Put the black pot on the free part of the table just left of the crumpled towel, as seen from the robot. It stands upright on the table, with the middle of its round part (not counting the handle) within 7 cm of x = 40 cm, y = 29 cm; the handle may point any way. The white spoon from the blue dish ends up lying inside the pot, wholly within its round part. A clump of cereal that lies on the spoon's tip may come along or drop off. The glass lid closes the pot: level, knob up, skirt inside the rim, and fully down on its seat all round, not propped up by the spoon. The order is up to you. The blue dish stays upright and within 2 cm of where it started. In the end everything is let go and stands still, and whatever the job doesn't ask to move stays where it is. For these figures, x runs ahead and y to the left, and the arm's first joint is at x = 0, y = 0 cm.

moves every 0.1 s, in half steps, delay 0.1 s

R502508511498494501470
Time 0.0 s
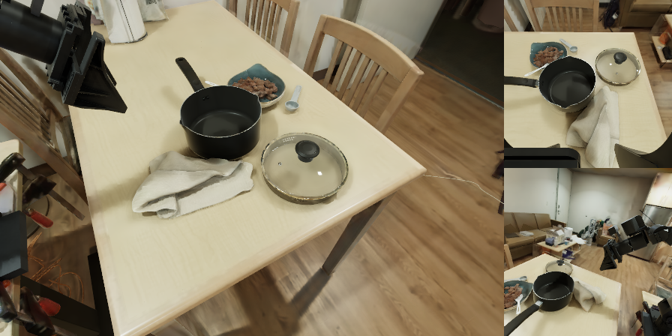C550 R448565343565566537551499414074

R505514522497488503470
R511530540493478504483
R515544559490468508500
R516556574486460509500
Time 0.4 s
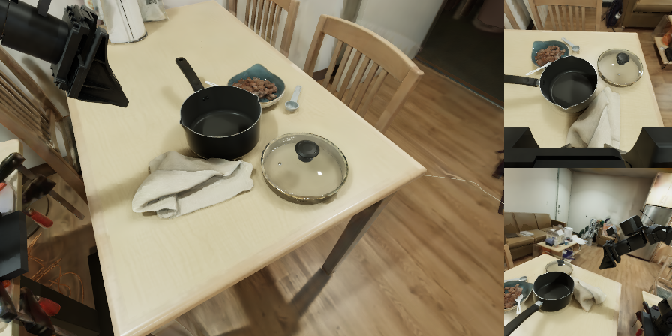C550 R449568347562568540556498417045

R516558580485454511500
R514544563490462508500
R514542563490462506500
R511544566488460507500
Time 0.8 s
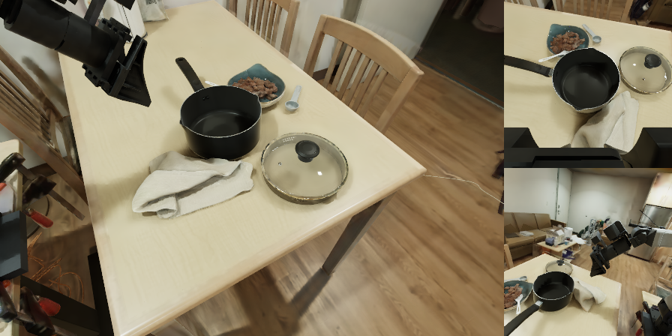C550 R452576357550574546570497429045

R509538560490464506500
R508550563488462509500
R504558561487460511500
R504548552488464509500
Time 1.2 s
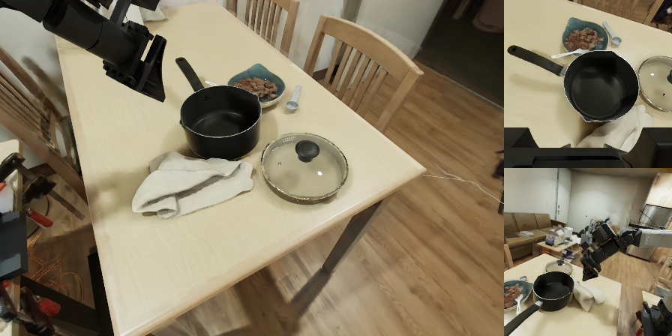C550 R455580367540577550582495443045

R498556553487462513500
R493556546485464513500
R497552547485464513500
R491546531487474511500
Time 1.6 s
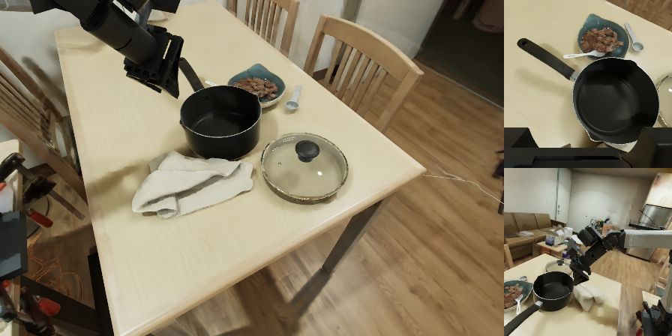C550 R458586376529580553590495457045

R487544522487476513500
R486540517489480512500
R489538520489480512500
R488540518489482512500
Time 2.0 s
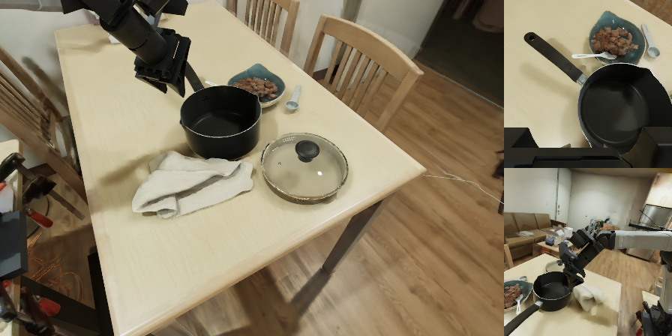C550 R459589381523582553594495466045

R486540515489484512500
R485538511489486512500
R486536509491486510500
R487536511491486510500
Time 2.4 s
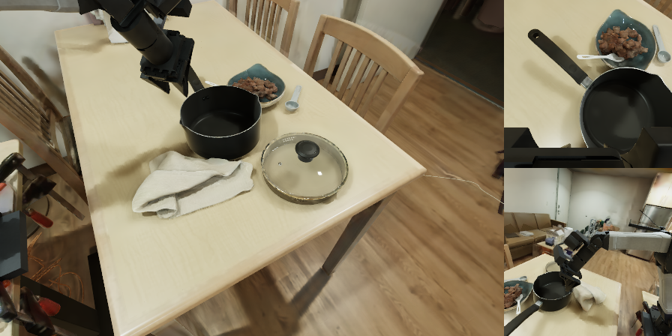C550 R459591383519583552596496471045

R488534509491488510500
R486532505491490510500
R484530500491492510500
R484526498494494509500
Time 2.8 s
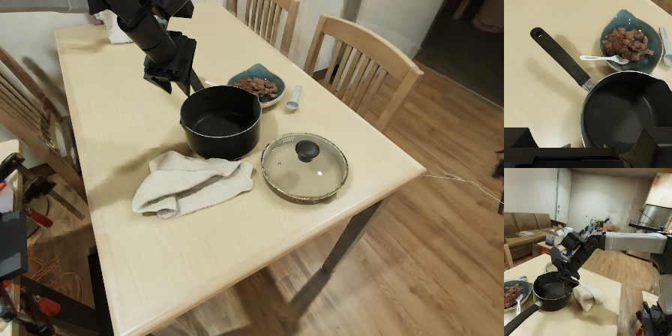C550 R460592385516584552597497475045

R486526499494496509500
R486526499494496509500
R488524499494496507500
R490516498497498505500
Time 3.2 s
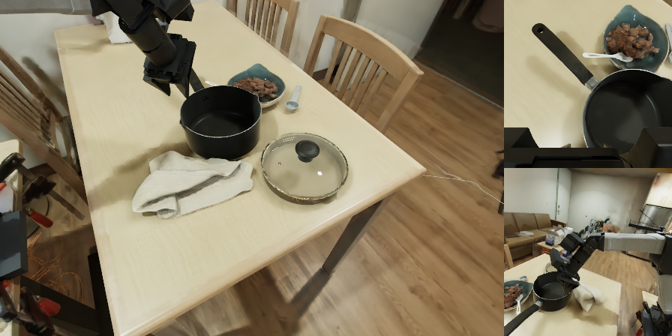C550 R458595385513585550597499476045

R496504499
hold
hold
hold
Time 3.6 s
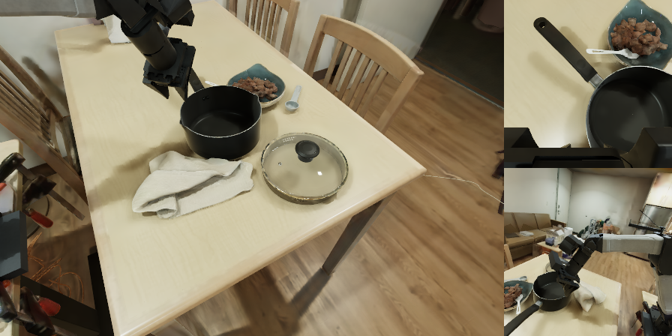C550 R458596385512586550597500477045

hold
R500514508
R500530518
R502552527
R502574533
R502564525
R507558522
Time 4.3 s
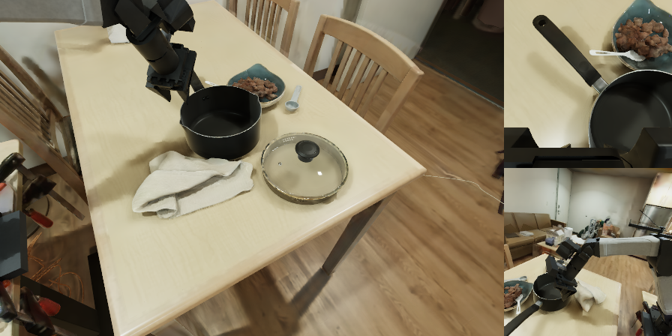C550 R457603389510586550598501479045

R512546519501506496500
R514544520501506496500
R511538515501506496500
R509538512499506498500
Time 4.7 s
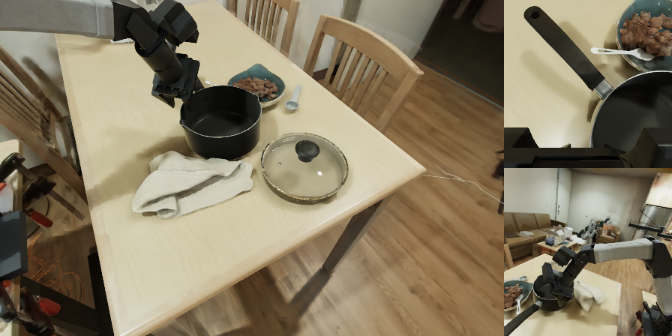C550 R458609391510586550598501479045

R508534508499506498500
R508532508499506498500
R508532508499506498500
R507532506
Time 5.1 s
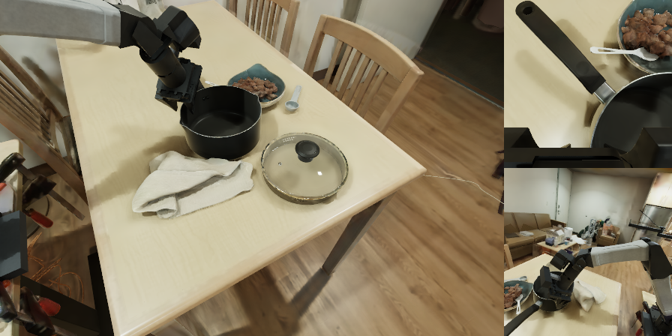C550 R458612393511586551598500478045

R505532505
R505532505
R503528503
R504524501
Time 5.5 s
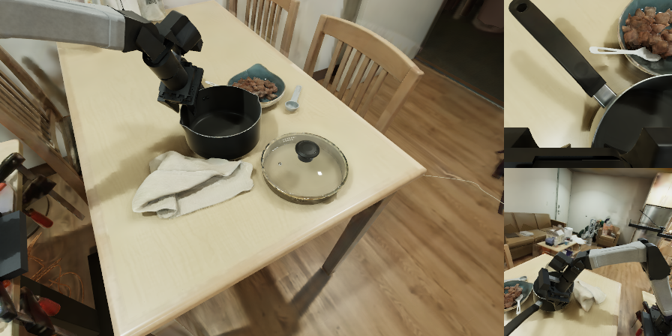C550 R459614394511586551598500478045

R502518499
R502516499
R502516499
R501516496
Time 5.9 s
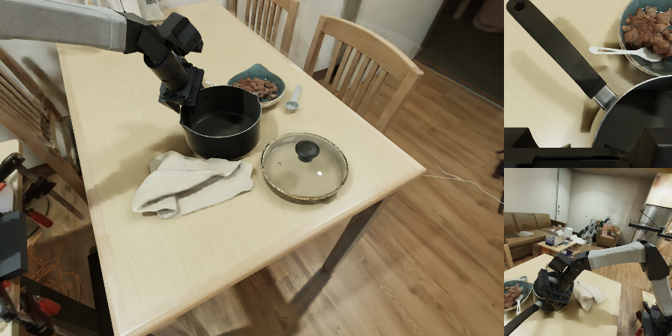C550 R459615394512585551598500478045

R501514496
R500510498
R502504500
hold
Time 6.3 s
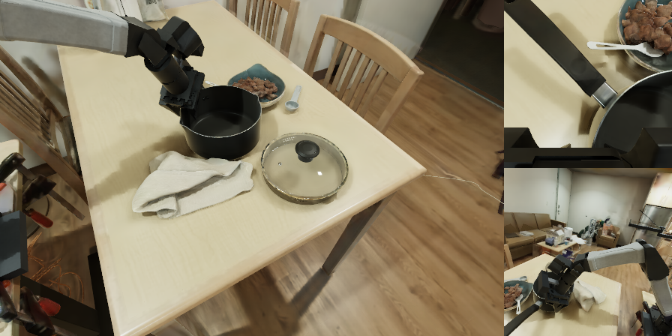C550 R459617394512586549597500476045

hold
hold
hold
R498498500500500500460
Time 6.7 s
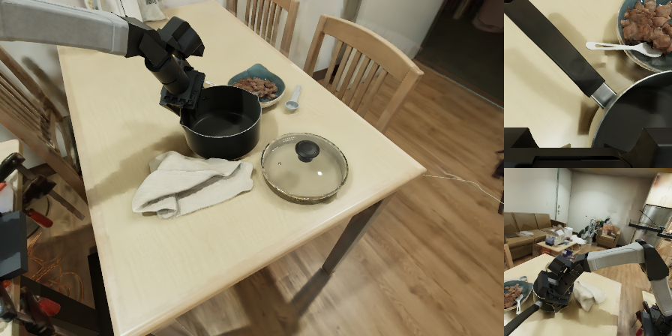C550 R459617394513586549597499476045

R498498500500500500460
R498498500500500500469
R500498500500500500491
hold
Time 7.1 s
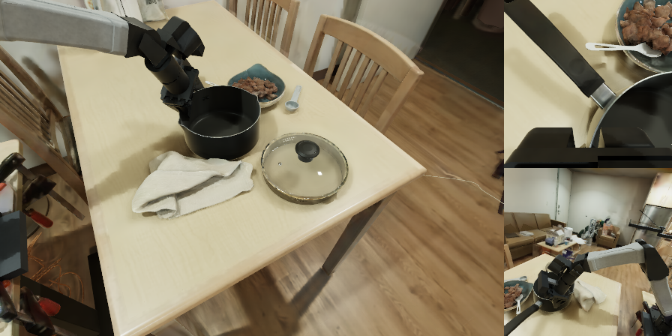C550 R459617394513586550597499475004

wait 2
R497480497
R495462497
R486436497
R479412495
R468390495
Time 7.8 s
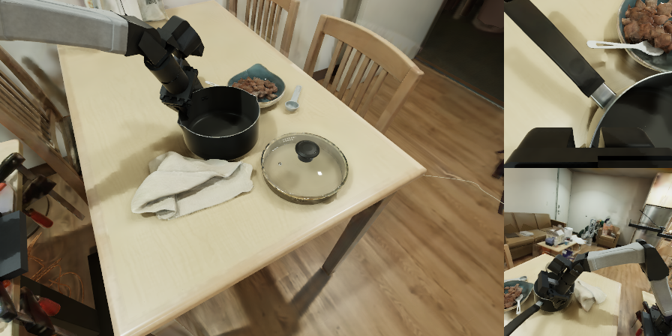C550 R457616393511588547597501476004

R462370497507500497496
R473376502510500494496
R493384511515500489496
R517394523521500482496
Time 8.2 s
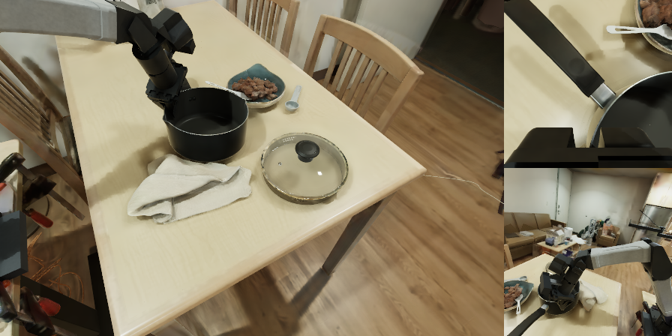C550 R449612389503592540597507476003

R530398528524500477496
R534400531524500477496
R534400531524502477496
R532404530524500477496
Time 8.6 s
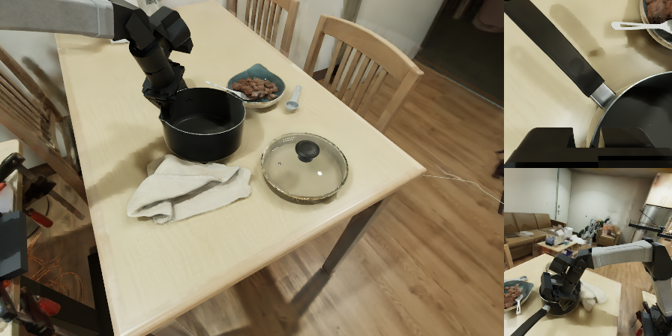C550 R449610389504591540597507476003

R529418527522500478496
R524442522516500483496
R517474516511500490496
R510504509
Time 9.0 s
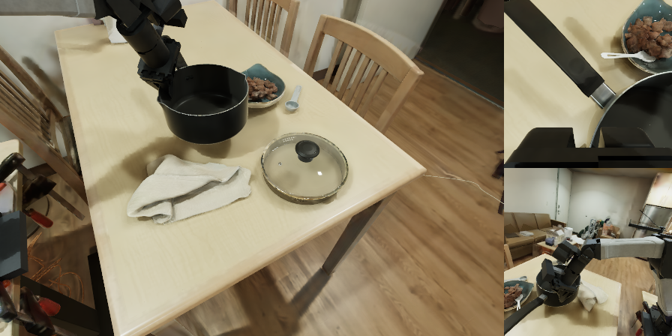C550 R452597393513586550597500476003

R502520500
R497522497
R497522497
R480522506
R466522515
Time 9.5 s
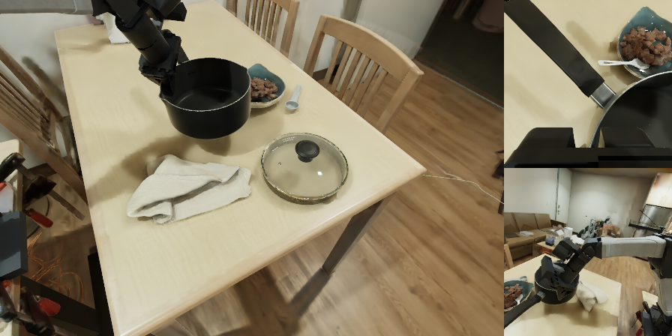C550 R453597393513585551597499476003

R443520526
R421512537
R427500538
R429486539
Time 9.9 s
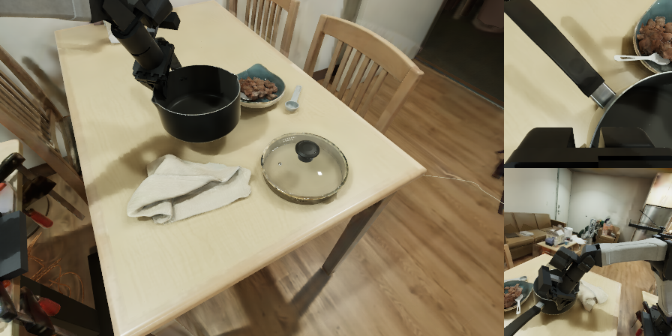C550 R441604398508588547598502478003

R436472538505504495496
R437468541506506491496
R437472539506508491496
R432480537504508493496
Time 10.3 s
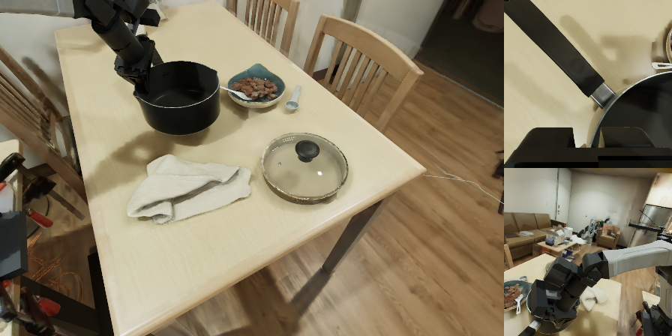C550 R430603405509587549598502479003

R425486538501508496496
R426488536501508496496
R428488534501508496496
R432490535501510494496
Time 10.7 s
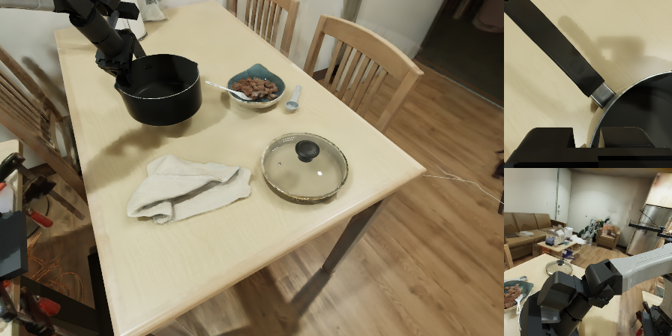C550 R416603412508587549598502481003

R436496536501510494496
R436500536499510494496
R445504534499510494496
R462526530499510494496
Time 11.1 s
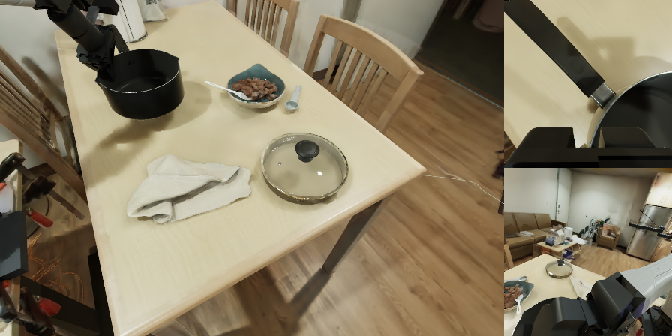C550 R402602418508586550598502481003

R482544525497510493496
R500552516497510493496
R511562505493510494496
R516564493491510494496
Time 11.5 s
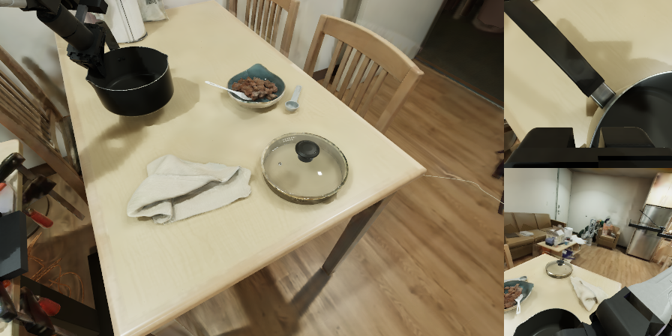C550 R397605422508585553598503480003

R516562492491508494496
R514558491491506494496
R514546493493506494496
R514542493493506494496
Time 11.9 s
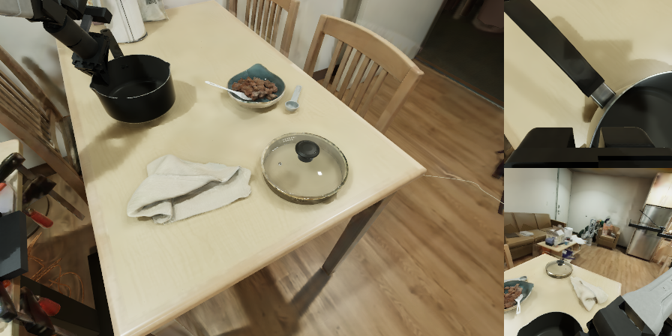C550 R397610422509585552598502479003

R514540493493506494496
R514544493493506494496
R512548491491504494496
R513550489491504494496
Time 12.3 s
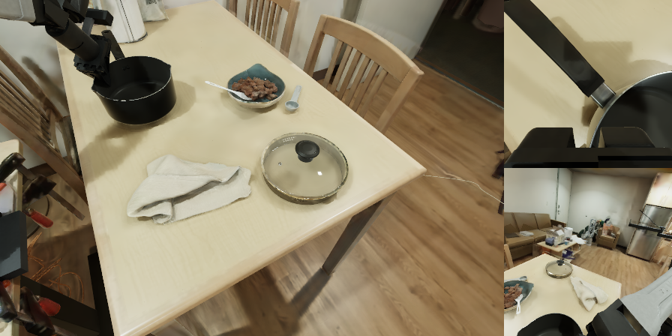C550 R397612423509584553598502479003

R513544487491504496496
R513538487491504496496
R513532489491504494496
R512528491491504494496
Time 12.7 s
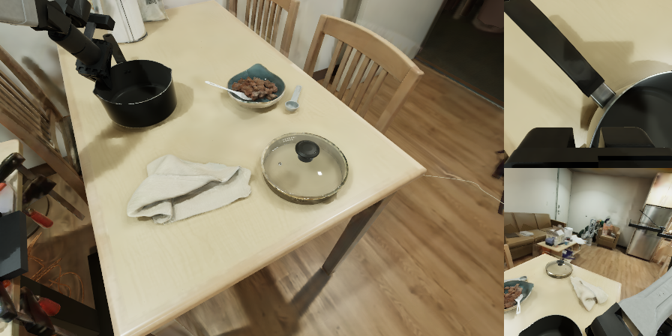C550 R397614422509585553598502479003

R513530489491504494496
R511528488491504496496
R509520490493504496496
R504512491
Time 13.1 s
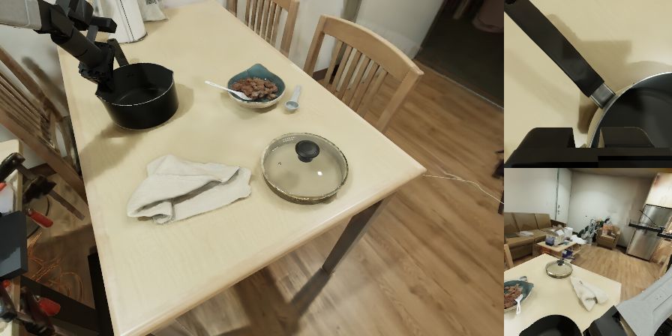C550 R399616422512585551597499478003

R500508492
R500508492
R500508492496500501540
R500508492496500501540
R496508491495500503536
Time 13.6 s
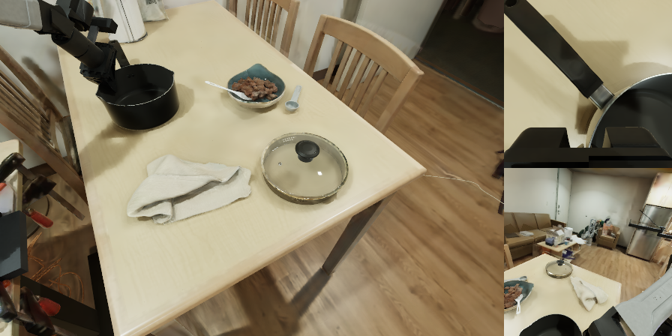C550 R400615423515584552597497476031

R490512483492498506514
R488512483492498508500
R488512483492498508500
R488512483492498506500
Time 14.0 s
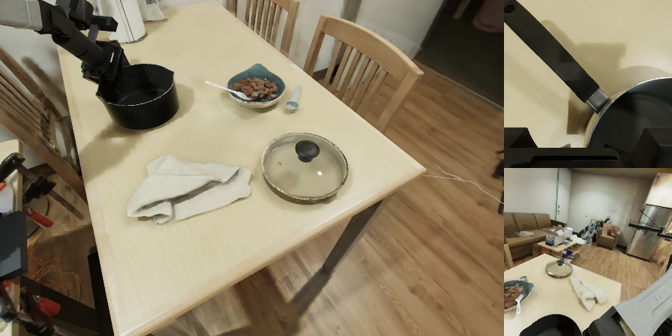C550 R400616423515584552597497476045

R489488485494500507500
R490462489497502505500
R492416492501504506500
R496372501505506505500
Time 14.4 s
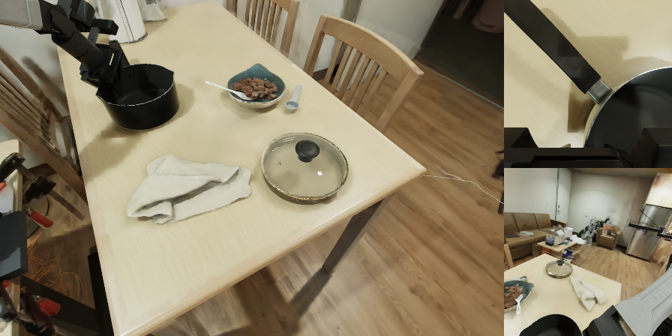C550 R399615420513587547597498476045

R508340502512514509500
R517328498516520512500
R540372489518530519500
R557422483517536525500
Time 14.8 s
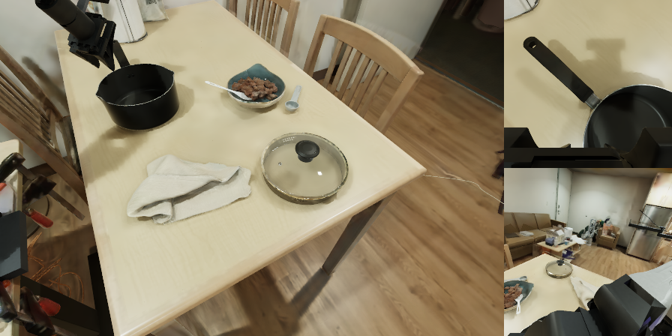C550 R403591423514583554595504469045

R566472481515540530500
R571496488515542532500
R566500497521542532500
R566498509526542531500
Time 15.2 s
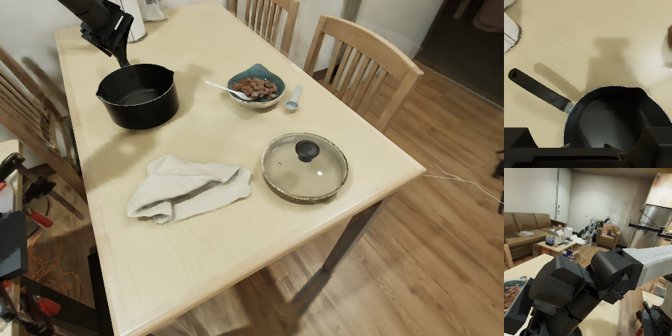C550 R416590418515582555584519449045

R566494518528542529500
R571488523530542528500
R575492524532542528500
R575502522530542530500
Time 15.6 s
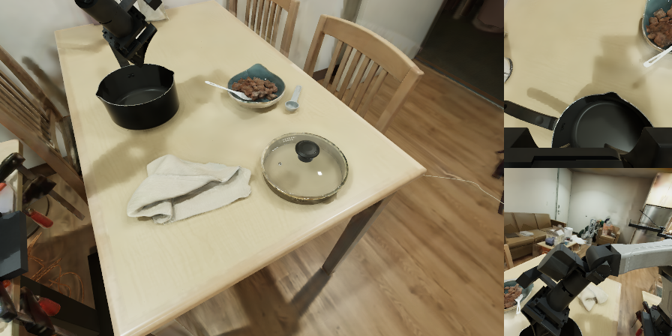C550 R428589418518577561567536435045

R575514520528542531500
R577518522526542531500
R575520522526542531500
R577516520526542531500
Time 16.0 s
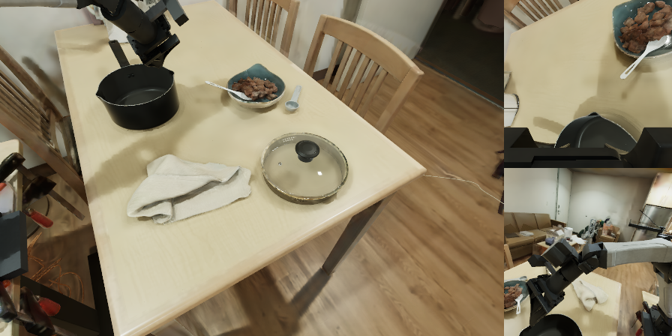C550 R441590418522573565545551427045

R579510521528542529500
R583504522528542529500
R585502524530542528500
R584498526530544528500
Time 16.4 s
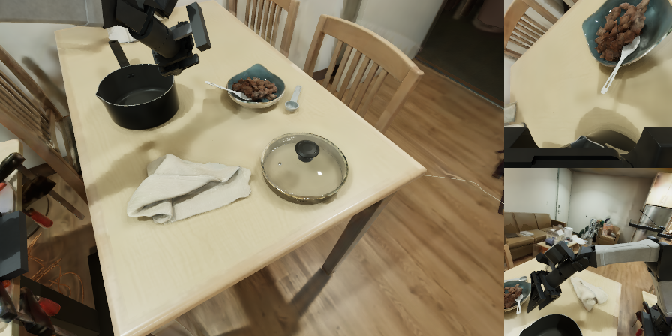C550 R454594418526570566520563425045

R575506524531544526500
R568514524531544526500
R556528523531542526500
R542542520527540525500
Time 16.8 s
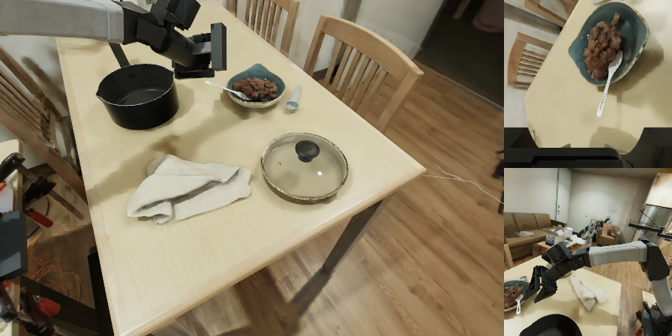C550 R464595419533565569496573432045

R529548515522532522500
R522546513516528518500
R520536513514524511500
R518530510513522507500
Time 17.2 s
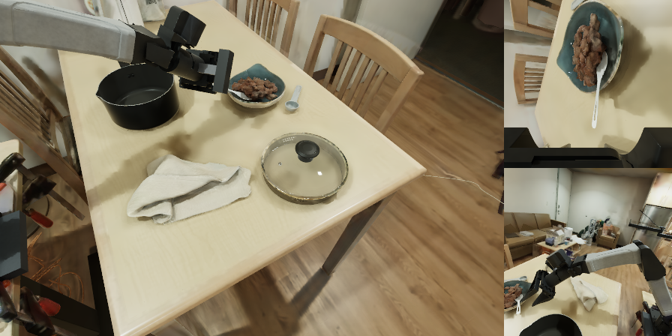C550 R466602420535564568479576439045

R516528510511518505500
R513530507509516504500
R512528509509514504500
R510530509507514506500
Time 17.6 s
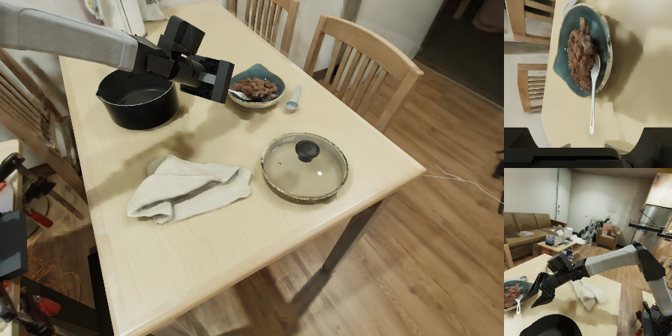C550 R467604420538562568473578444045

R510532509507514506500
R507528506505510503500
R505524505503508503500
R505520505
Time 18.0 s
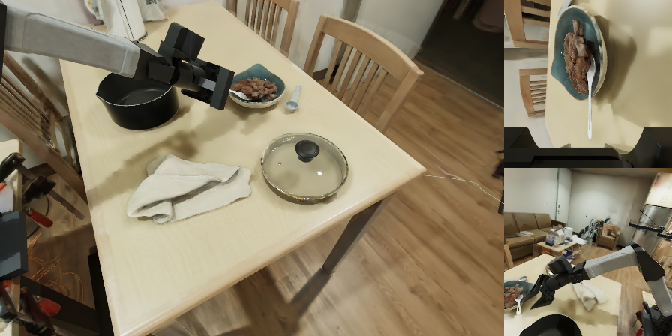C550 R468607420539562568469579447045

R504516507
R503516507
R503518505
R503518503
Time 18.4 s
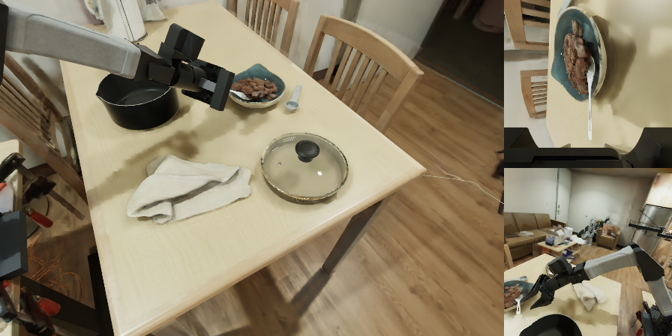C550 R468607421540561569468579448045

R502514500
R500506500
hold
R500496500
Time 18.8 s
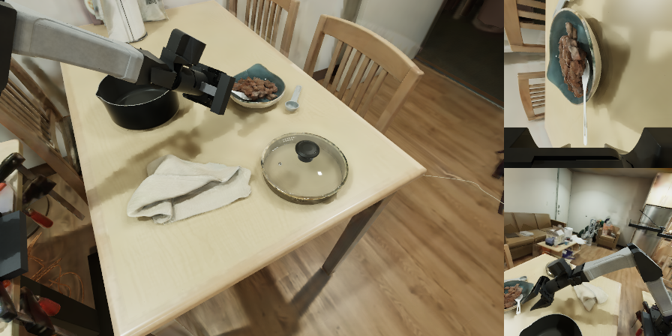C550 R469609420540561568467579448045

R500496500
hold
hold
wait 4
R504504509500500500522
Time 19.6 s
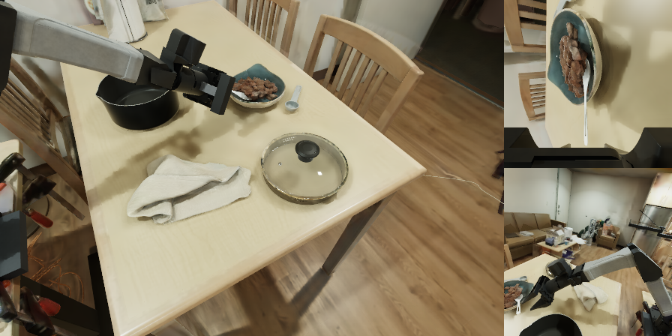C550 R469609420540561568467579448045

R510510517500500500522
R514516526500500500512
R519520531
R515520530
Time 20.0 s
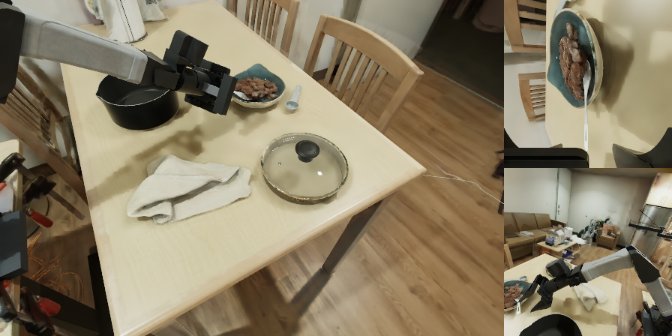C550 R471611423541561568467579449068

R510518529
R507514524
R504510517
R503508515
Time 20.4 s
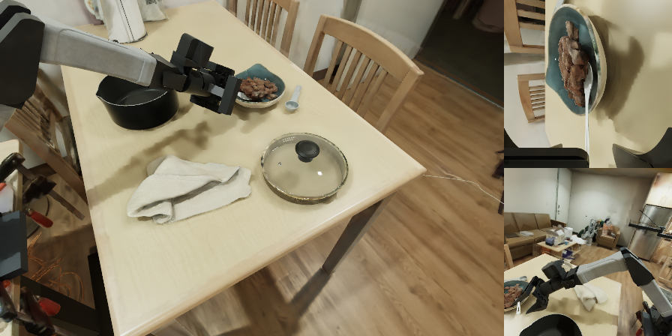C550 R473613426541560568468580449068

R505510515
R506512518
R504516519
R501514515
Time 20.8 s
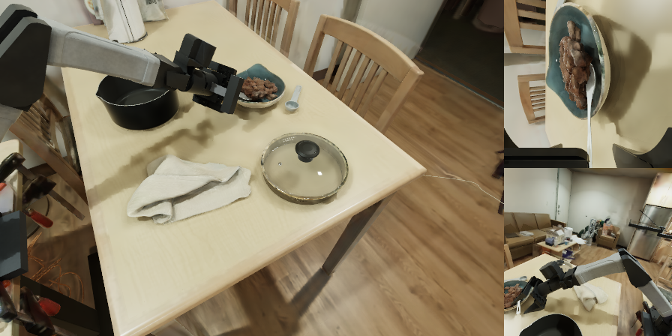C550 R474614428541560569468580449068

R498510510
R496506507
R499504506
R499502506
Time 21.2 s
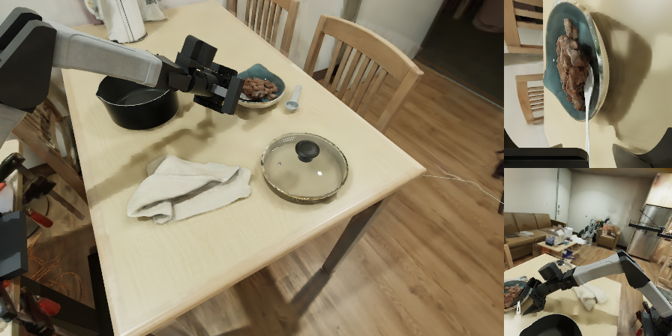C550 R474615428541561568467580449068

R497502505
R497504503
R498506501
R500504500
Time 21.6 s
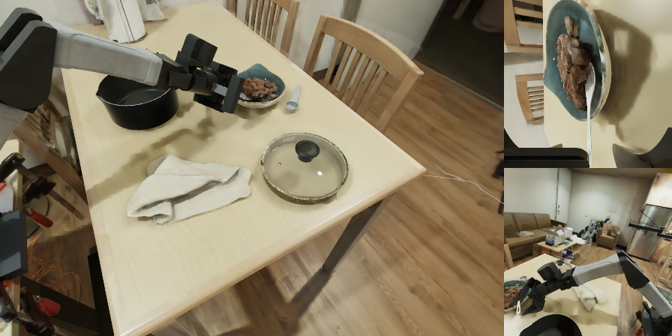C550 R474615429540561568467579449068

hold
hold
hold
hold
R502498499500500498460
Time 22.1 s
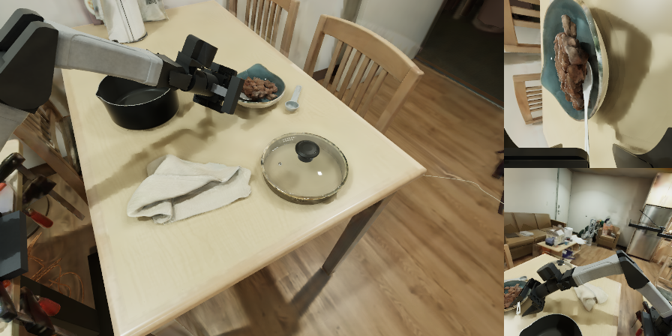C550 R474616429540562568467579448068

R502498499500500498460
R502498500500500498460
R502498500500500498467
R500498500500500498489
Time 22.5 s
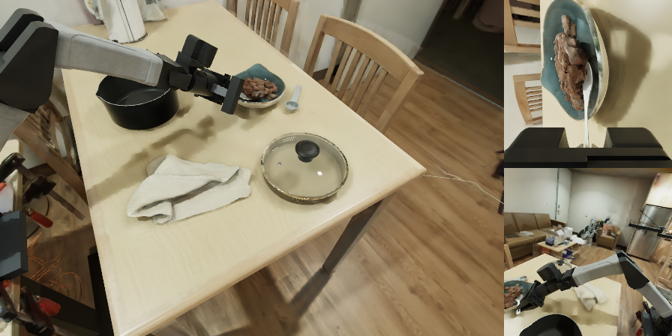C550 R474616429540561568467579448001

hold
hold
hold
R484488500
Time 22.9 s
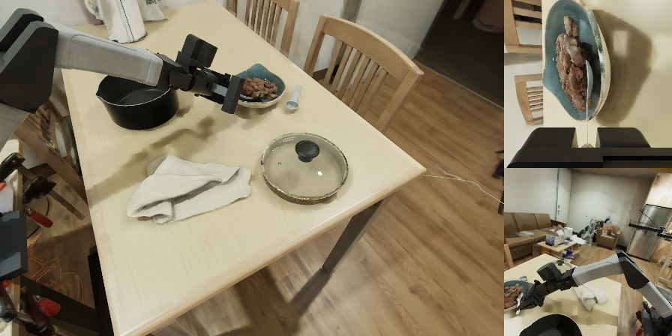C550 R474615429541561568467579448000

R471476501
R460448497
R448420494
R449388488
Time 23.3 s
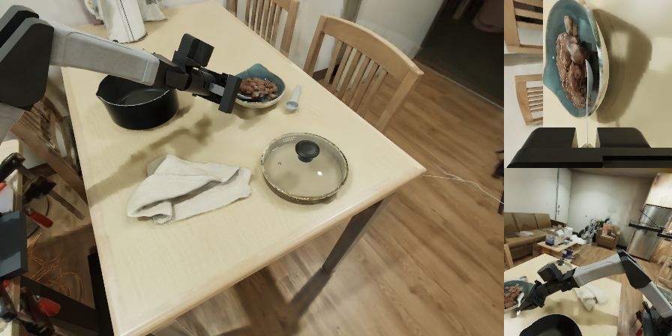C550 R471614428541562567467578447000

R460360485
R478380487
R489418487
R494462490
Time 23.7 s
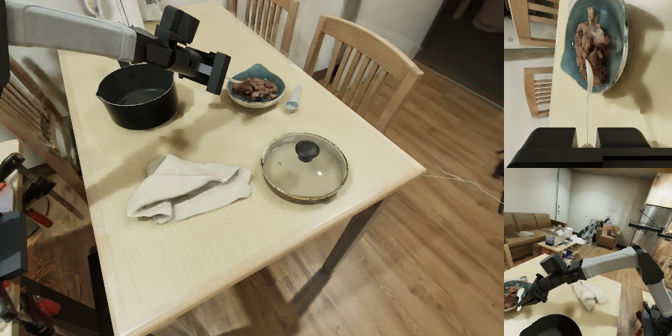C550 R466598428541560569469580449000

R496486491
R496486493
R497482495
R499480498
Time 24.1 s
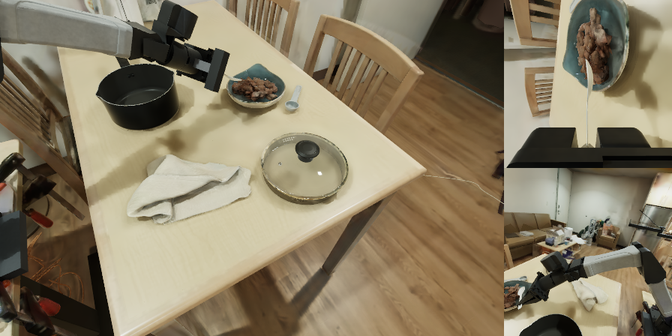C550 R466599427540562567467578447000

R500478500
R500476500
R502476500
R501480502
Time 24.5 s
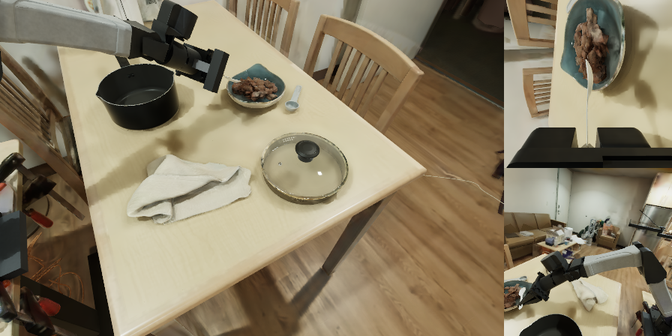C550 R465598427540562567467578447000

R501490502
hold
R501504502
R501504502
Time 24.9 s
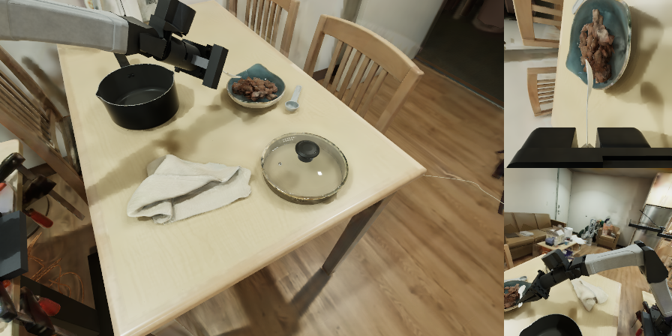C550 R465596427541561568467579448000

R501504502
R502504500
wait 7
R500504502
R500504500
R500504500
R500504500
R488504497494496501499
R475502494488492499499
R452500487478486497499
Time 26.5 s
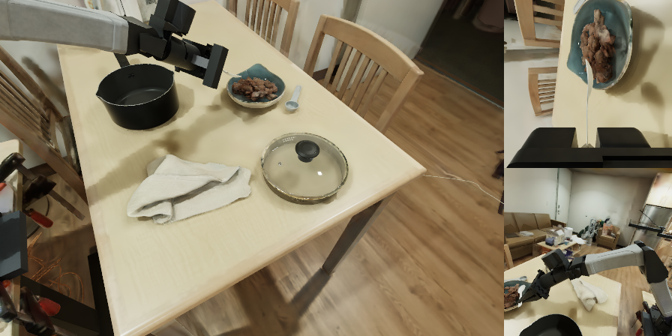C550 R465596427541561568468579448000

R429494479468480495499
R407484476461474491499
R398470470458472488499
R424466472468478488499
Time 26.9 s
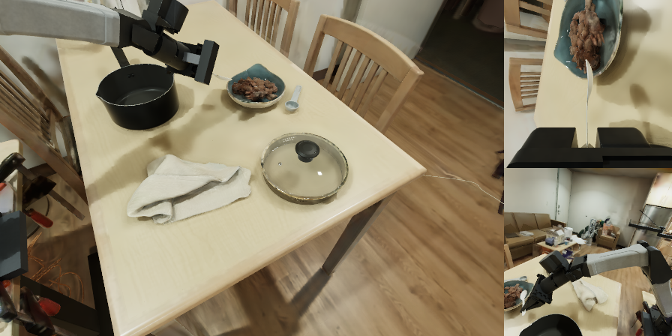C550 R454598425535571561476570433000

R428470467465478490499
R425480460461478491499
R437488461464482494499
R428486456461480493499
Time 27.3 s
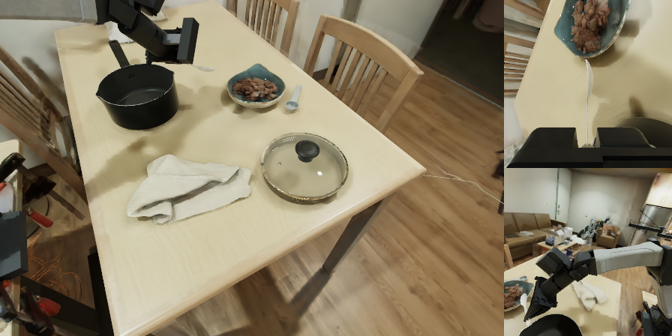C550 R444595423532578554487560421000

R415482458459476490499
R429480463465480492499
R423478459463478491499
R423476453461478491499
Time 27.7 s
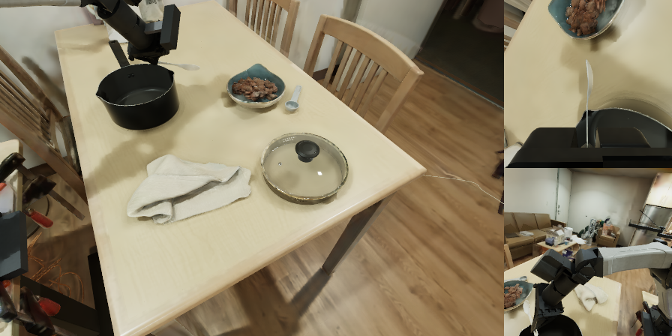C550 R433594422530585544498547412000

R439480455467482492499
R431484453463480491499
R421486451459478492499
R437486454465482492499
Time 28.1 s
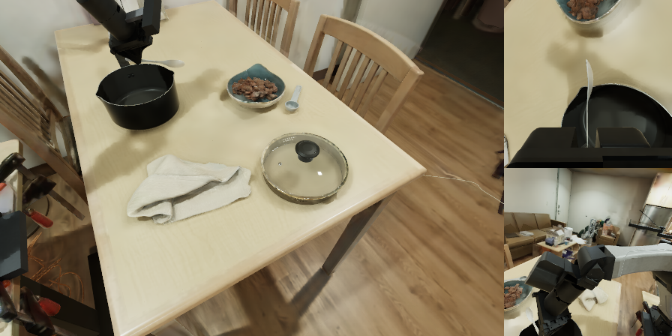C550 R423591418530589534508533406000

R438516459464482498499
R444558452458484503499
R459558455464488504499
R479576466472492506499
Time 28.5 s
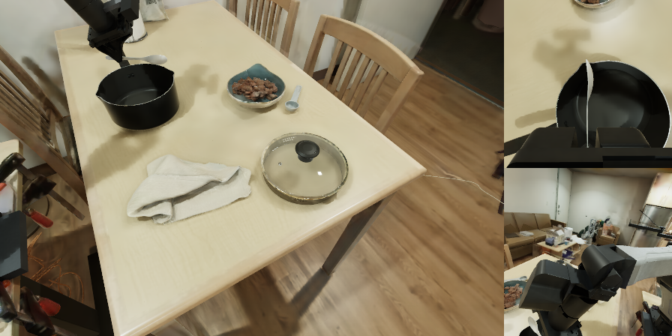C550 R413592416528592526517522404000

R492592473479496510499
R495584478484496508499
R495588486489496512499
R495580497493496511499
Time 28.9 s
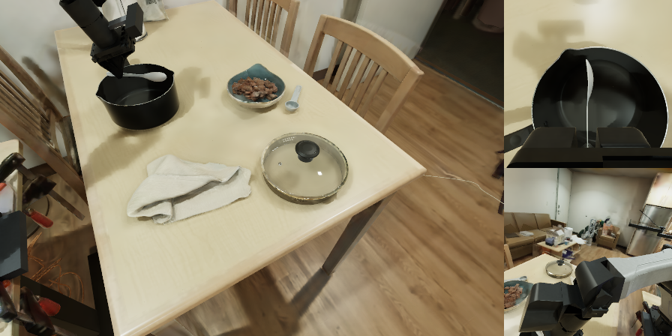C550 R412602413525595519518515403000

R496576499497498512499
R499560498496498509499
R497554497496498509499
R497548497496498509499
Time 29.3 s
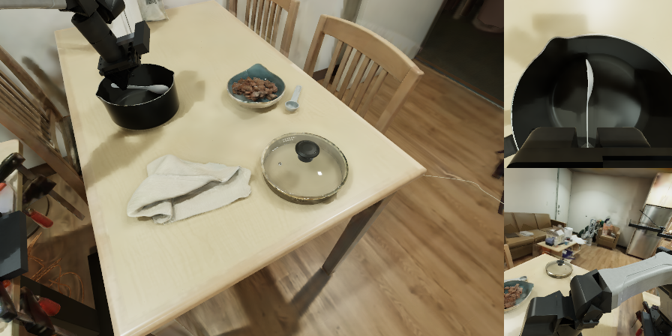C550 R412609413523596519517515403000

R496550493496498509499
R494552488494498509499
R495550486494498509499
R494546488494496509499
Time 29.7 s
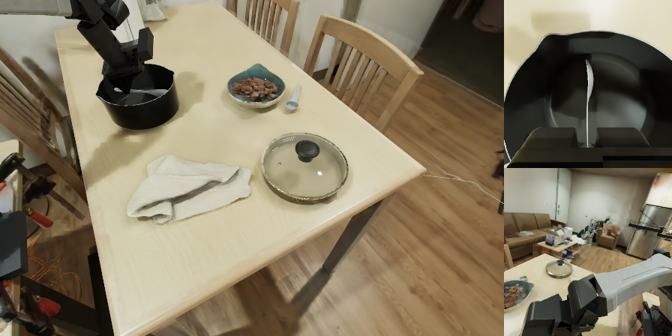C550 R412613413521596519517516403000

R496542491494496509499
R496542491494498509499
R494540488494498509499
R495532486494498507499
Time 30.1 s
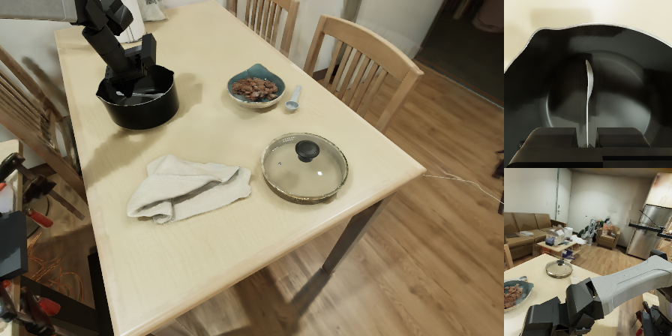C550 R412616414520596519517516403000

R493528486492498506499
R493524486493498504499
R493524486493498504499
R495524486493498504499
R493524486493498504499
R493522486493498504499
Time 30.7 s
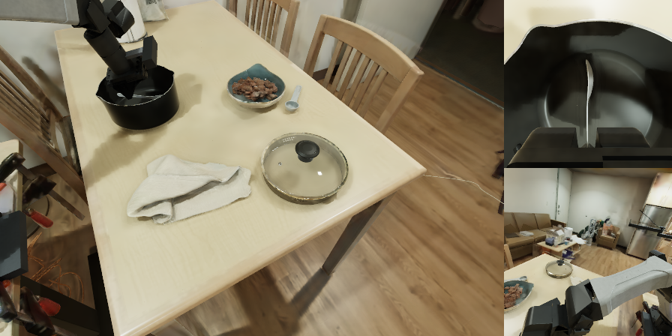C550 R412617413519596519517516403000

R494516488495498505499
R497508493
R497506493
R499504494
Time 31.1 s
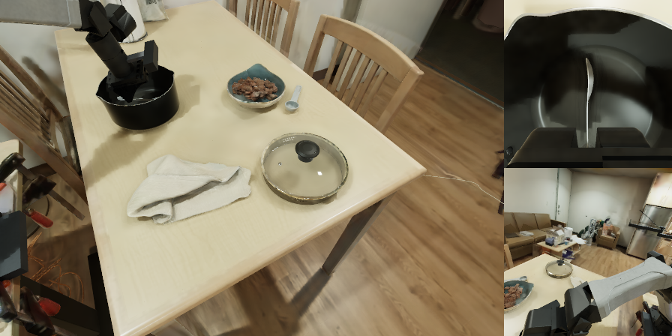C550 R412619413517597518518514403001

R499502496
hold
hold
hold
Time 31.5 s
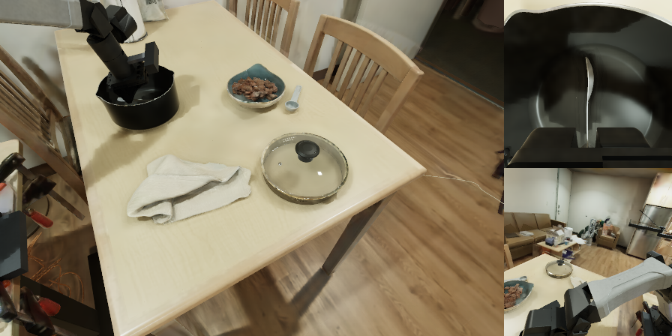C550 R412620412517597517518514403001

hold
hold
hold
hold
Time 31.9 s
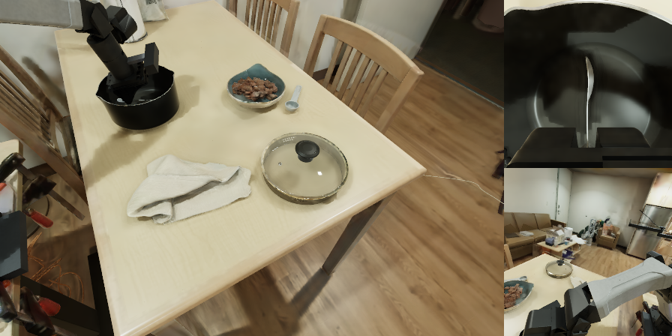C550 R411620412516597516518513402001

R501498502
R501498502
R501498502502500499525
R501498502502500499525
R501498502502500499521
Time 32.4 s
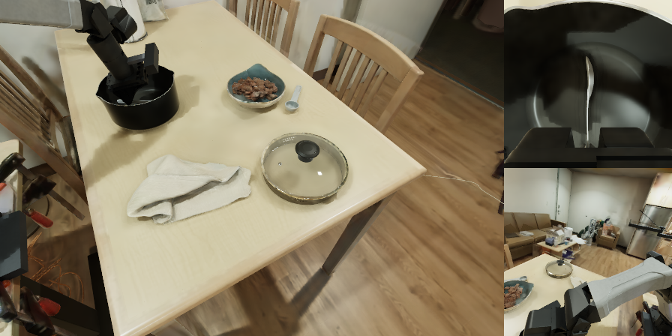C550 R411620412516597516518513402026

R501498502
R501498502
R501498504
R501496504
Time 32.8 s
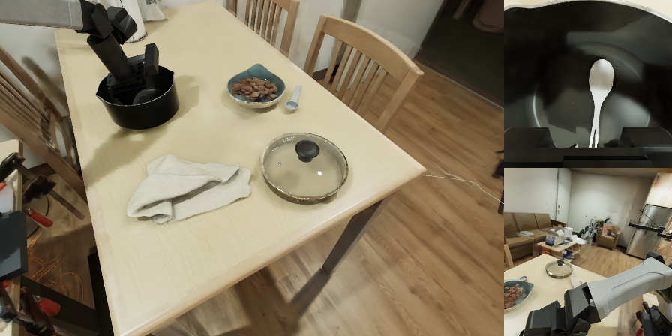C550 R411620412516597516518513402026

R501494504
R500496502
R500496502
hold
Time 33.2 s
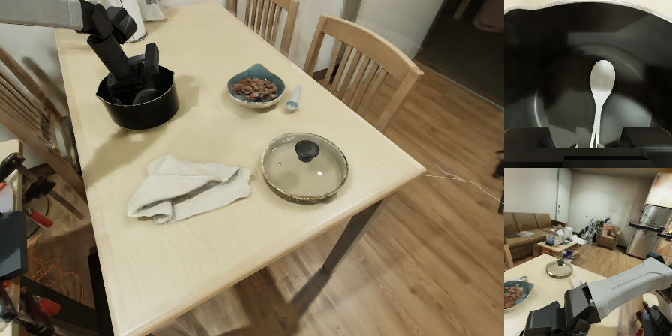C550 R411620412517597517518514403026

R500496500
R500496500
R500496500
R500496500
R500496500
R500496500
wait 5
R500496500
hold
hold
R500496502
R500496502
R500496502
hold
hold
hold
hold
R500476500501500496540
R500454500501500494540
R502416500503500488535
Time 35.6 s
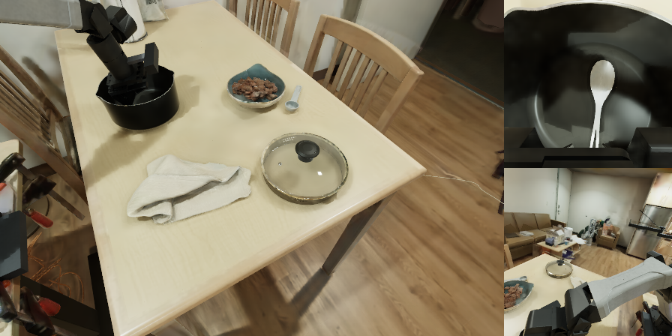C550 R411618412517597517518514403060

R506388501504502482513
R513368499503502478500
R515366489502500476500
R536404469497500477500
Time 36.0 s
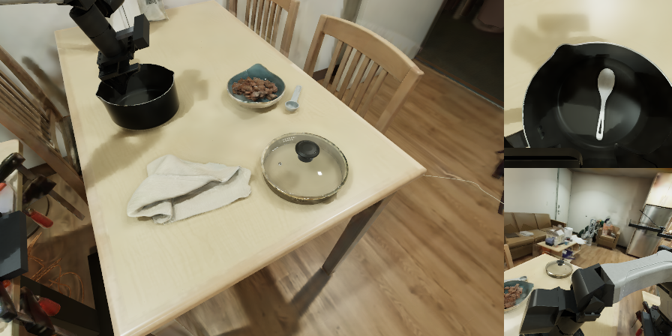C550 R413598414526594524519519404073

R557446448491502477500
R570478438489500479500
R585500436488500481500
R592508440489500479500
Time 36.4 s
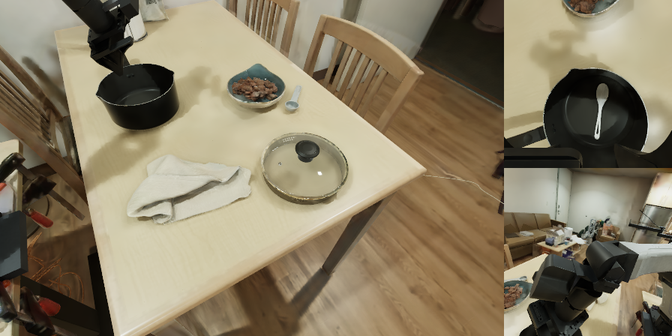C550 R421589407534591523521517404073

R594506450493498478500
R566502472498496481500
R566498474500494482500
R572498474500494482500
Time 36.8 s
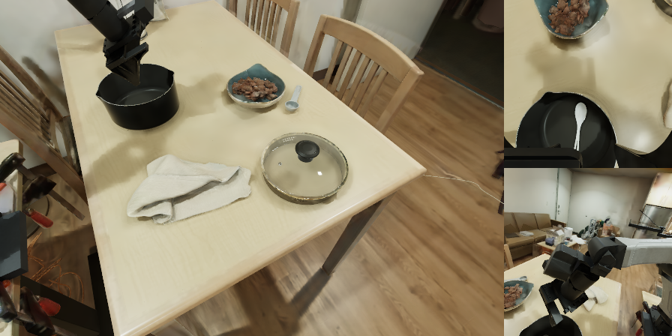C550 R432589400541589521521513403073

R584498466501496480500
R570500473500498484500
R573500470498498481500
R574500472499496479500
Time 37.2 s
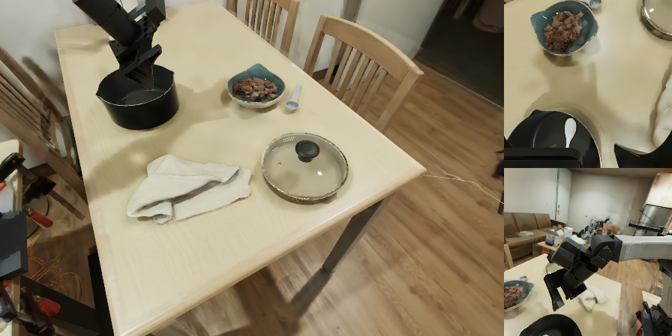C550 R443589394547586522522512403073

R582502464499494479500
R564502474500496484500
R573502470500496482500
R575502470500496482500
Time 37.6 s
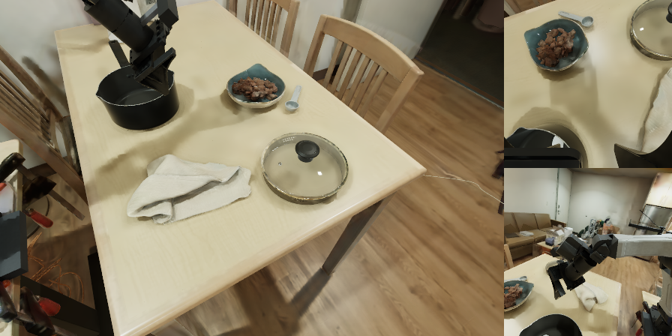C550 R453589389553582522524511404073

R582504464501494480500
R565502476500496484500
R568504475500496484500
R569504477502494482500
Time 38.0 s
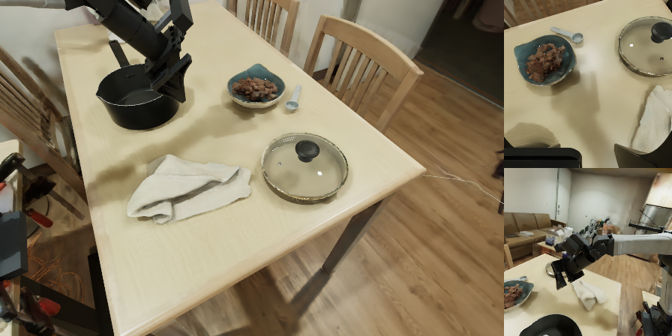C550 R464589382559578522525509404073

R579510469500494482500
R559510477499494485500
R568508473501494486500
R571514476502494484500
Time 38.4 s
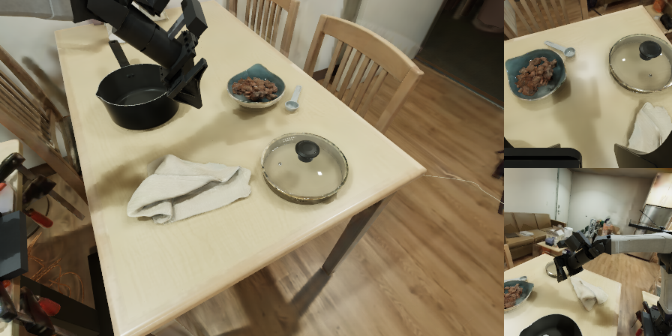C550 R474589377564573523526507404073

R579522469500494484500
R561522477499494487500
R565528476499494487500
R569538477497494487500
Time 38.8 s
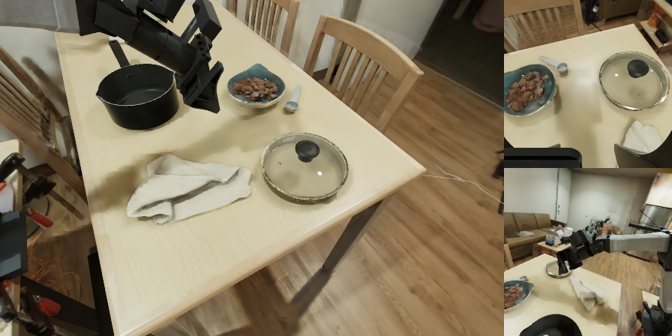C550 R484588372571567524527506404073

R579548469497494487500
R563550478496494493500
R566556472496496493500
R568554473496494493500
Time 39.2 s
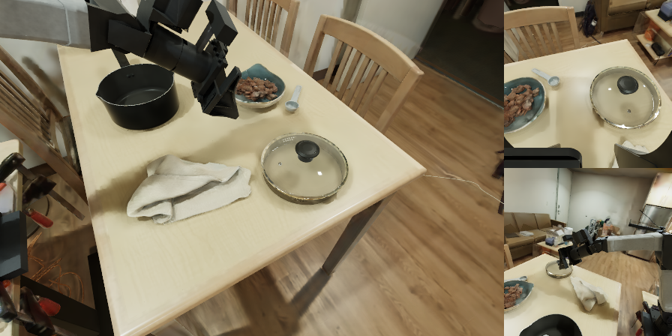C550 R494589366575561525528505404073

R579554469496494489500
R563550478496494493500
R568546475496496491500
R573538476499494487500
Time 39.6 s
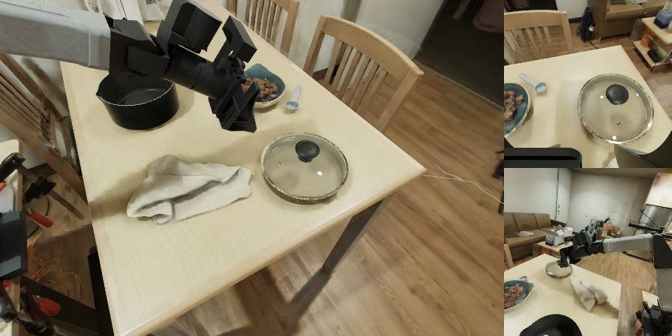C550 R503593360577558525529502404073

R584534477500494484500
R571532480501494488500
R564530480498496489500
R555528486498494489500
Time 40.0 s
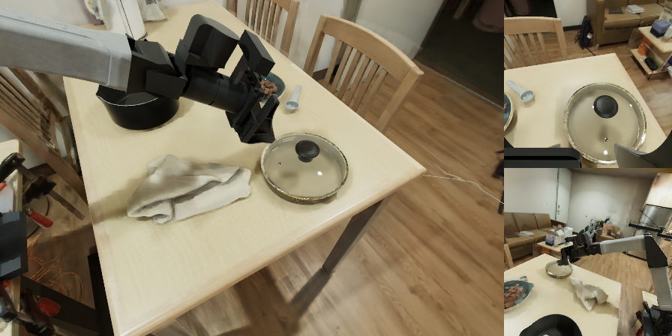C550 R512595355581553526530501405073

R551526492500494490500
R545532492499496494500
R541534491499496496500
R537534492
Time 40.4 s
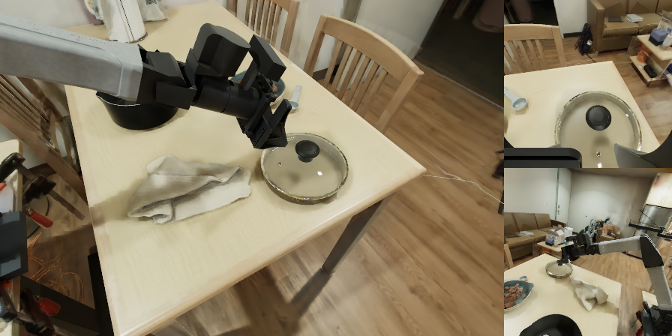C550 R518595354583549528532500405073

R532534495499498498500
R530534495
R528536494499498498500
R528538494
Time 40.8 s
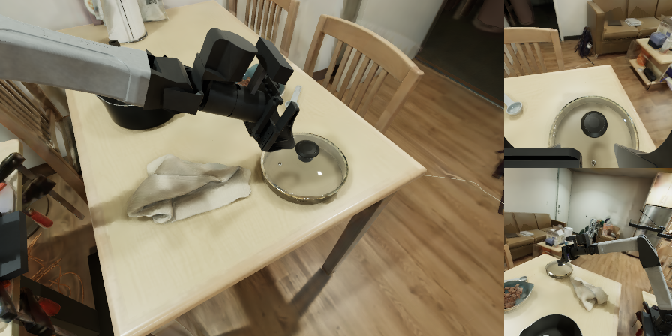C550 R521595353584547528532500405073

R524538495
R519536496
R515536499
R512534501
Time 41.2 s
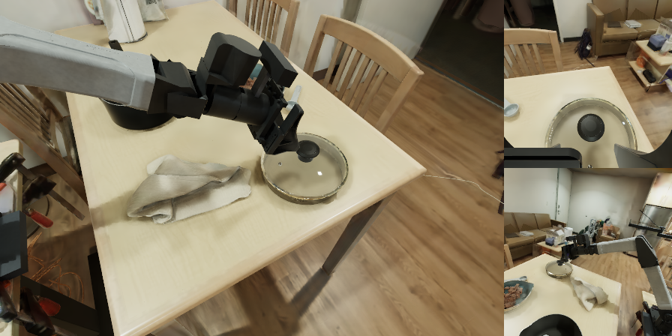C550 R522595352584546528532499405073

R512534501
R512534501
R508532500
R504524499
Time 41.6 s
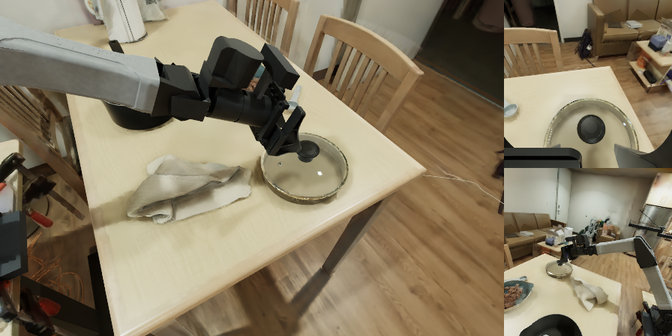C550 R523599352584547529533499406073

R502508499
R502496500
R502492500
R502494500
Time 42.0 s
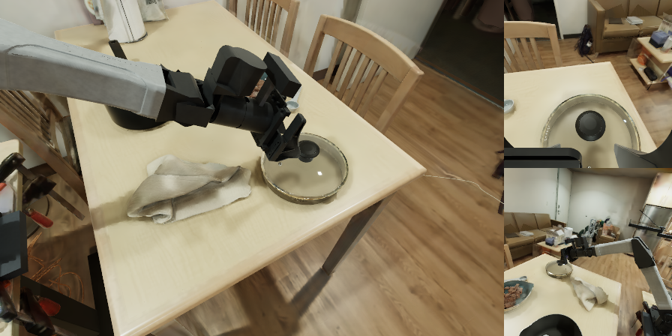C550 R523600352583548528533499406073

R500494500
R500496500
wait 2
R516510504
R531522507
R529526507
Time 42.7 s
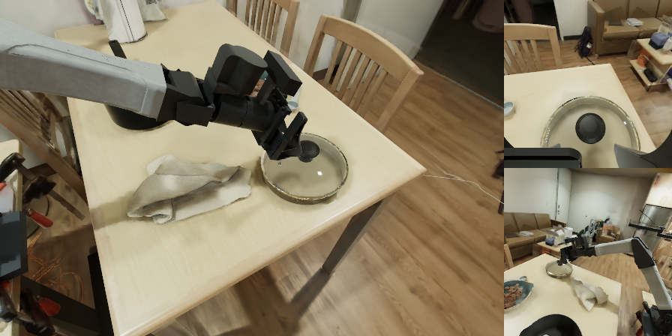C550 R526599353584545529533499406073

R524542504
R518550504497500505500
R521544505
R514538503
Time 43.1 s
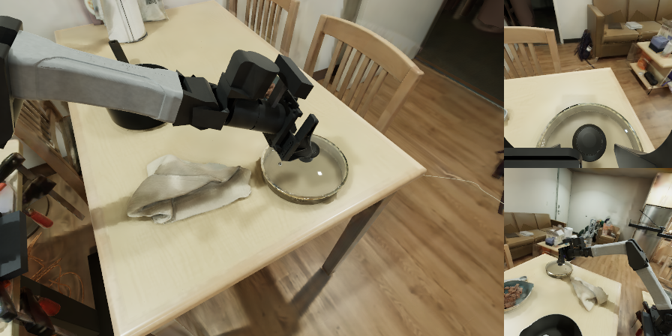C550 R531603354585545529533499406073

R512532503
R508528502
R510528502499502506500
R506534501498502508500
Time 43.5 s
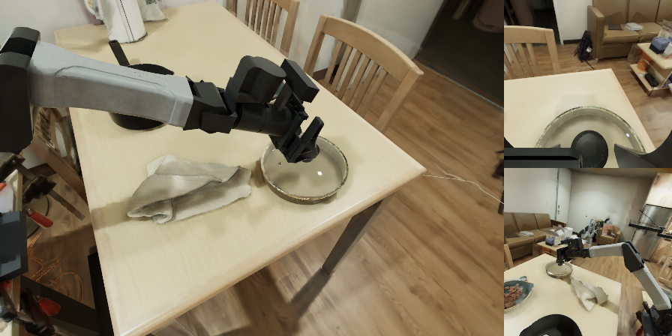C550 R534604355585543529533498406073

R504540501498502510500
R502544500498502510500
R496542499497502512500
R492538498498502510500
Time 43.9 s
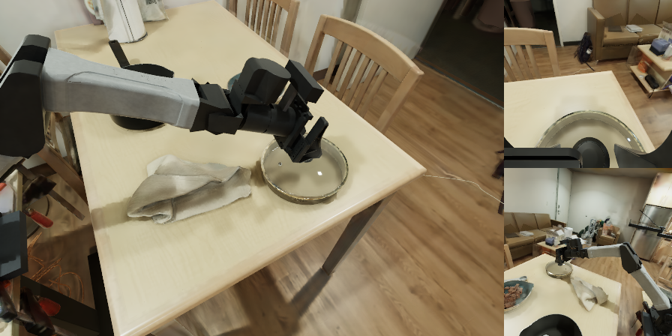C550 R536605356586543529533498406073

R491532496498502510500
R491528496498502510500
R491528496498502510500
R490528498498502510500
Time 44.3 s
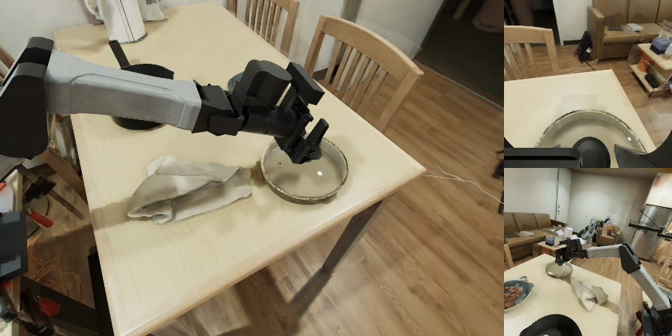C550 R536606356585544529533498406073

R493526496498500508500
R494520499499500506500
R496512499
hold
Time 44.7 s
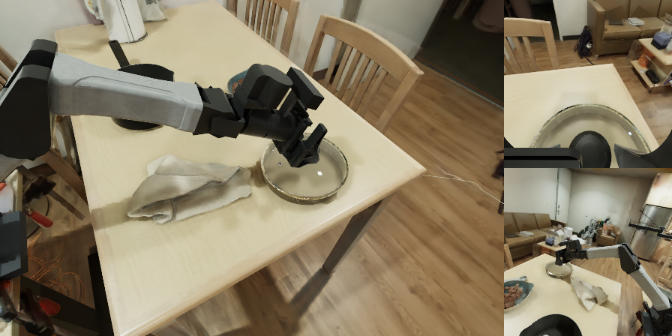C550 R535609355584547528533498406073

hold
hold
R500498500500500500460
R500498500500500500460
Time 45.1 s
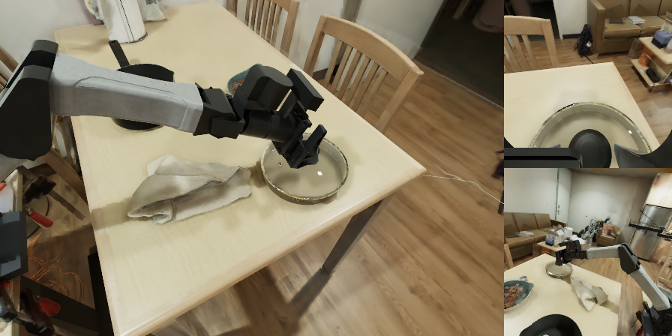C550 R535610355583547528533498406060

R500498500500500500460
R500498502500500500460
R500496502500500500460
R500498502500500500460
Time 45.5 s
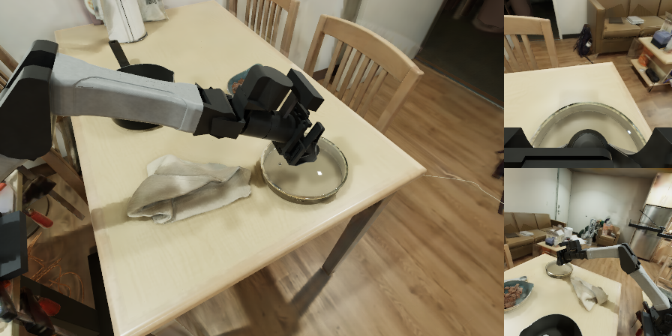C550 R535610355584547528533498406051

R500478502
R500458502
R495430505
R492402508
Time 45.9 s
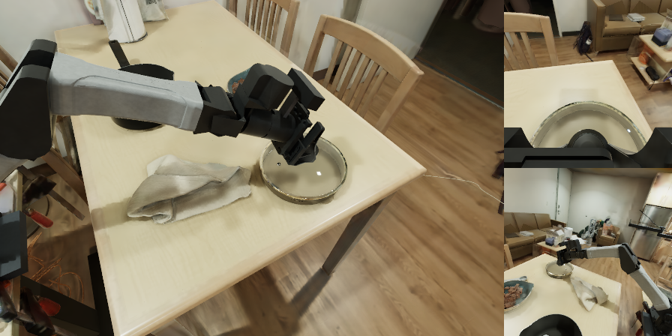C550 R534610354582551527533498406051

R486372517504500491490
R480342522505500487490
R487344520507500481490
R497346522509500478490
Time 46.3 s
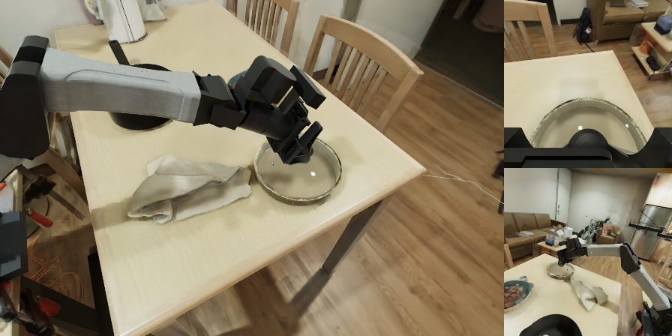C550 R529609354577559526533499406051

R511350521511500470490
R521354515512502468490
R526352512510502465490
R526352512510502465490
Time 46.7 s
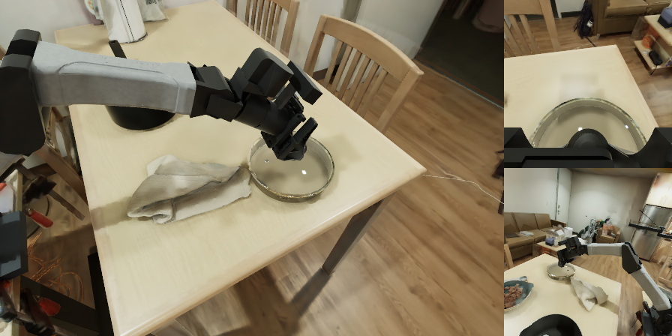C550 R527608355575561526533499406051

R526356512510500465490
R523368514510500467490
R520396511508500473490
R517436508507500481490
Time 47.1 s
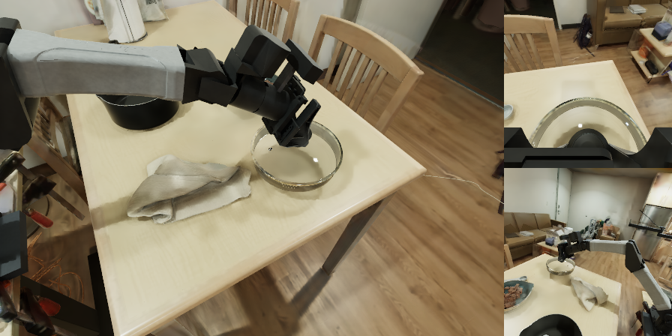C550 R529592356582551527532499405051

R511482505502500492490
R504522499
R497542495496500509490
R497544497496500509490
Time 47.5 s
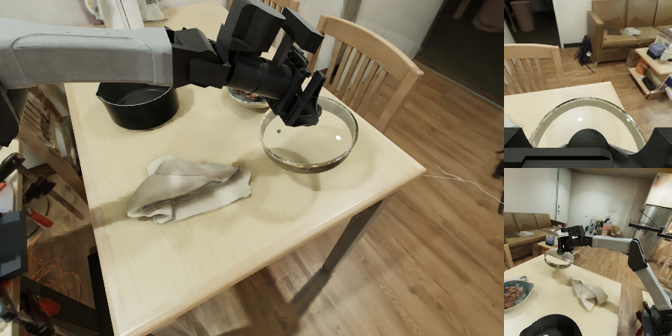C550 R531585357585544528532499405051

R497542497498500510490
R497542497498500510490
R497540497498500510490
R497538497498500508490
R497530497498500508490
R496518499
R498506500
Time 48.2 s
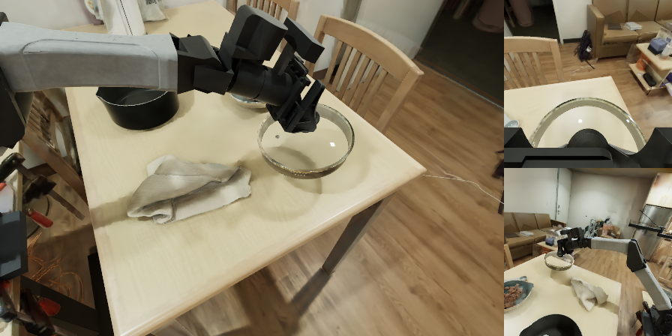C550 R531590357583548528532498405051

hold
R500496502
R500496502
R500496502
R483492510500494498490
R466488521500492498490
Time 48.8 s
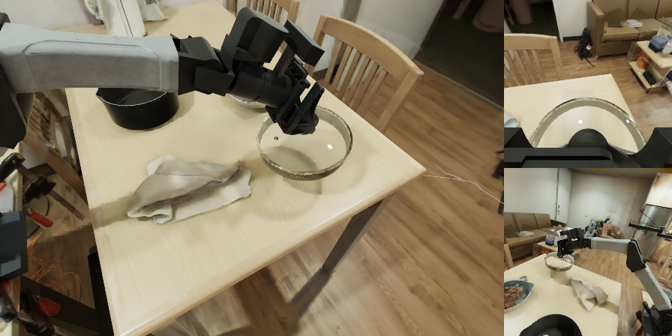C550 R531591357583548527532499405051

R444476530500486498490
R428438545502482492490
R436396553507480481490
R443366560510478474490
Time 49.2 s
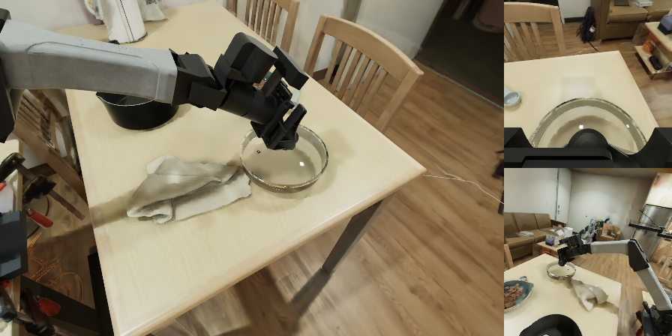C550 R518602359575559529537499407051

R473368545513484470490
R467384537510484474490
R454406537507484479490
R457432527503488486490
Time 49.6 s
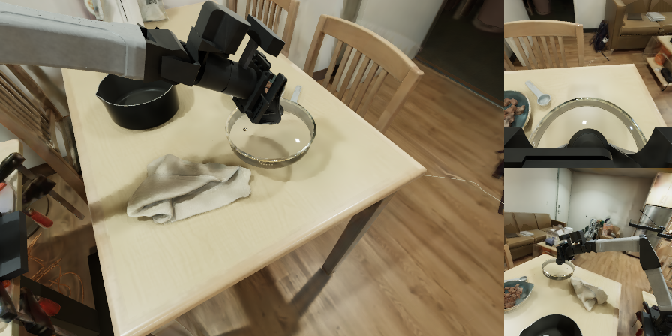C550 R512590367577551538544500410051

R448436529503486488490
R439430541505482487490
R424424546505478487490
R446420539506482485490
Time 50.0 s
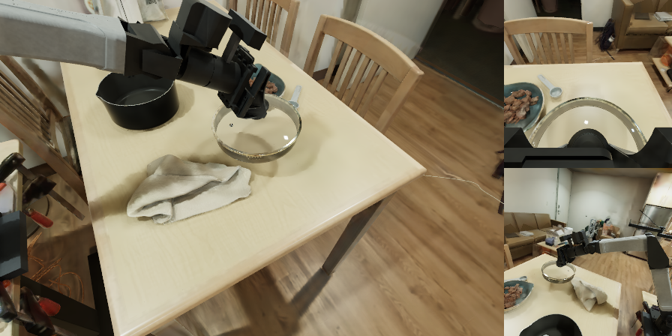C550 R502590371573554542550500413051

R447414541508482483490
R443416540506482483490
R427424540506480485490
R446434530505484487490
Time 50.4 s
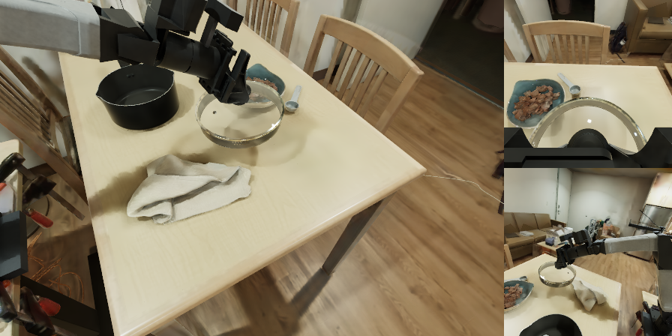C550 R493585377571552549556500417051

R442436538505484487490
R437438539505482487490
R425440540505482489490
R444442530505484489490
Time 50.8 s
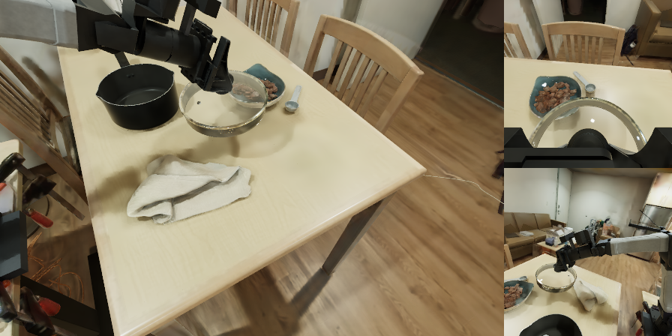C550 R483582383567551554563500422051

R441442533507484487490
R435448532505484489490
R422454535504482491490
R444454528505486489490
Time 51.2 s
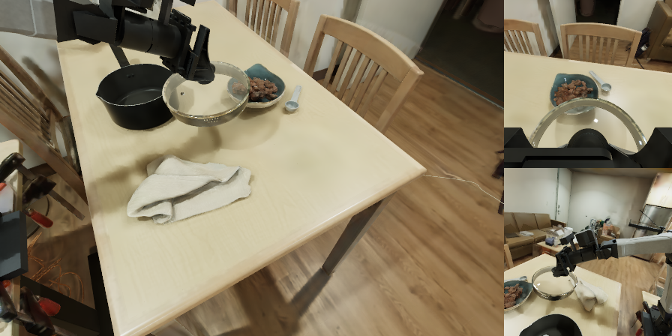C550 R474580389562550560569501428051

R439456533507484489490
R437458532507484489490
R426460536507482489490
R446456528507486489490
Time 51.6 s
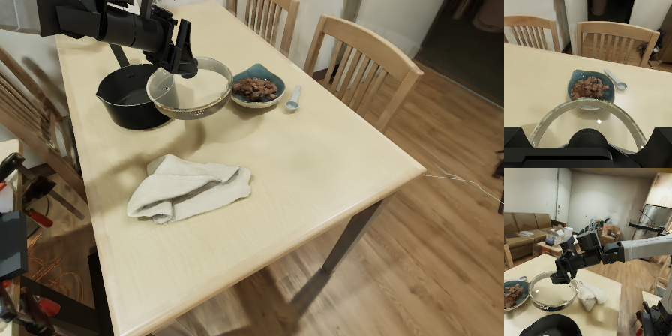C550 R463580394557551565575501434051

R443452534509486488490
R440452535509486488490
R429456539509484488490
R448456529509488490490
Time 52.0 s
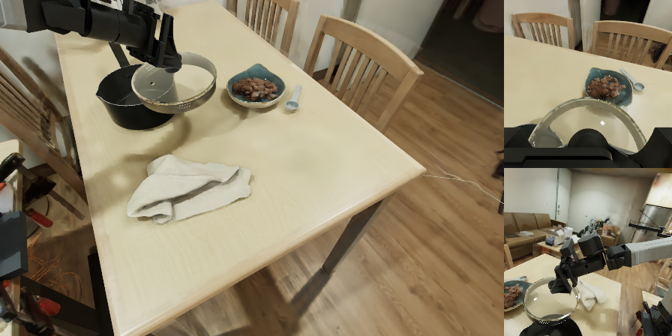C550 R453580400551551569580500440051

R445456532509486490490
R443456534511486490490
R432458537511484490490
R448458527511490490490
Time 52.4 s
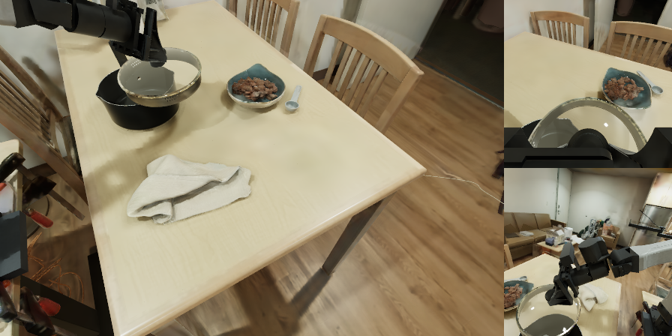C550 R443580406546550573585500447051

R443458532511488490490
R448456531512488491490
R448456529512490491490
R455456526512492493490
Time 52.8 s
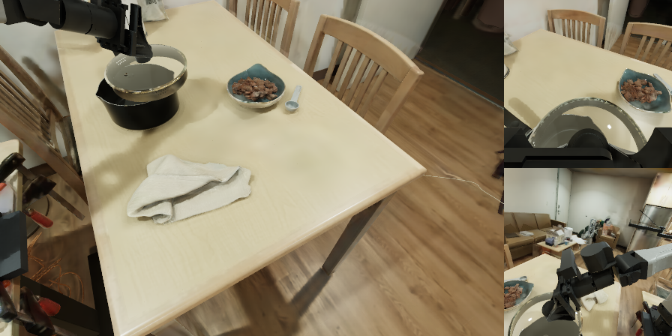C550 R433580411540550577589499455051

R467456519512494493490
R480464514512498493490
R490472508512500493490
R492476506512500493490
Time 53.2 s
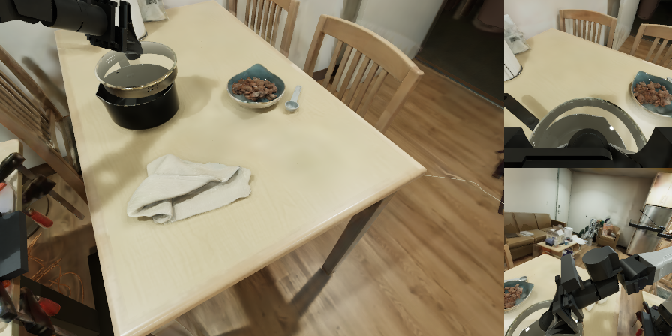C550 R428580414536550579591500458051

R492478506510500492490
R489476510510498492490
R491474512512498493490
R491476512512498493490
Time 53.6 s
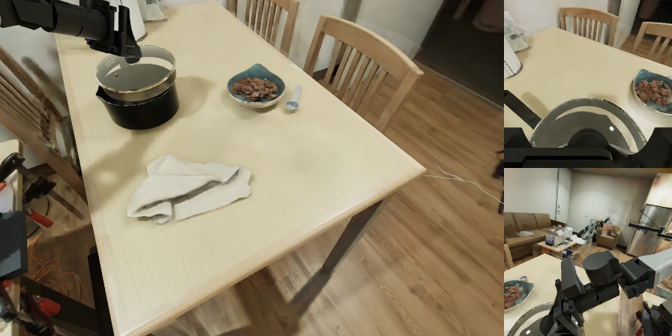C550 R426582414536550579591499459051

R494480509512500493490
R496476507510500494490
R500472508510500494490
R503468507510502494490
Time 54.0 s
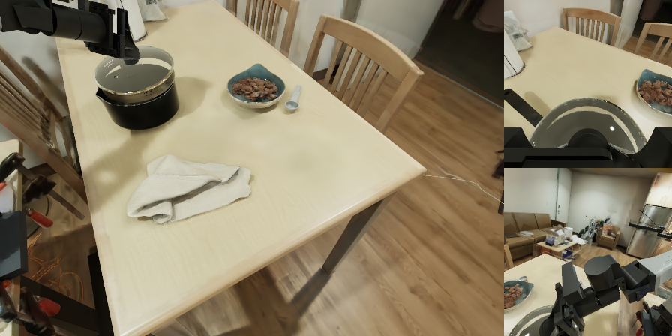C550 R425584415535549580592499460051

R503468507510502494490
R503468507510502494490
R503468507510502494490
R503468507510500494490
R503472505509500496490
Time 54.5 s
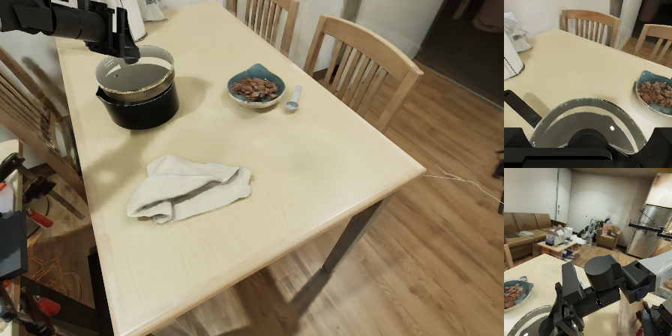C550 R425583415536548580591499460051

R501476502507500497490
R502482500
R500492500
hold
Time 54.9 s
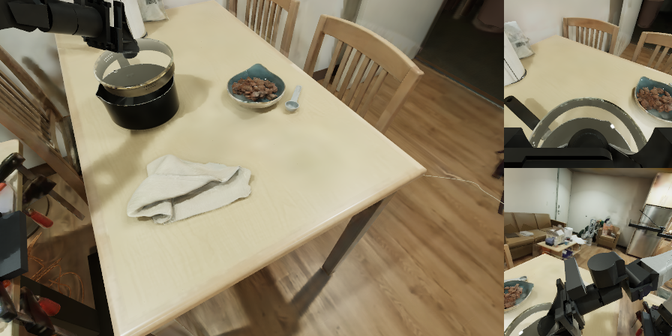C550 R425579416537544582591499460051

R500504498
R500504498
R500504498
R500504498
R500504498
R500504498
R500504500
R498504500
R498504500
R498504500
R500504500
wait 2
R496514499
R495524497
R491534496
R491542496
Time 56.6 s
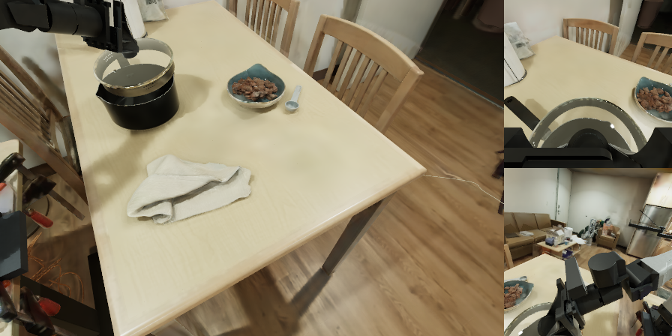C550 R425581415537545581591499459051

R489536495498500500490
R491526496
R493516496
R494514492502502499490
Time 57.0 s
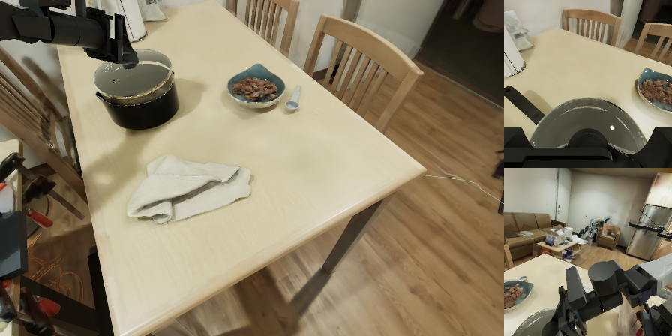C550 R423587413536548580592499460051

R497516493498502500490
R499516498498502500490
R501518504496500501490
R501524504494500501490
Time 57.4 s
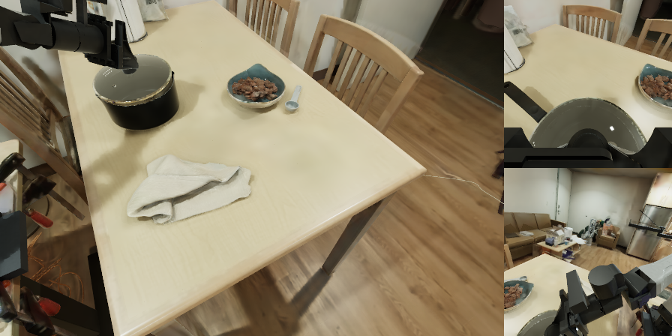C550 R423589413535549580592499460051

R503528507491500502490
R503528507491500502490
R504534509491500502490
R504536509489500504490
R504536509489500504490
R504532509489500504490
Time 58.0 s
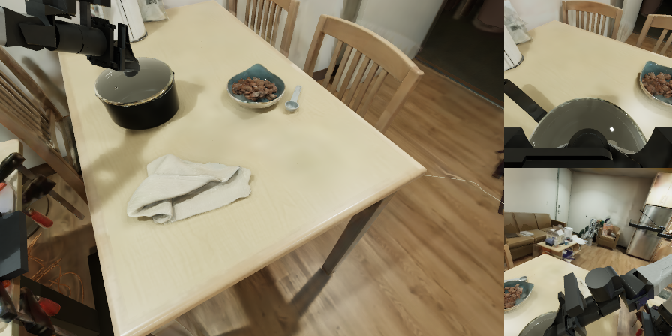C550 R423592413535551578592499460051

R503526507491500502490
R501522504493500503490
R501520504494500501490
R501520504494500501490
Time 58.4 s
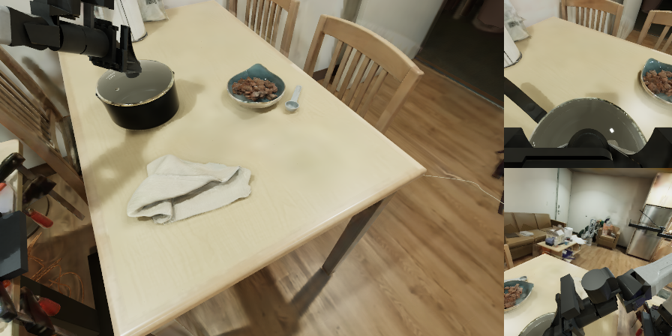C550 R423592414535552578592499460051

R501520504494500501490
R501518502
R500514500
R498510500
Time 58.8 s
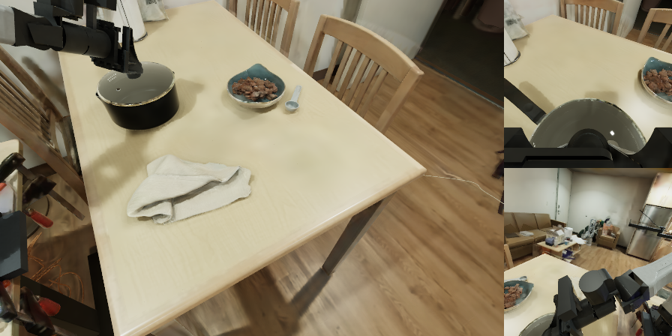C550 R424594414535553577591499459051

R497510497
R497508497
R497508497
R497508497
R497508497
R497508497
R497508497
R497508497
R497508497
R499508498
R499508498
R499508498
R499506498
R499506498
R499508496
R499506498
R499506498
R499506498498500501523
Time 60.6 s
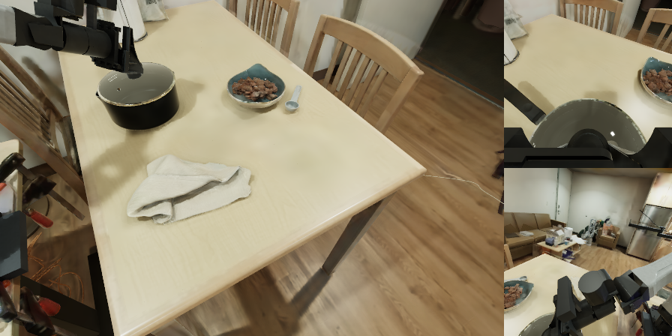C550 R424594415535554577591498459051

R499506498498500501523
R499506498498500501522
R499506496
R501504494
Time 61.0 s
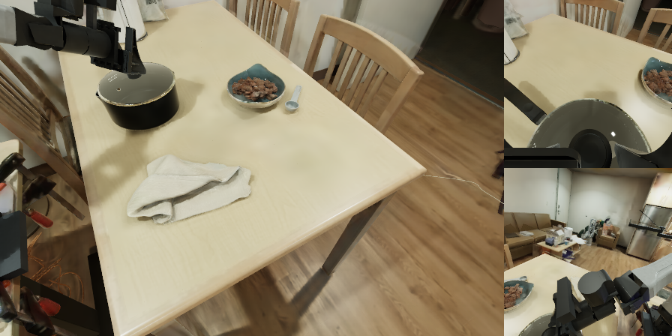C550 R423594415535554577591498460074

R501504494
R501504494
R498488489
R496470483
R488446473
R484418463
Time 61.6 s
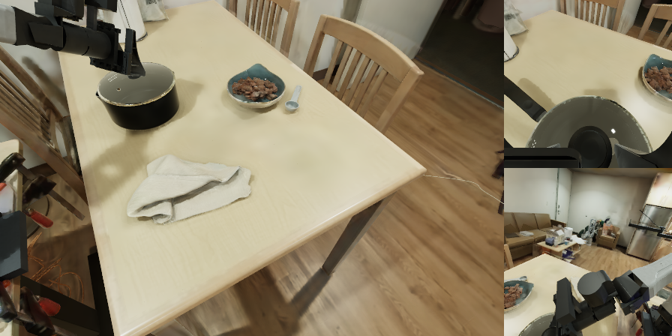C550 R423595413534557575591498460074

R479394450507500497500
R475386441507502497500
R469394431
R466406424
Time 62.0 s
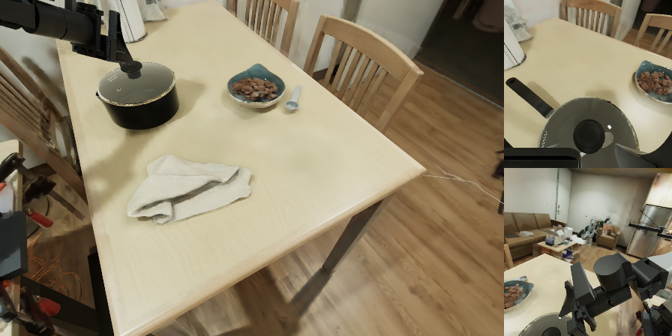C550 R419579406535553577591498460074

R476442443
R484470461
R492494480
R495502486
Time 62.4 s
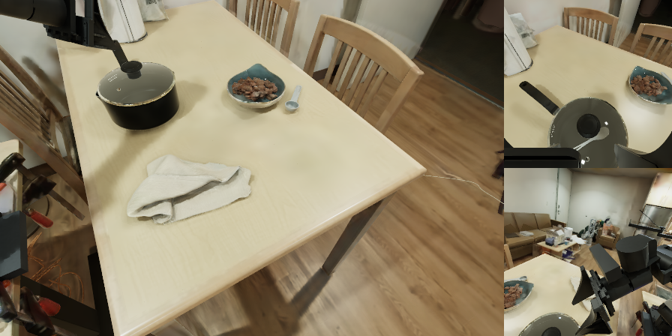C550 R417571400535554577591498460074

R496498491
R497494493
R497492495
R499492496
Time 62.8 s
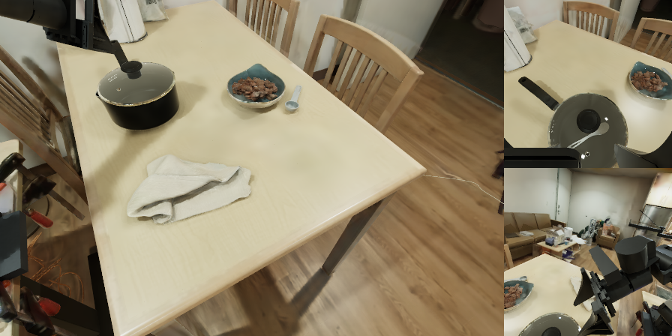C550 R417573400534556576591498460074

R499490498
R499490498
R500494498
hold
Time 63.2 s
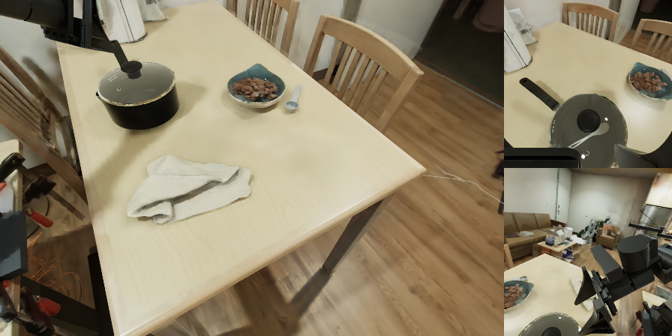C550 R416571399535554576591499459074

hold
hold
hold
hold
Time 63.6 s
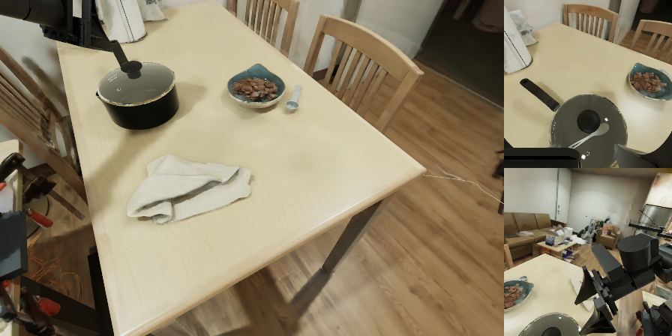C550 R416571399535554576591499459074

hold
hold
hold
hold
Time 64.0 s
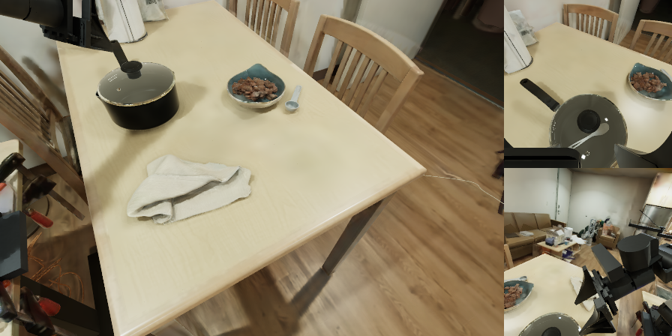C550 R416571399535554576591499459074

hold
hold
hold
hold
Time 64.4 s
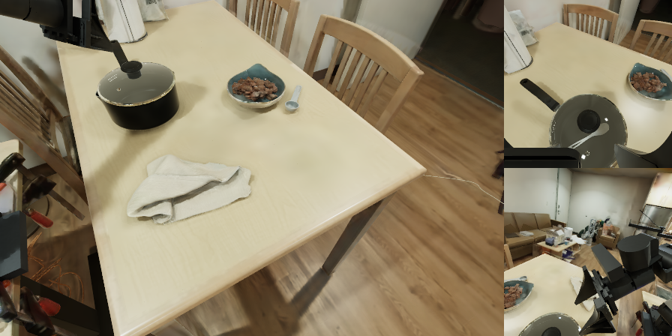C550 R416571399535554576591499459074

done
